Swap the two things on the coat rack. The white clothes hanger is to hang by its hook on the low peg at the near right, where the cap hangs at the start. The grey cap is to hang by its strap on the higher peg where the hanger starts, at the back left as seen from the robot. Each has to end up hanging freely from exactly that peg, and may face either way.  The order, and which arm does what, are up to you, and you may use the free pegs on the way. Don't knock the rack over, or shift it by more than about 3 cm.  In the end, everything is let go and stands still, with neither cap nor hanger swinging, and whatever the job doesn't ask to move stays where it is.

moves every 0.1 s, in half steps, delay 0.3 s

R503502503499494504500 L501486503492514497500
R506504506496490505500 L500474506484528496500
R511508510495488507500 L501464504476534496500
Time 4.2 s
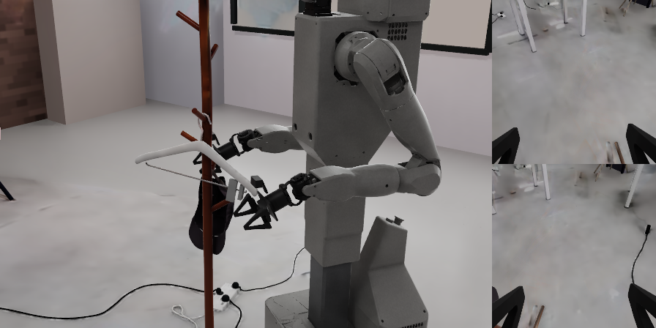C519 R455679757413538470467498594089e607664806 L496680641413539469467501594089e645664697

R512510515497488508500 L504464501474534495500
R512510509497486508500 L504466506477534494500
R509508510496486505500 L505466504477534494500
R509508512495488507500 L502466505477534494500
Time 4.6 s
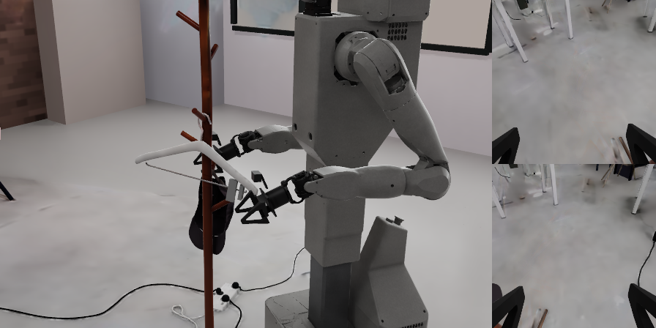C519 R457680758413534463461500592089e608663810 L496675642410538480483512598089e649663684

R509506510497488508500 L502466505479534494500
R512510509497488508500 L502464505479534494500
R511508510495488507500 L501464503476534496500
R509508512495488507500 L501462504476534496500
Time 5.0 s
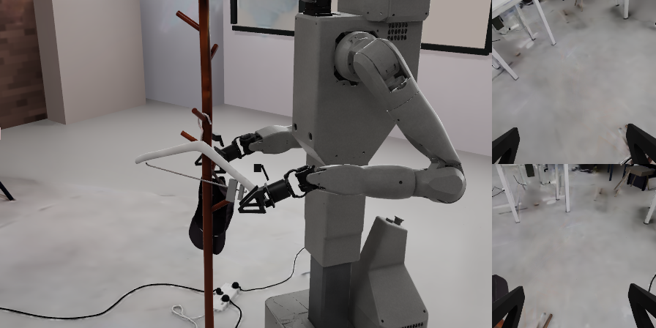C519 R459681760416528454452501588089e609660816 L497669643408540495507527596089e653659664

R509508510497486508500 L501462504476534496500
R511506506497486508500 L500462506478534496500
R511506506495488507500 L500464506478536496500
R511508504495488507500 L501464504476534496500
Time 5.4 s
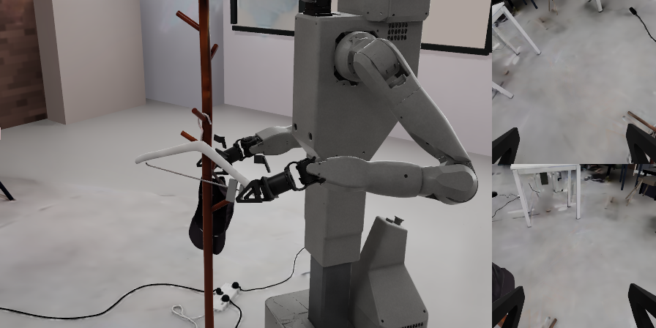C519 R461683762419522446445501583089e609658821 L498662643411544510529540587089e654652645

R512508502496488505500 L501464504476534496500
R513508500496488505500 L500466506476534496500
R513506498495488507500 L500470506477534498500
R515508495495486507500 L500472506477534500500
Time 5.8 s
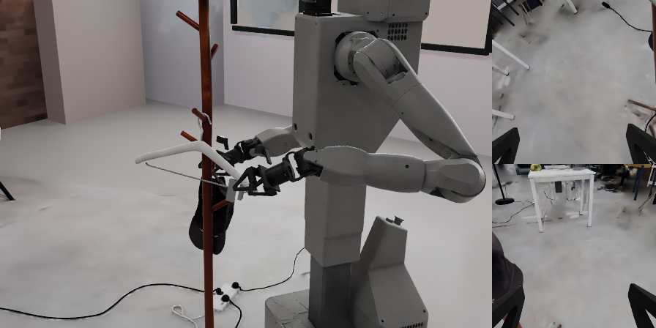C519 R463684763423516438438501578089e608657825 L498656644416549523549550571089e651642628

R515508495494486506500 L501476509477534500500
R515506493494488506500 L500480511477532500500
R515508493495488507500 L498480510476532502500
R517506489494488506494 L498484512476532502500
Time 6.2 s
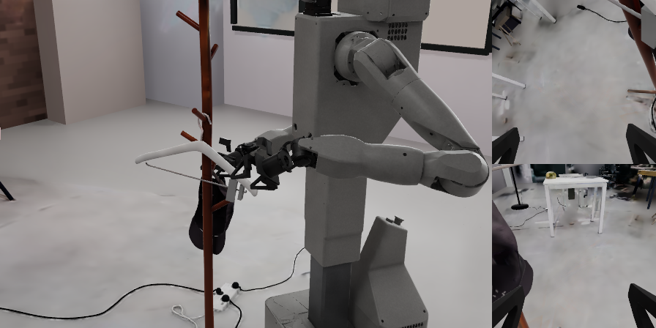C519 R466685762428511431431501572089e608656829 L498650646423555534564559549089e647633614

R518508485494486504494 L498488510476532502500
R517508483494486504495 L497488509477534504494
R518506481494488506500e493506495 L496488511476534506494
R516504480494488506500e494506494 L496490511476532506495
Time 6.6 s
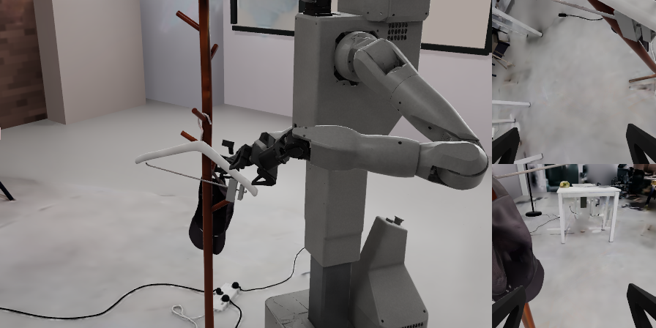C519 R470687761434505425425501566085e606655830 L498646648431560541571566524089e642624604

R516504478494488506500 L496490511476532506500
R518504475492488505494 L496488511476532506500
R518504475492488505494 L495486509476532506500
R518504473494486506494 L494484511476532506500
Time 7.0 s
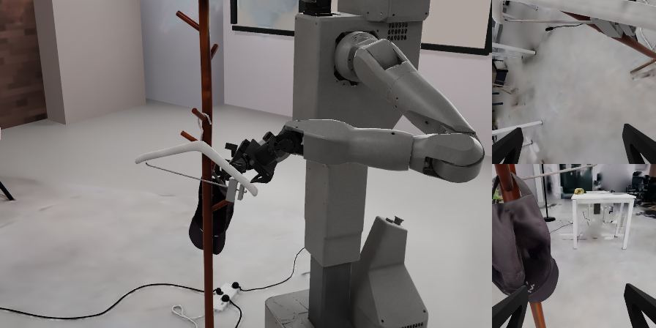C519 R474688758441499419419501559082e605656831 L498644651439564546571571496083e636617597

R518504473494486506500 L493486508476530506500
R518504473494488506500 L492484510476530506494
R518504473492488505500 L492484510478532507494
R521504471492486505495 L491482512478532509495
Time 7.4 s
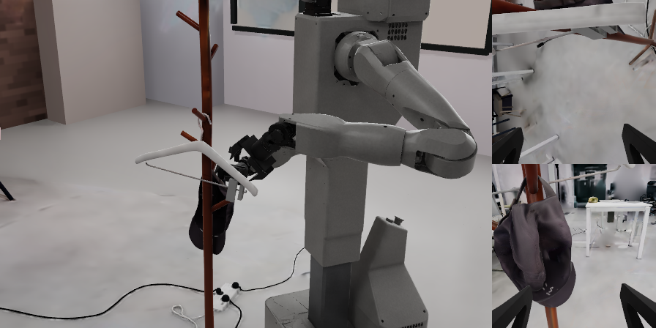C519 R479690753449493414414502551075e604657830 L498643653447570549564570469083e629613593

R518504473494488506495 L490484511478530509500
R516504474494488506494 L493488519478530509500
R518504473492488505500 L491488524478530509500
R519506471492486504495 L492490527476530508495
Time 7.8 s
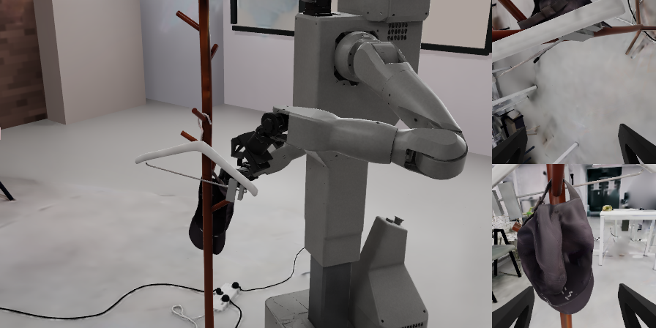C519 R483691748457487411410501543070e602658830 L497641655455576547552565445076e622614591

R518504473494488506500 L490488533477530511495
R509500482496492505500 L490488535476530513495
R498498493 L493492538476528513500
R497496497 L493494542476528513496
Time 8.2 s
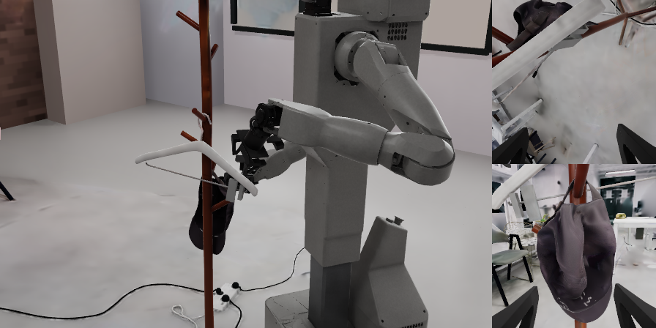C519 R488693743465481408406501535064e600659829 L497640659461582542536556425072e615618592

L494496547476526515500e451514506
L491498548474526514495e447510504
L493496549473526516500
L487492546472526518495
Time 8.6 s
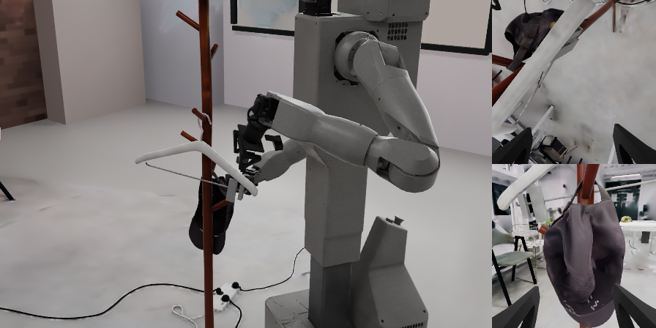C519 R489693742468479408406500533063e599660829 L496641665462586535517543411067e607623594

L493498555475526516500e443512509
L495502556479524511495e444498503
L491492537478520513500
L487488525480516514500
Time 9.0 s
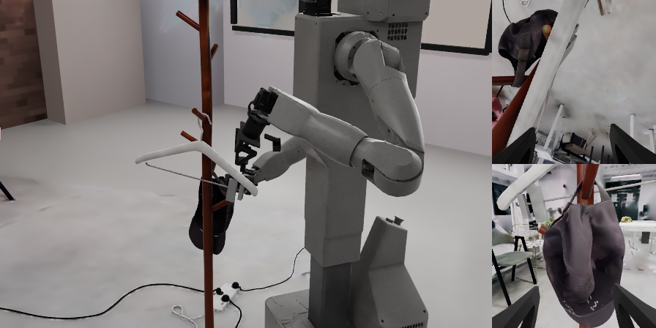C519 R489693742468479408406500533063e598660829 L495641674459588524497525403061e598626595

L494496523491510507500e469480491
L502502524495510502500e472468483
L494492511492506505500
L487488502486506510500
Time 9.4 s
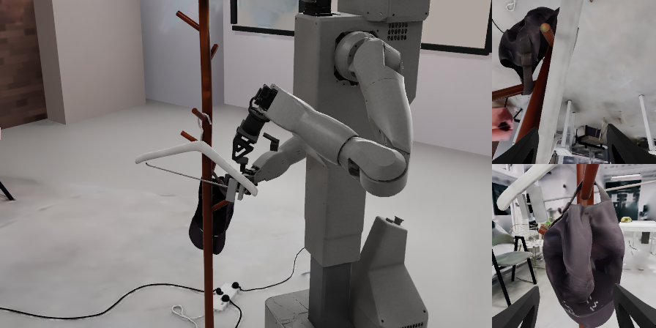C519 R489693742468479408406500533063e598660829 L493642680455587518483511402057e590626596

L496498516490508505500e471476492
Re505502491 L501504526492510504500e468470488
Re506502489 L493492519491508507500e466466488
L489484502493504508500
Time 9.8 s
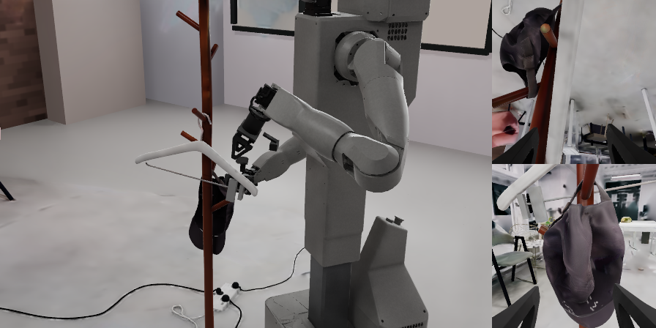C519 R489693742468479408406500533063e598660829 L493642683453587514479505402057e586622594

L496492501
hold
hold
L501502503
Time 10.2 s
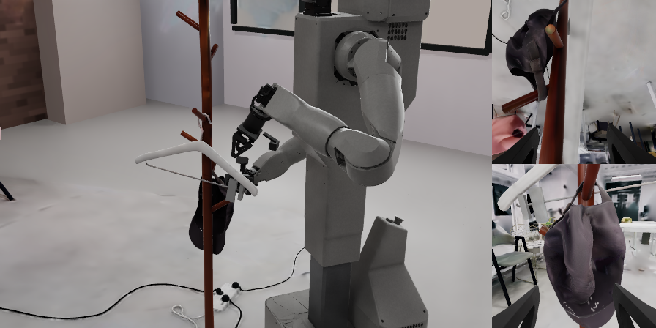C519 R489693742468479408406500533063e599660828 L493641686452587513474500403057e581619593

L501502503
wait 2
R490502480512500496500 L497520501
R479502458522502491500 L494538500
R470490447522502493495 L495552502e506494496
R474486444518500496495 L495552502e499484491
R485492465511500498500 L491520497
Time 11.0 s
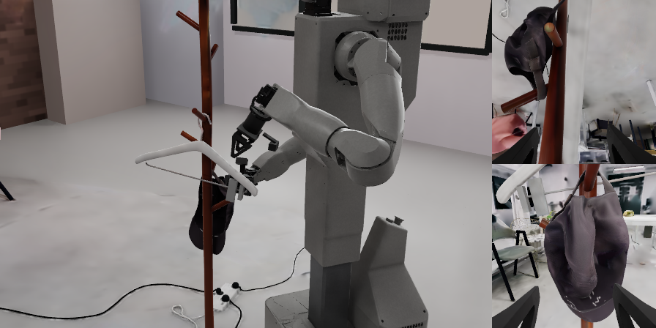C519 R488695740468486406405500533063e599660827 L492643686451586513473499404057e581619593

R487494472 L479508486498498506492
R489500471503502497500 L489520496499500502492
R487500470505502498500 L491524497e490480492
R491496478 L497520501e485472488
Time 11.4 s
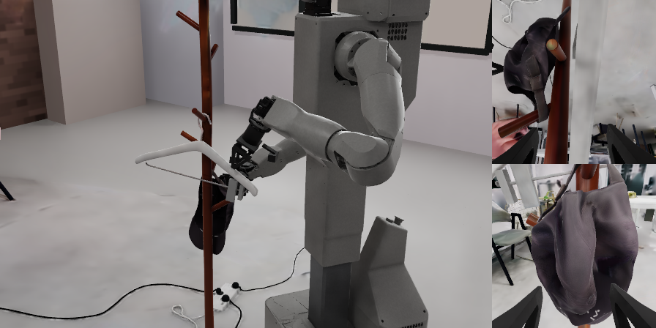C519 R484693731467497406406499533058e596662825 L492651687452587514472500404055e582618593

R491494484 L491506497
R493498485 L481496489
R493498485 L489508494
R495500483 L497514501e488482493
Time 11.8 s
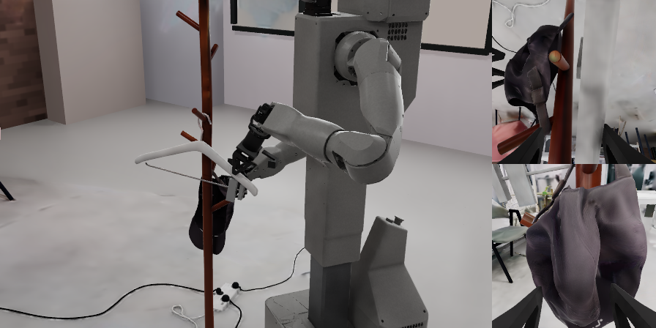C519 R482693726467500406406500533058e595664823 L492657688453587515471501404049e581616592

R493502485 L497514503e486478493
R493502485 L490504498
R494500487 L483494494
R496500494500500500460 L494500498500500500460
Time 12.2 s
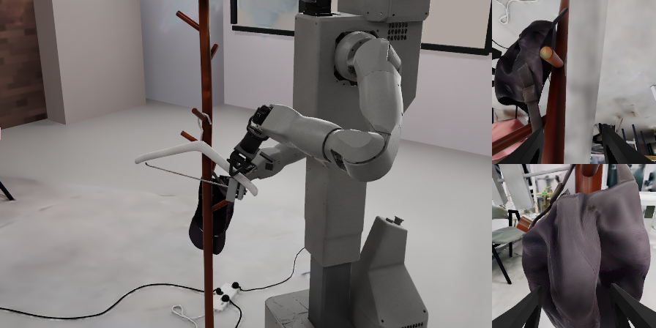C519 R481693724467500406406499533058e594665821 L491659688453587514472501404049e580615591

R499500497500500500460 L498500499500500500460e494492498
R497500501500502500460 L498500499500500500464
R500502500500500500460 L498498499500500500479
R498500499500500500461 L496498499500498500479
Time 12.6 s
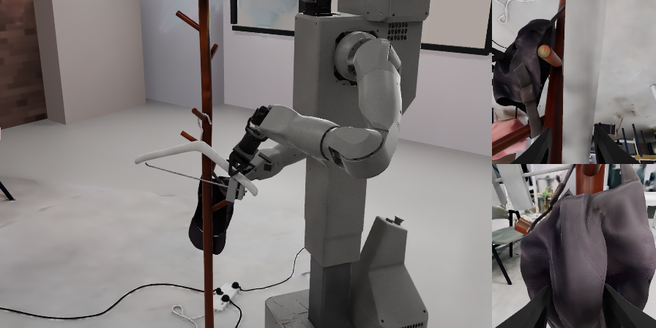C519 R481693722467500406406499533043e593665820 L489659687452587514472500404028e578613591

R498500499500500500461 L498502499500500500479
hold
hold
hold
hold
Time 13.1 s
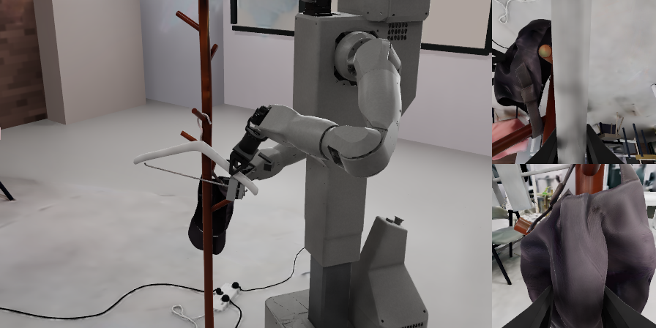C519 R481693722467500406406499533039e593665820 L489659687452587514472500404021e578612590

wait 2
R503486510 L498484489
R504472518 L494468481
R510462538 L488458457
R516456555 L478450439
R518468549 L481460442e518442475
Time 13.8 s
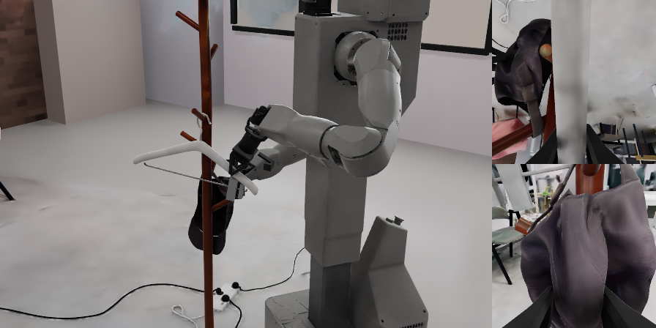C519 R481692722467501406406500533039e593665821 L489658687453587515472501404021e578611590

R523472549 L483462441e522440474
R523468555 L482458438
R520466552 L483460436
R511474557 L495468430497500503490
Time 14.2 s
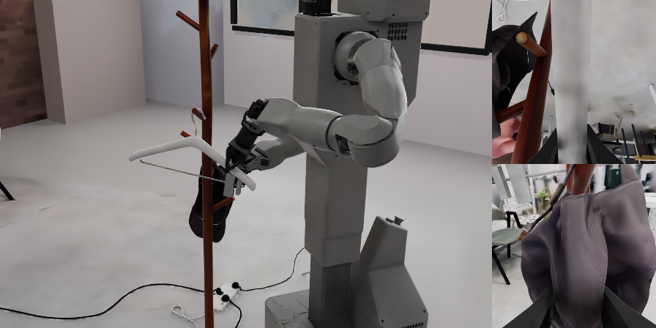C519 R481685731466501406406499534039e596661827 L487651678453587515471501404020e582603586

R507474562 L514478437
R502476554 L516482444497504501490e553454483
R495480554 L527488442497504503490e565452485
R493484555 L538488448499510504490
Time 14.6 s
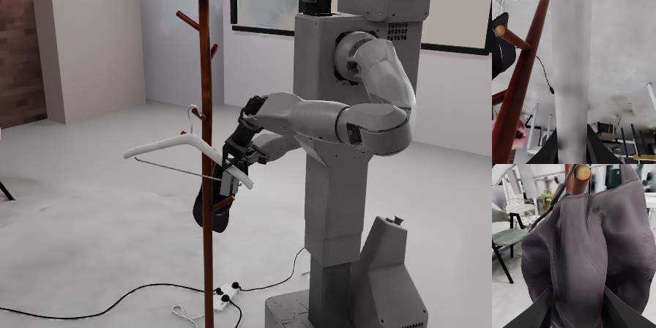C519 R483680742466500406406500534038e599657834 L485646667454587516471502404020e589595583

R488484555 L541488445497508503490
R481490559 L549502441495506502490
R480492556 L556508450497508501490
R478492556500496500490 L563510455500510500490
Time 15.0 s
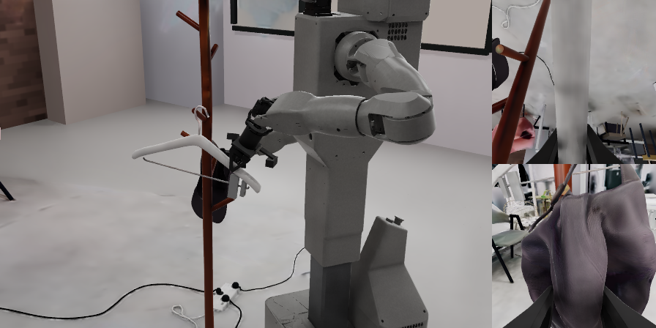C519 R481676753466500406406500534038e599654840 L492645658454587519465502406020e602588580

R486492539 L546508461
R484492539 L544508461499504502490
R479490548 L549508465499508502490
R476490555497496501490 L562512457500510500490
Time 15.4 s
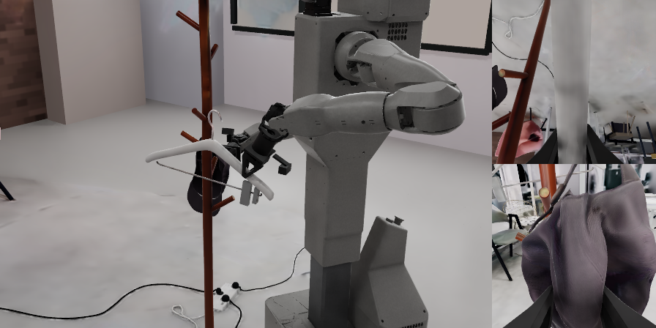C519 R476675764466501406406500534038e596651845 L502646648455587520460501408020e618582581

R478492543 L544508461
R479490541 L545508465499506502490
R479488546 L549508465499510502490
R476490555 L563512455500510500490
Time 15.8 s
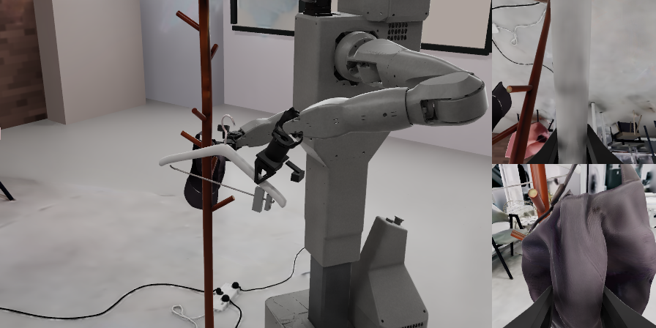C519 R471674773467501406406501533038e592650848 L511648641456587523455501411020e631577583

R478492543 L547508459
R479488541501496503490 L545508465498504499490
R477486547499494502490 L548510466499510502490
R472490560e472498513 L559514460499514502490
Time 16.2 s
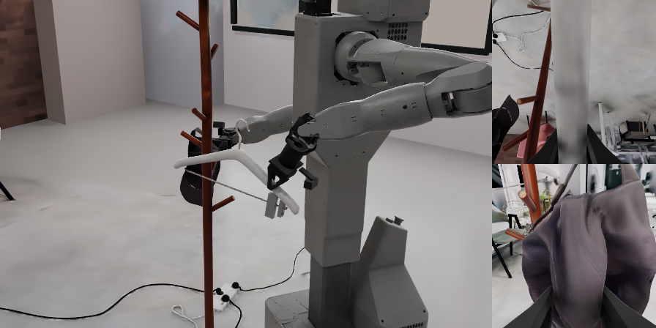C519 R466674782467501406406501533038e589649852 L521650634458587526449501414020e643571587

R462486569e470498513 L557518461498514499490e539452523
R465486566 L550520469498516499490e521456514
R471488557 L543520486500520500490e510462508
R470490559501496503490 L544530503501526496490
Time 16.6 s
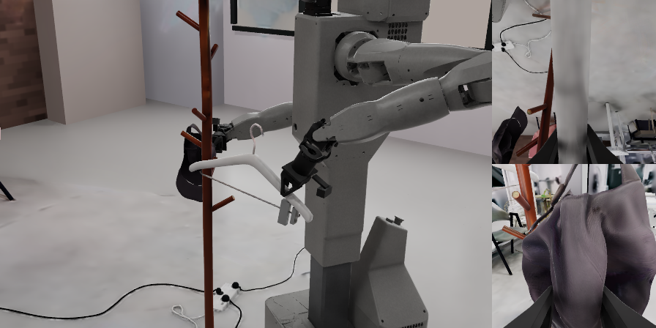C519 R461672793469501405405501531038e584648855 L530652627459587528443500418020e651565591

R466486564 L531530509501524496490
R467486562 L512522513500524500490
R467484562 L505516534501522503490
R469488563499496502490 L501514549501520503490e466488483
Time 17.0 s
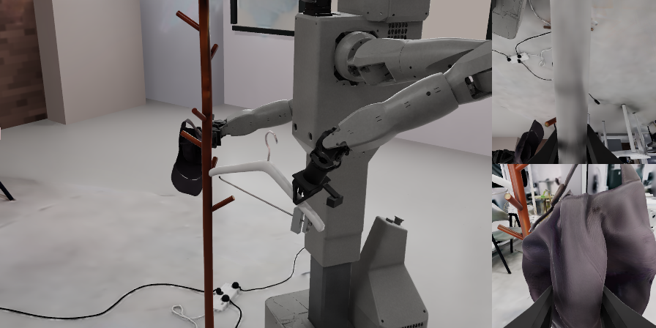C519 R455671804470501405405501530038e578647857 L538657624464587533432500427020e653560593

R467488561 L505518557504516499490
R478488537 L505520574504514499490e458494481
R492488510 L502520594504512499490e459508479
R503492497 L499516608506510500490e461522479
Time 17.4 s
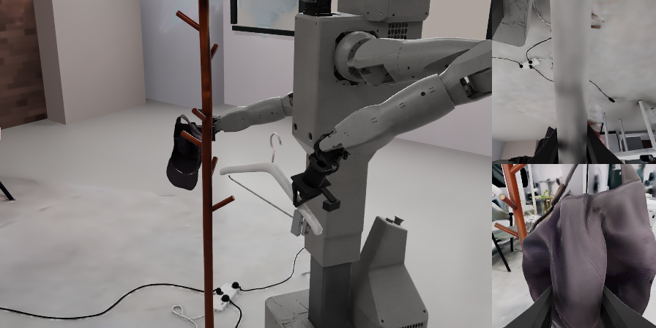C519 R449670817470501404404501530037e571645860 L538659627467587537424499435020e650559591

R508498496 L499514614506508500490
R507496498 L499508608508504501490
R507496498 L493502591506502502490
R503496497 L493498561
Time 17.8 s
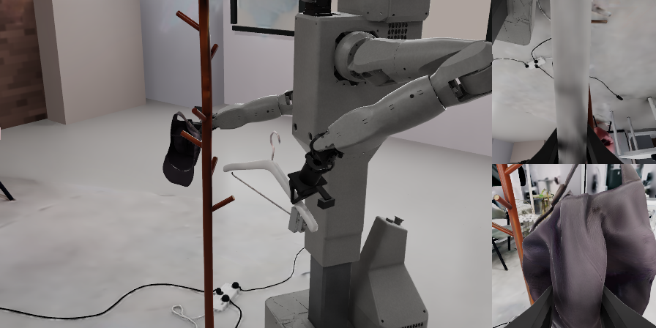C519 R446669820470501405405500530037e567644861 L537662640469587539421499439020e644560588

L493498566
L493500572504502501490
L492500586
L494498570506502502490
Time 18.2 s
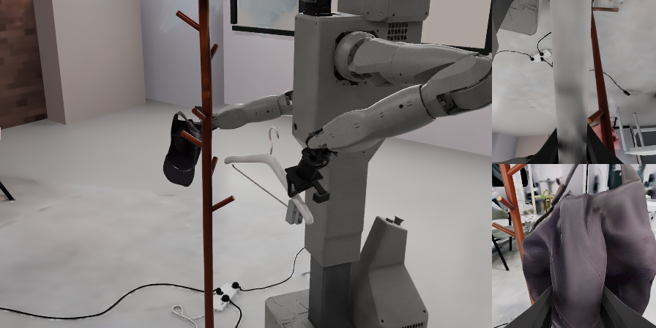C519 R447668820471500404404500529037e567644861 L536663654468586541420499440020e639568585

L491500567
L486504569
L479504586
L487496572508504503490
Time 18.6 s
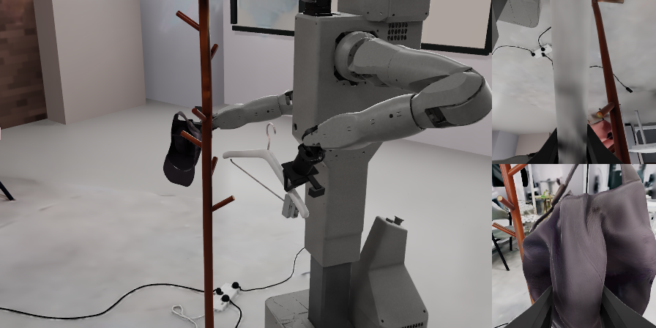C519 R447668820471500404404500529037e568644861 L534664666468585542420500440020e633578584

L483500564504504501490
L476508559
L465508579e432606518
L477500568506504502490e448574513
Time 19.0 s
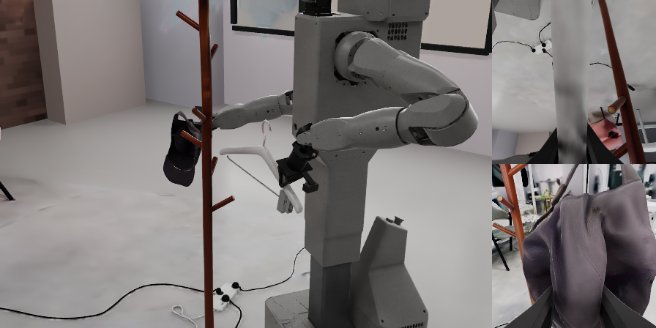C519 R447668820471500404404500529037e568644861 L531665678468585542420500440020e625591584

L476506559503502499490
Re499492508 L468512554497500497490
Re499492508 L446508568496502501490
L459498562e415550516
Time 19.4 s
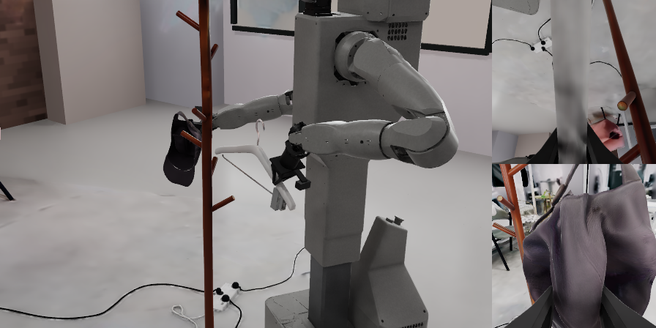C519 R447668820471500404404500529037e568644861 L527667688469585542420500440020e615604586

L459502560500502500490e402526511
L449508552497496501490
L433512555495494502490e368514518
L432514569497492503490e372528530
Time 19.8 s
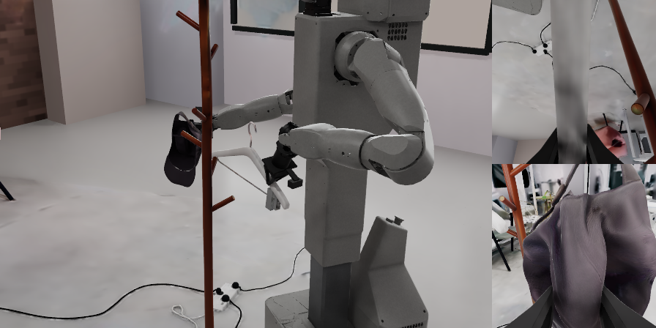C519 R448668820472500404404500528037e568644862 L521671697472587540420502440020e603616589

L437518569497488503490e388540540
L447518559499490504490e412536538
L454528556501484503490e436544543
L463536550503476503490
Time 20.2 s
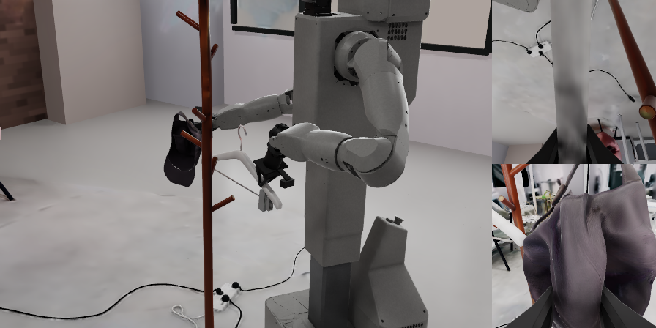C519 R447668820471500404404500529037e568643862 L513676704471589535424501435020e587619592

L475524534501482503490
L489528536504482501490e470522525
L491528531504478501490e469514521
L474524520502478505490
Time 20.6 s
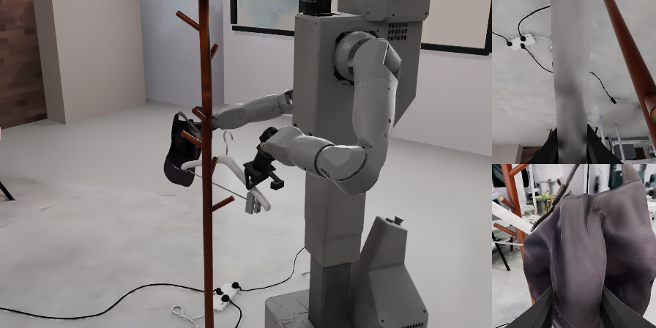C519 R447668820471500404404500529037e568643862 L503682712464589530434498425020e575627600

L479506518502488505490
L492510516503490503490
L496514518502488501490
L491512518502488501490e488514517
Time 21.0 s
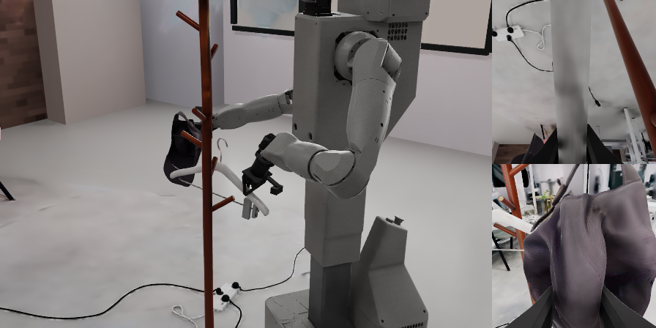C519 R447668820471500404404500529037e568643862 L500689715460588525445499417020e571631605

L491508518504492501490e486510514
L491502514503492503490
L488502509501492504490
L491506512501492503490
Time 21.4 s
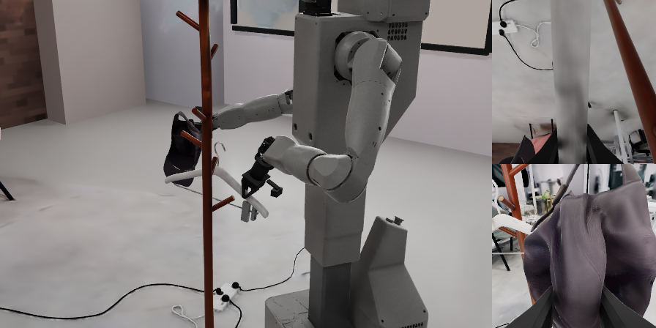C519 R447668820471500404404500529037e568643862 L500693718459588523452500412020e570635608

L496508516502494501490
L498500512
L497494508
L498492506
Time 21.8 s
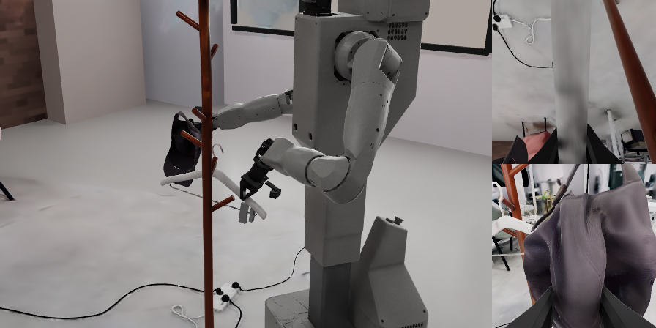C519 R447668820471500404404500529037e568643862 L498694718456588521457500410020e569637609

L496492505
L497492503
L499494504
L501496504
hold
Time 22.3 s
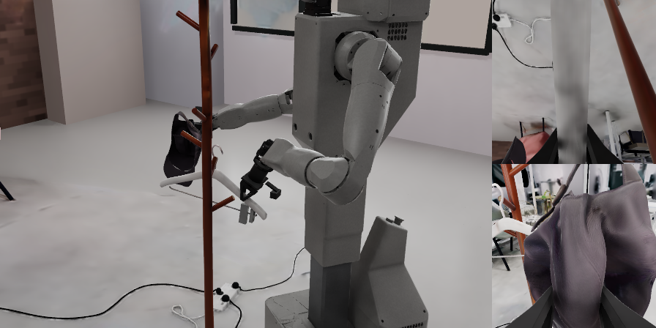C519 R447668820471500404404500529036e568643862 L498695719456588520458500409020e569638611

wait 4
L494514481500494500490
L490530464500488500490
L491544450500478500490
L495548443498474499490
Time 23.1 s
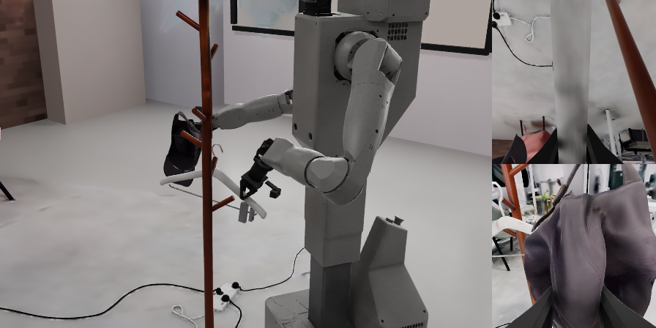C519 R447668820471500404404500529036e568643862 L498694720455587521458500409020e570638611

L502534460499482497490
L503526474499488497490e529514502
L501524475499490497490e526512503
L499524474500490500490
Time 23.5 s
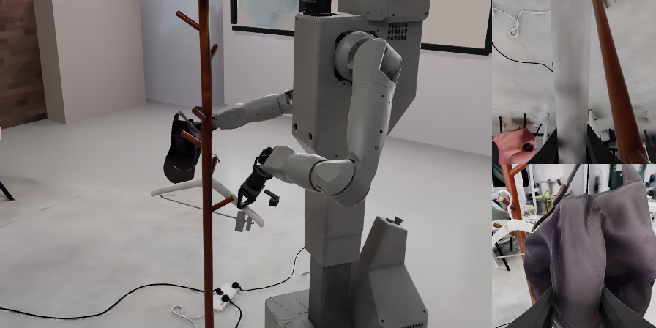C519 R447668820471500404404500529036e568643862 L496701712452587515470500405020e574639610

L507524481501492498490
L504518482
L503516486
L500516487
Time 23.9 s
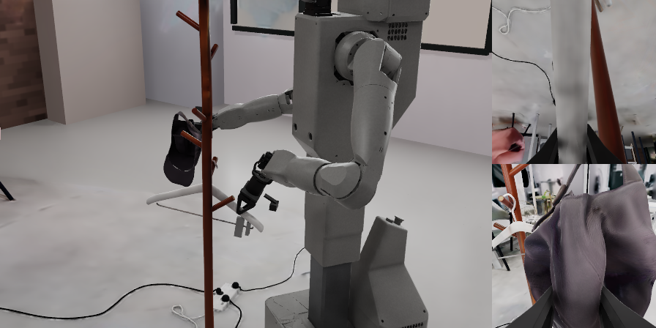C519 R447668820471500404404500529036e568643862 L495704708451586512477500403020e578641610

L500518487
L500520487498498499490
L502516490
L503508492
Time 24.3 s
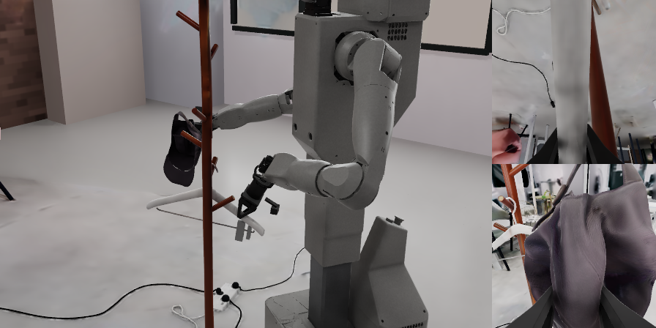C519 R447668820471500404404500529036e568643862 L495706706451587511478500402020e579641610

L505506498
L505504498
L505506498
L505506498
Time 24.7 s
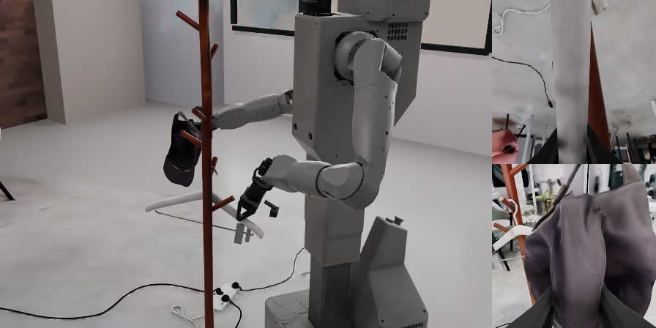C519 R447668820471500404404500529036e568643862 L494708705451586510479499402020e579641610

L503504497
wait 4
L500500500501500498525
L500500500501500498525
L500500500500500500523
L500500500500500500505
hold
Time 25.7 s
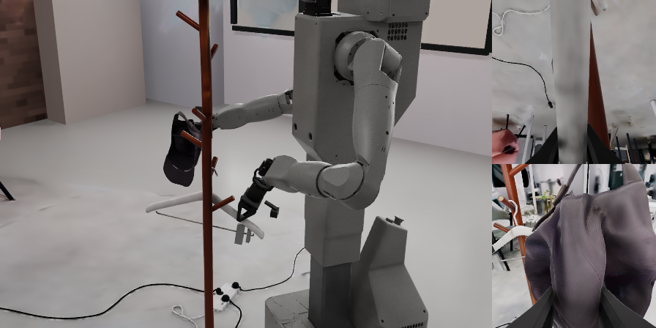C519 R447668820471500404404500529036e568643862 L495708705451587510479500402030e580641609

hold
hold
L514474497498500489500
L528448493496500477500
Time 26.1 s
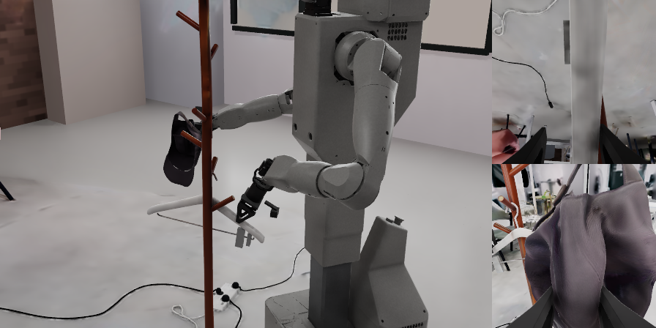C519 R447668820471500404404500529036e568643862 L495708705451587510479500402044e579640609

L517454495497500484500
L508448495496502488500
L518444492493504483500
L520440497496506482500
L508430495497506486500
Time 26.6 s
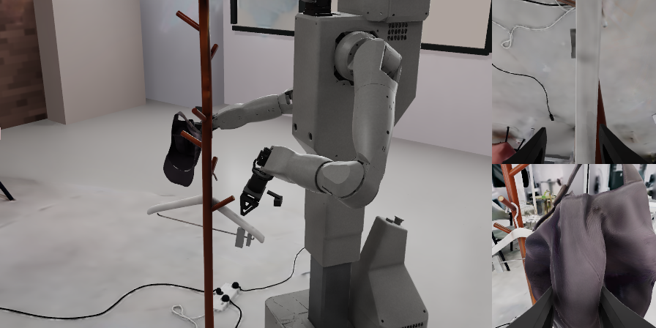C519 R447668820471500404404500529036e568643862 L499701704462592509480501402044e578639608

L512430490497504484500e455454477
L512428491497504484500e449446475
L508424484505496485500e467442467
L504426478515488488500
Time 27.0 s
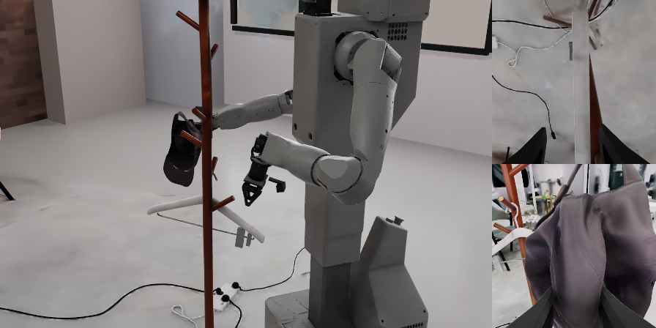C519 R447668820471500404404500529036e568643862 L504691703475597507477501403044e574635606

L505442468520480492500
L514460467524474492500
L516464468527472491500
L518466468527472491500
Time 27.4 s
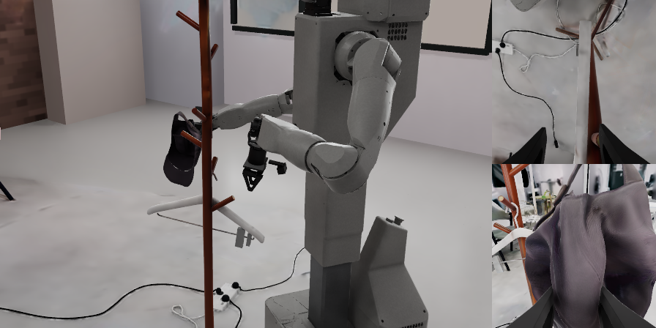C519 R447668820471500404404500529036e568643862 L506676701485598513481510402044e570626601

L516464468527472491500
L518466468527472491500
L518466468527472491500
L517466466527472491500
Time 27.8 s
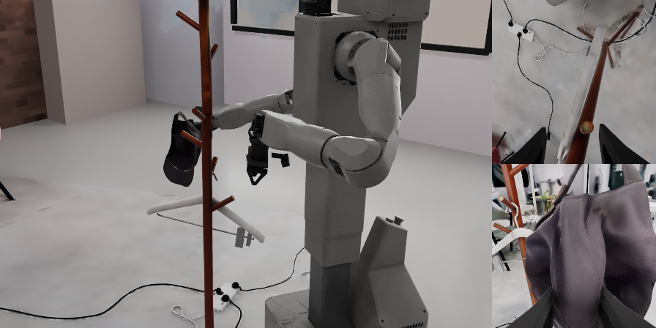C519 R447668820471500404404500529035e568643862 L508668696487594530500530405044e581619593

L516464468527474491500
L516466468527472491500
L516466468527472491500
L518466468527472491500
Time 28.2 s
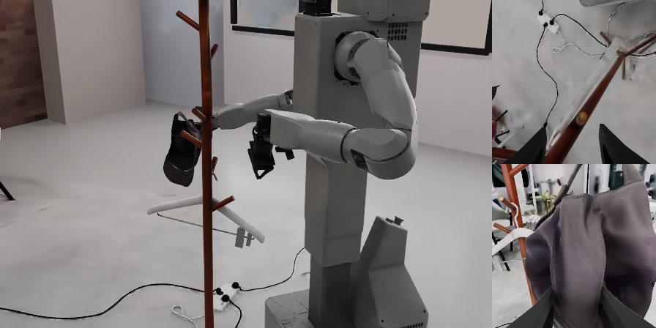C519 R447668820471500404404500529035e568643862 L511660692485587547519549415044e594611588

L516466468525472490500
L516464468525472490500
L515466469526474488500
L515468471526474488500
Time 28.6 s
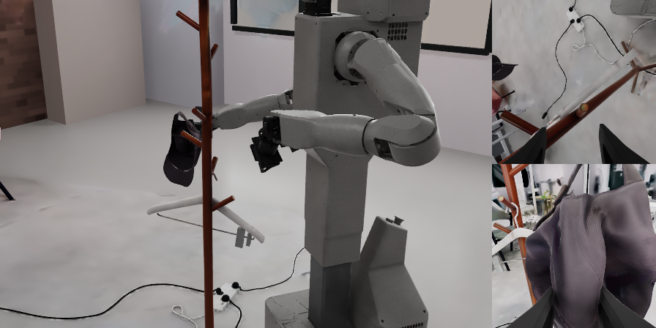C519 R447668820471500404404500529035e568643862 L513652687480577561537563432044e607601584

L511470474524476485500
L514470479523478483500
R517484483500498500490 L509474486519482483500
R534466464500494500490 L506480489514486484500
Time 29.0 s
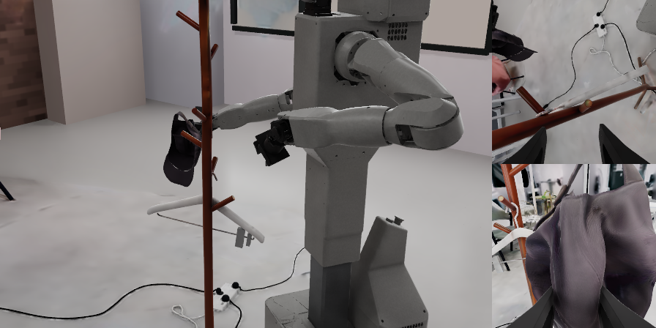C519 R447668820471500404404500529035e568643862 L516645682474566571553571454044e618591582

R547458453500492500490 L505482493514490484500
R549460454501492498490 L504482495514490484496
R549462454501494498490 L504482495512492483500
R547462453501494498490 L504484495512492483500
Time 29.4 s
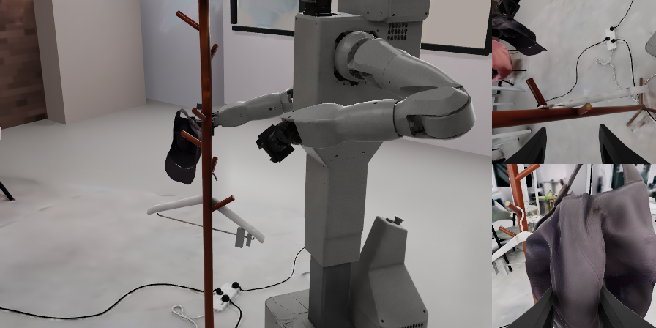C519 R450663815474500404404499526035e571642863 L518639681472558576566569471044e623585582

R547462453501494498490 L501484498513492481500
R549462454501492498490 L502484501512494479500
R546460455500492500490 L499484502512494479500
R546460455501492498490e533508484 L499484504514494479500
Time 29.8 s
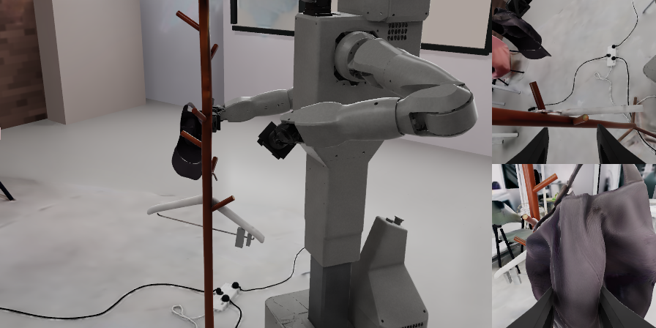C519 R459655806478500403403499522035e578640864 L519636681475553581576563482040e624584582

R547460453501494498490e535514479 L500486506514496479500
R545458452500494500490 L500486506514496479500
R547460451500492500490 L497484508514496479500
R544460456500494500490e528512480 L499484508512496479500
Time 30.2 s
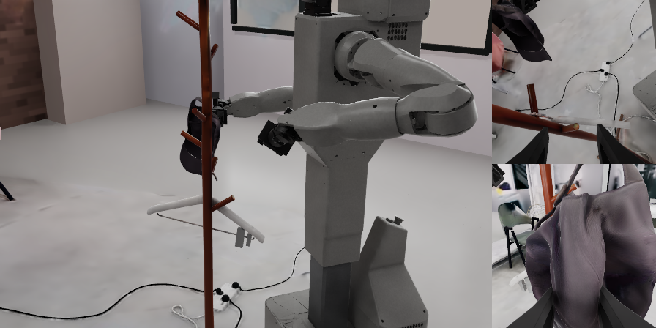C519 R467647798482500402402500518035e584639864 L520633681479549585585552491040e624584582

R544458456500494500490e529520472 L499484508512496479500
R543458452498494499490 L499484508515496478500
R544460450500492500490 L500484506515496478500
R543464452502492501490e519516477 L500486506514498479500
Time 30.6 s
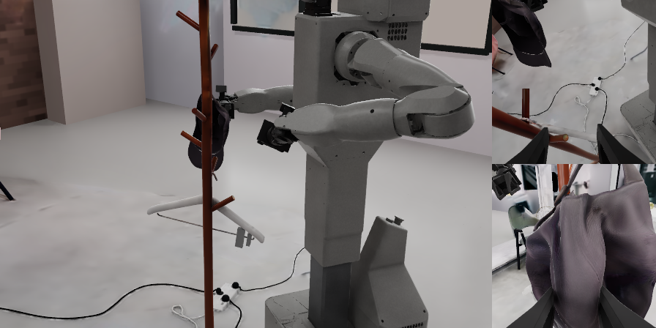C519 R475638789487500401401499513035e589640861 L521630683483543589592538499040e622585582

R541466451503494499490e520522469 L502484507515498478500
R541464447498494499490 L499484508515496476500
R535468451497494501490 L499486508512496479500
R534474448500494500490 L502486507514496479500
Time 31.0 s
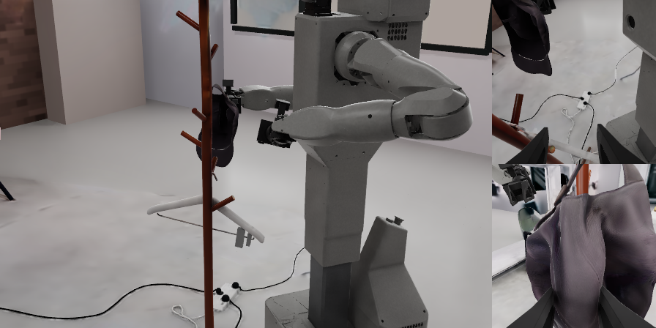C519 R484631779492501400400500508035e593642858 L521626684487536592597523504040e621586582

R535476445502494501490e503522474 L502484507515496476500
R533478450502492501490e503524469 L502486507514498479500
R531478445497494501490 L503488510514498479500
R528480440500494500490 L503486510516496474500
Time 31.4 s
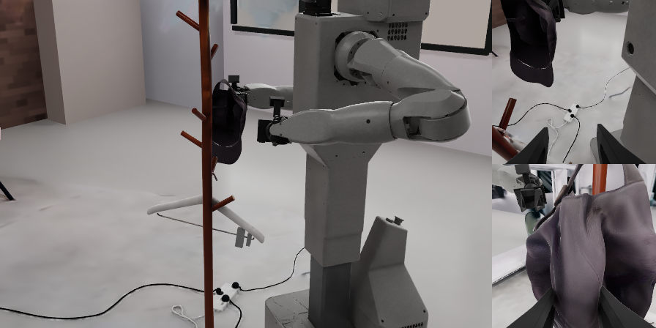C519 R490625769496500400400500504035e595645854 L521623685489528595599507510040e620587582

R525484448502494501490 L502488507513496477500
R526486446502492501490 L502488507514498479500e501514503
R524492439502492501490e483520483 L504484508515496476500e503516503
R524492445499492502490e483520481 L507488511515496476500
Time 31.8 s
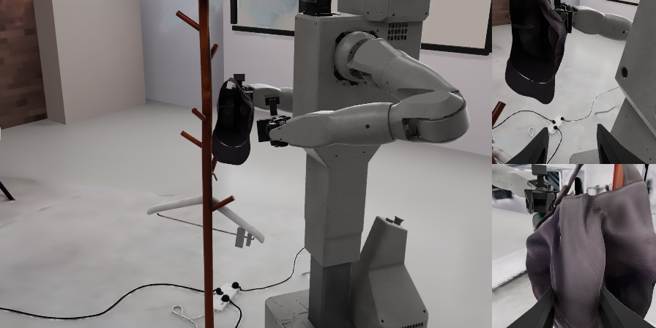C519 R497621758501499400400500499035e594648850 L521619687490520597599490513040e620588582

R520490445499494502490 L510494512517498472500
R520496439500494500490 L507490511517496472500
R521496442500492500490 L503486510514496479500
R520492445501494503490 L504488508514498479500
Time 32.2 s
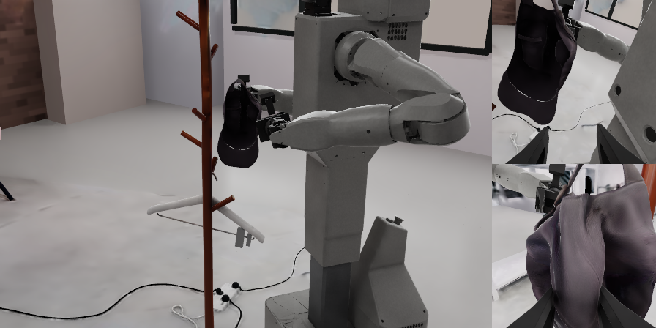C519 R502620747506500400400500494035e591651848 L522617688489513599596474514040e621589582

R515496446501496503490 L504488508515498478500
R520496445499492502490 L504488508514496479500
R509496469 L502496505507498488500
R504496476 L504496506506500489495
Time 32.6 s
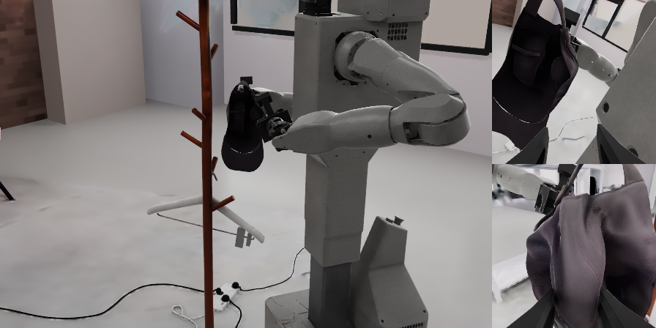C519 R505620736509500400400501491035e587654846 L522613689488504599590458513040e621590582

R507498475502498501490 L502494505507498488500
R513498471 L501494504509498488500
R506496477 L503496503505500491500
R504498482501498503490 L503498503505500493500
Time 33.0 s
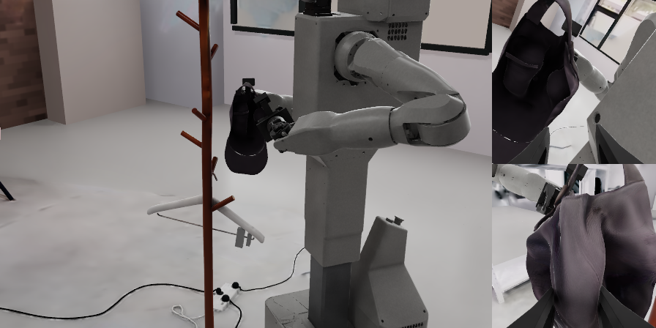C519 R508620729512499401401500488035e583656843 L522611690486499599585449511037e621590582

R504498484 L503498503505498493500
R504498484 L503498503505498493500
R503500486 L503498503502500494500
R505500485500498500490 L502498501502500494500
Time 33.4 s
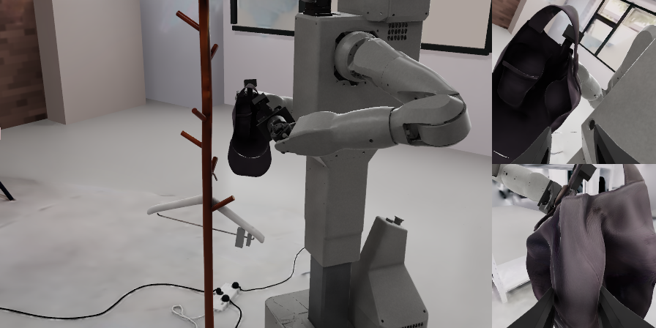C519 R510620724515499401401500485035e581658842 L522610691485496599582444510035e621590583

R503498491
R499498496
hold
hold
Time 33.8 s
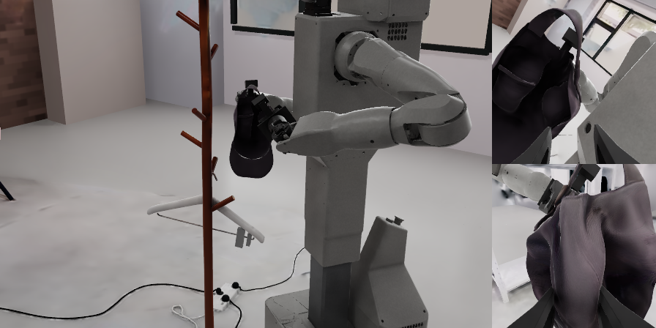C519 R511620722516499401401500484034e580659841 L522609691484494599580441509035e621590583

hold
L499500525
L499500549
L502496565503504499500
L502494565504504499500
L498494540
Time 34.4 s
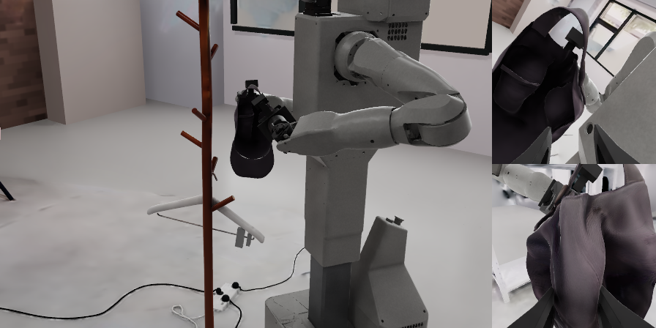C519 R511620721516499401401500484034e579659840 L522610693483496598579440511035e621591583

L498494533
L497498533
L496496535
L501494526
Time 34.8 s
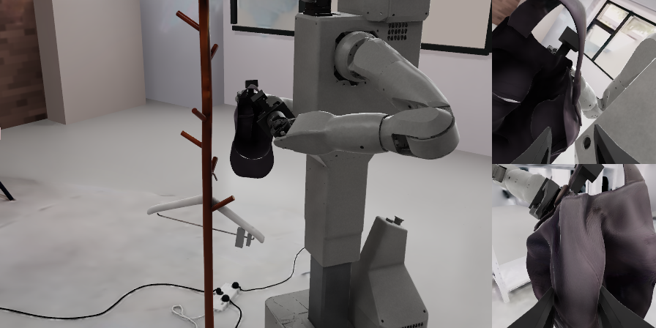C519 R511619721516500401401500484034e579659840 L522609703484494599579439509035e615598584

L500496519
L498498516
L498496518
L499496521
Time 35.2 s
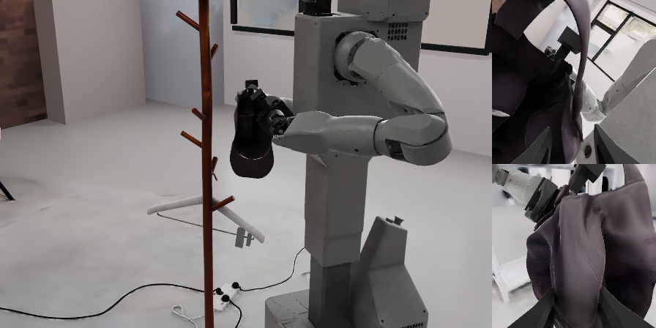C519 R511620721516500401401500484034e579659840 L521609708484494599579439509035e612602584

L500496519
L498496518
L499496515
L499496508500502500464
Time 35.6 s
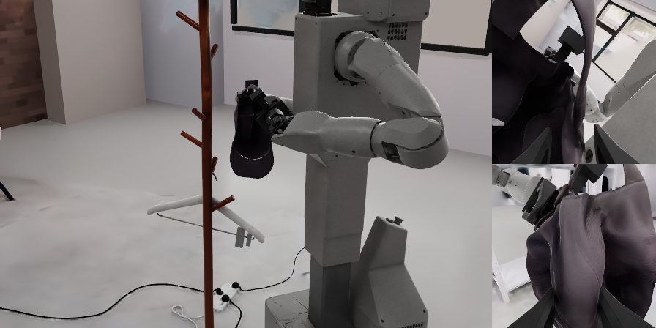C519 R511620721516500401401500484034e579659840 L521609711484494599578439509035e611604585

L501498503500502500464
L497498501499502502479
L499496502501502503489
L499494502502502501490
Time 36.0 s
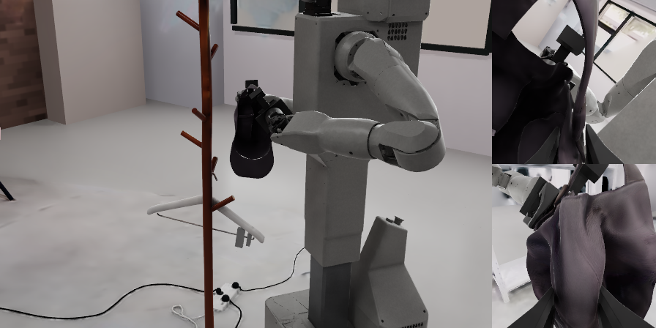C519 R511620721516500401401500484034e579659840 L521610713484495599578438509016e609606586

L499496502502500501491
L500498500500500500491
hold
hold
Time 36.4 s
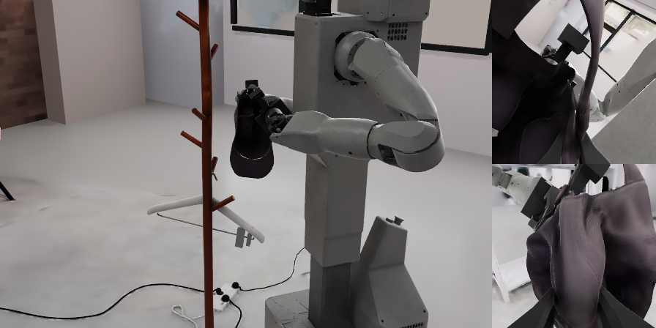C519 R511619721516500401401500484034e579659840 L521610713485495599578438509009e609606586

hold
hold
hold
R500500500500500500529
R500500500500500500529
R500500500500500500527
R500500500500500500508 L504498501
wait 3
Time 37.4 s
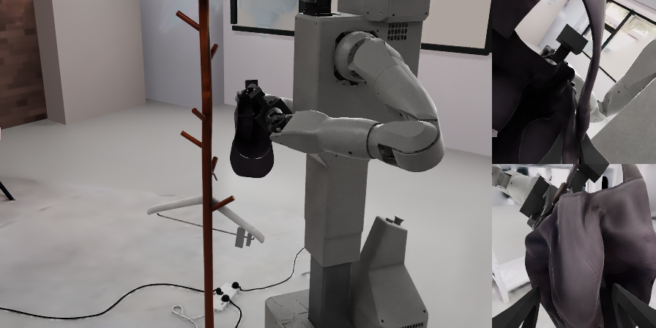C519 R511619721516500401401500484062e579659840 L521609713485495599578438509008e609606585

R496500522 L506502470496504501492
R493500542 L513504441491510501492
R493502555 L512506419487510502492
R500506534 L498508440489504502492
R496508535501502498500 L503504446491506501492
R488508545 L512502438491510501492
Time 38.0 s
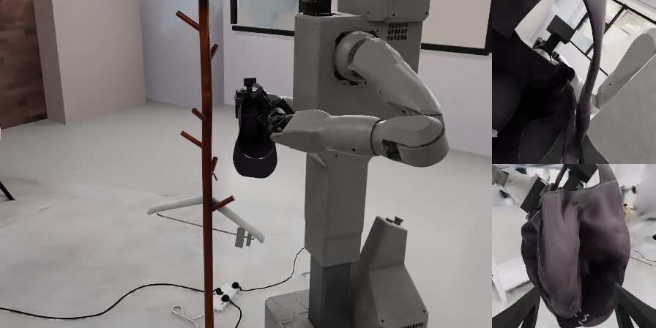C519 R509619726515499401401499485062e581658842 L524609707491496600579438505008e611602584

R482510555498506499500 L509504422489510502492
R491512531 L499506444489504500492
R483514534496508499508 L489504449491506501492
R470518547494512500508 L486500444491512501492
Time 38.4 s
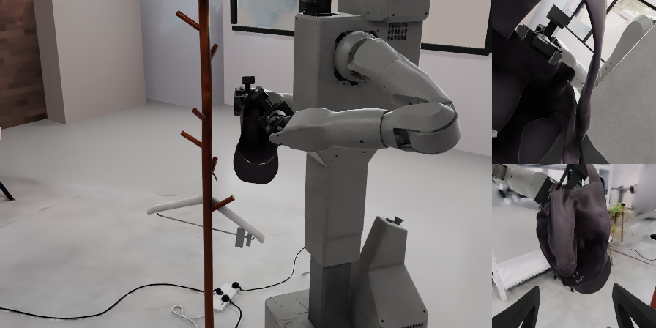C519 R507619735513499401401499487062e585654846 L526609696498502600579439503008e616594583

R464520553494514498505 L479500439489510502492
R465524549495514496508 L463498444489508502492
R462522552494516498508 L456496452491510501492
R463522550494516500505 L451494459492510504492
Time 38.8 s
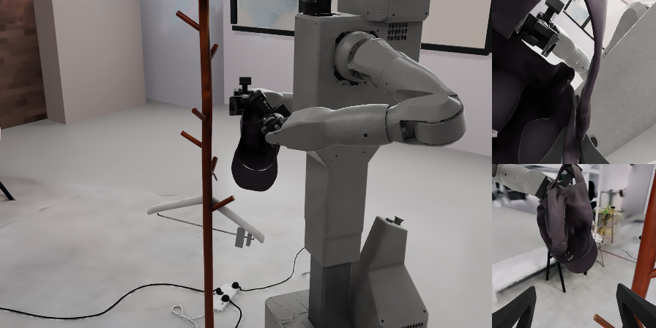C519 R502622743507497400400498493069e590652846 L525610684504509600580439502008e618590582

R466524547494516500507 L440494466492510504492e443546505
R466520547492514499507 L434492470493510502492e431550509
R465522551492516497505 L428494476496510501492
R475516534496510499500 L454504487496506499492
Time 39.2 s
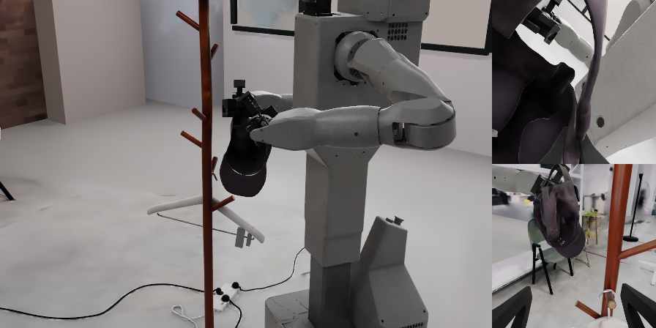C519 R494625753496493400400498504078e595652844 L517610674511516598580440501008e611593582

R478514532496510499507 L449494483495506502492
R470514540494512500507e510512474 L442488477493508502492
R463520550494516500500e512516468 L422492469490508503492
R473516533494512500500 L445490487497506503492
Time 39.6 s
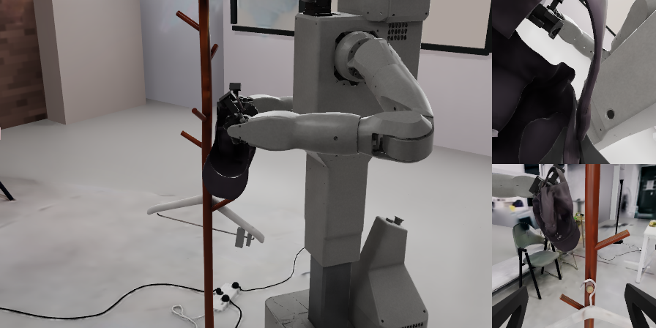C519 R488629761487490401401499513084e599653841 L507610669517519597580440498008e599601584

R490504511 L448490485497506503492e441488504
L442492477494508500492e432478505
L419490464489508500492e414472509
L432478475492506505492e427472508
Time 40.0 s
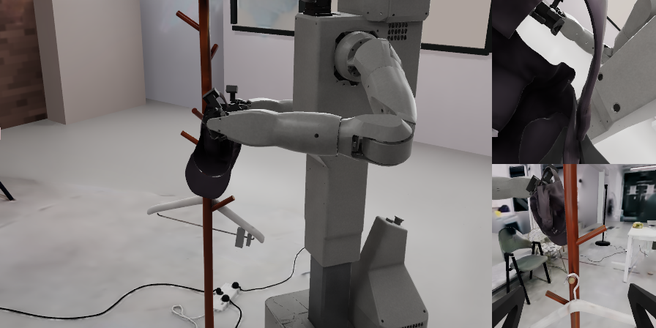C519 R483632768479487403402500522089e600655837 L496608665522523595580441496008e587603585

L435476481494510506492e426472509
L434484476492512504492
L424490475492508504492
L448490490497506503492
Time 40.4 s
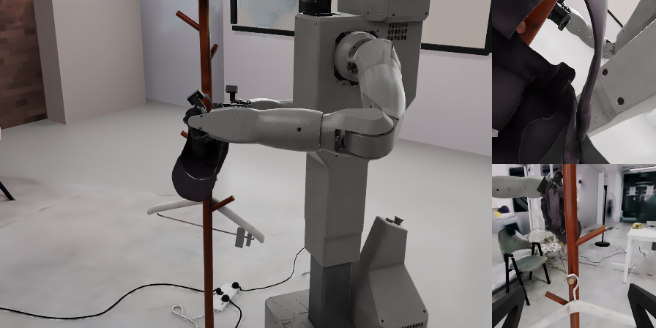C519 R483632769479486403402500522089e600655837 L486608660527527592579439495008e576599586

L456492497495506502492e448428502
Re502506490 L450494497492506504492e444430507
Re500506487 L458490500494504504492e454444509
L475492516496504505492e468464506
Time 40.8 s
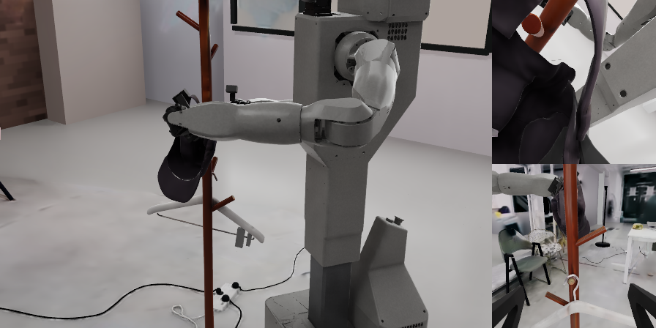C519 R483632768479486403402500521089e600655837 L477609657532530590579439493008e564593588

R499504502 L493496521
R500504500 L503502520
L503510514
L504512512
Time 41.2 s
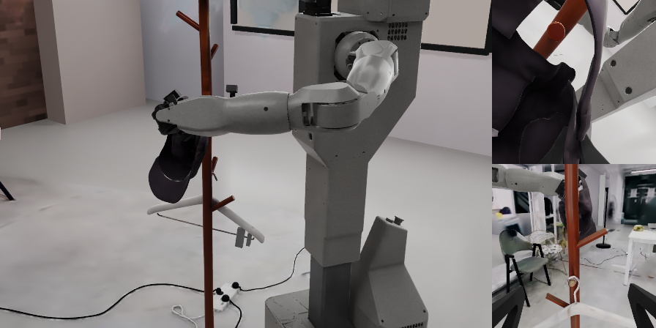C519 R483631768479485403402499521089e600655836 L471609658533534588579440493008e558585589

L504510512e501492498
L504510512e501490498
L503508510
L498494506
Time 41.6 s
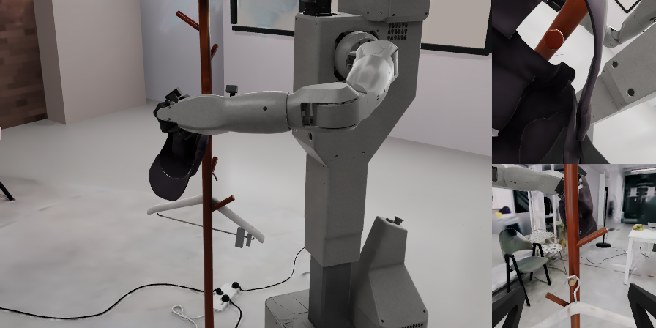C519 R483631768479486403402500521089e600655836 L472610661533534588580440493008e558585589

L499494504
hold
hold
hold
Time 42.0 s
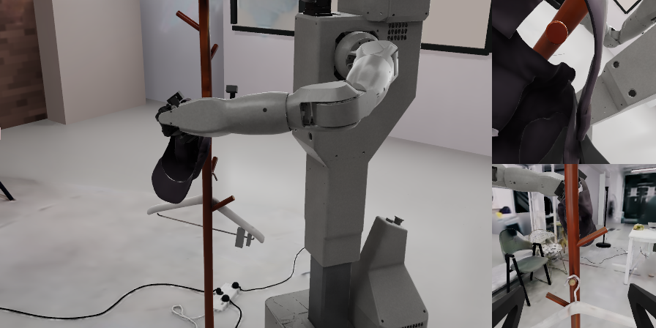C519 R483631768479486403402500521089e600656836 L473613663534534588579439493008e558584589

hold
L503500510497498501492
L506504519496498501492
L514514533
L514520537
L517526542
L518530538
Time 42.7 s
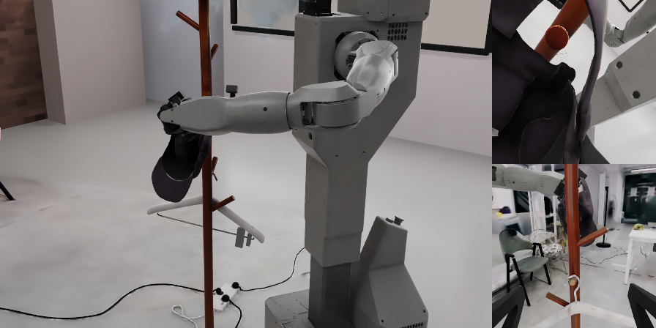C519 R483632768479486403402500521089e600656836 L473613666533536587580441494008e558584589

L514524531
L508518524
L507516522
L507514522
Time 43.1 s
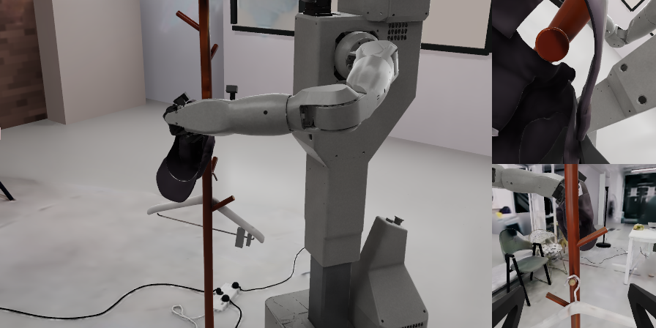C519 R483631768479486403402500521089e600656836 L475617673532536587580441495008e558586589

L508514518
L507512515
L505512515
L503512514
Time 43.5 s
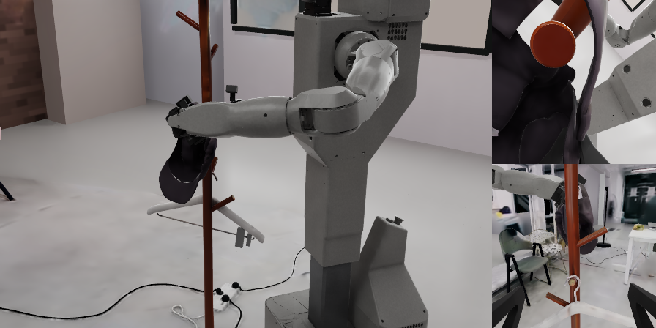C519 R483631768479486403402500521089e600656836 L476619676532536588580441495008e558587589

L504512512
L505508508
L502506505
L501504503
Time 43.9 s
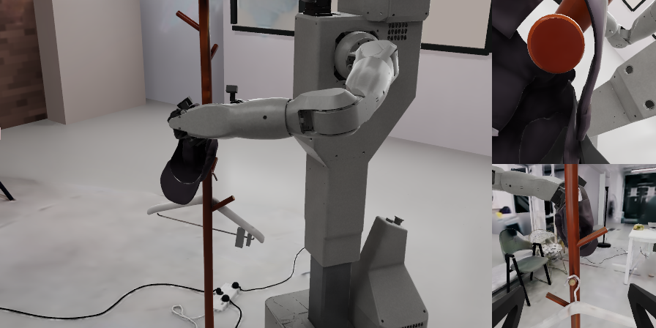C519 R483631768479486403402500521089e600656836 L477621679532536588580441495008e558588589

L501504503
L501504503
L502504501
hold
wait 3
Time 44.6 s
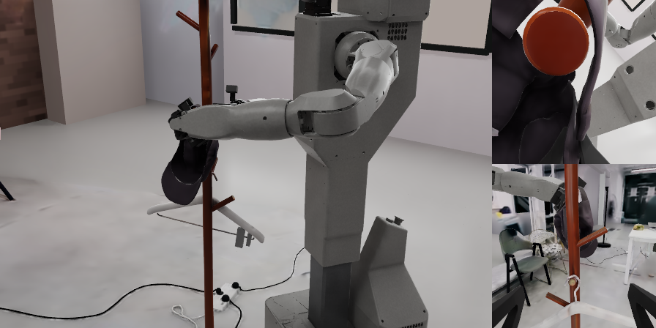C519 R483631768479486403402500521089e600656836 L478622679532536588580440495008e558589590

L500502500500498500519
L500500500500498500519
L500500500500500500516
hold
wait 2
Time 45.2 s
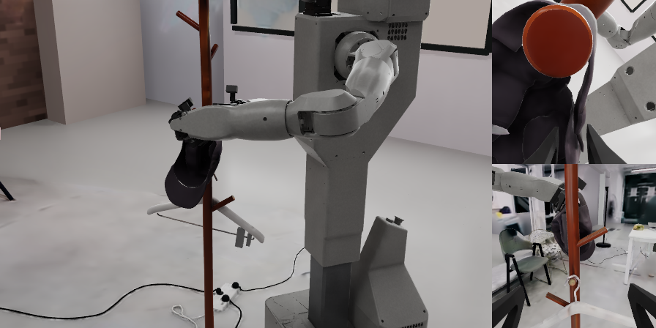C519 R483631768479486403402500521089e600656836 L478622680532536588580440495024e558589590

hold
L491490478
L484482456
L475478440
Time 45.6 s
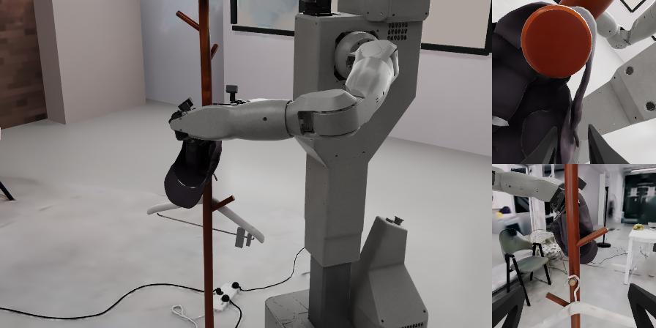C519 R483631768479486403402500521089e600656836 L478622680532535588580440495026e558589590

L472474437
L473474433497498501512
L474474435497498501512
L477480445499498502508
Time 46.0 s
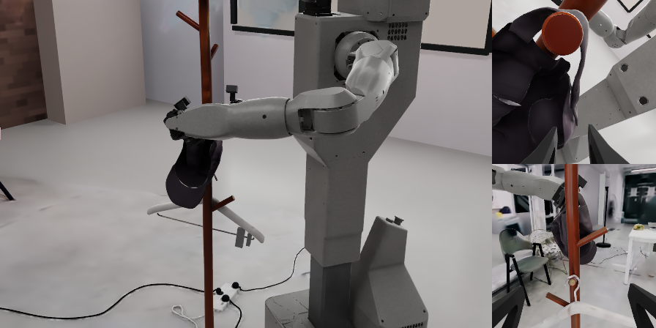C519 R483631768479486403402500521089e600656836 L475618673533535588579439494026e558587589

L480482455499498502517
L486488463499500502516
L487490470499500502510
L490490475
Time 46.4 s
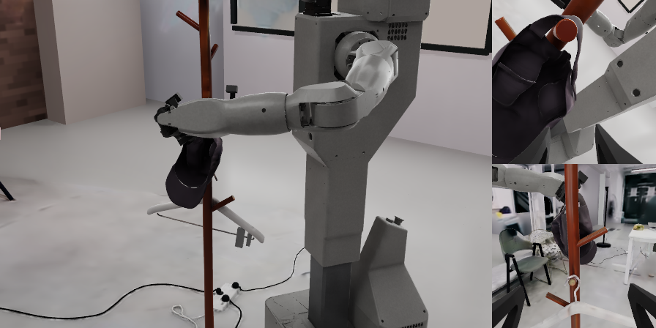C519 R483631768479486403402500521089e600656836 L471613661533535588580440495040e557584589

L492494482
L493496485
L494496487
L494494487
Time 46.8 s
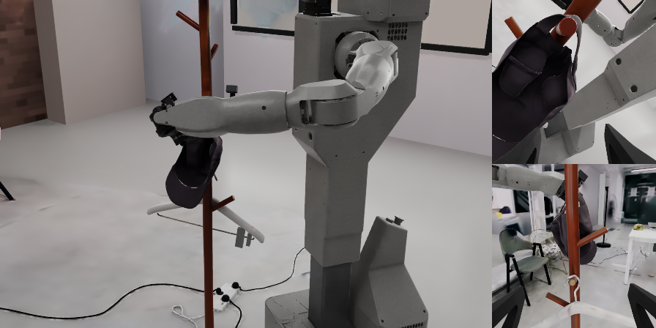C519 R483631768479486403402500521089e600656836 L469611655532535588580440495053e557583589

L492492487
L491488490
L492486497
L497492501
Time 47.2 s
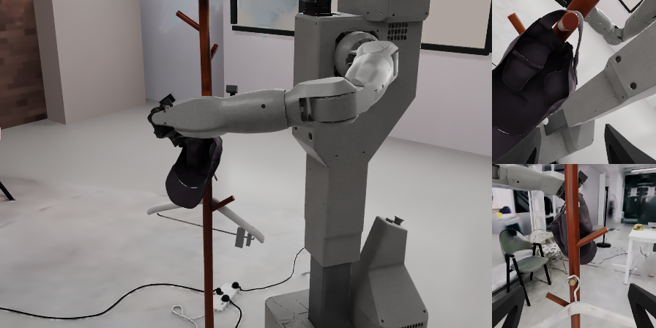C519 R483631768479486403402500521089e600656836 L468612652532536588580440495053e556581589

hold
hold
hold
hold
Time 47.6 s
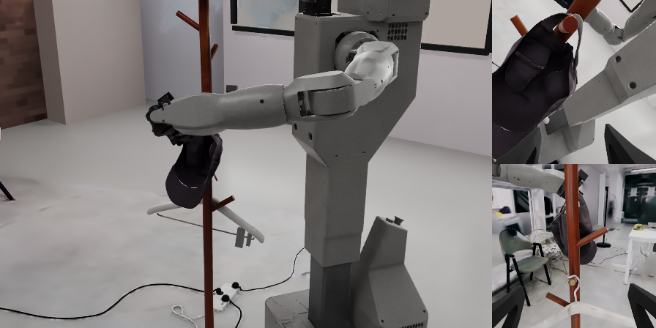C519 R483631768479486403402500521089e600656836 L467610651532536588580440496053e555578589

hold
hold
hold
hold
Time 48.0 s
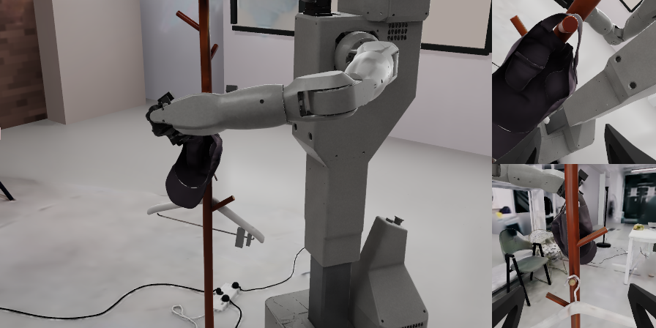C519 R483631768479486403402500521089e600656836 L467610651532536588580440495053e555578589

hold
hold
hold
hold
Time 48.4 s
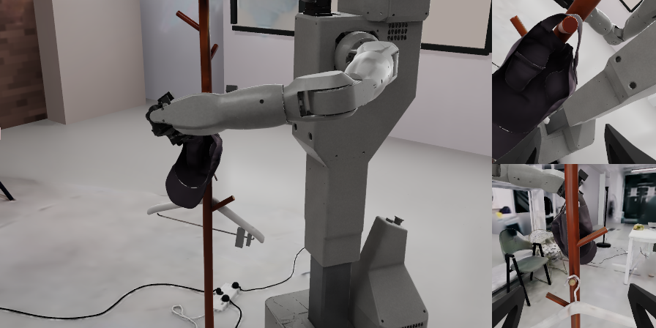C519 R483631768479486403402500521089e600656836 L467610651532536588580440495053e555578589

hold
hold
hold
hold
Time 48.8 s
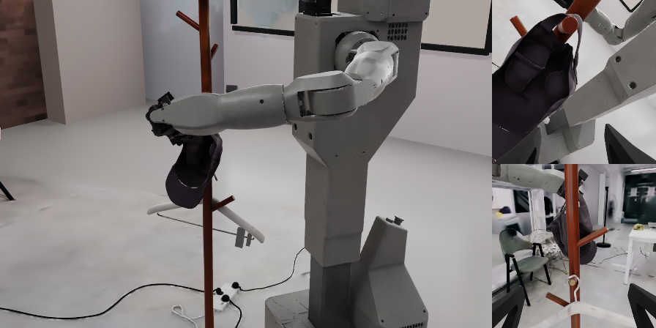C519 R483631768479486403402500521089e600656836 L467610651532536588580440495053e555578589

done
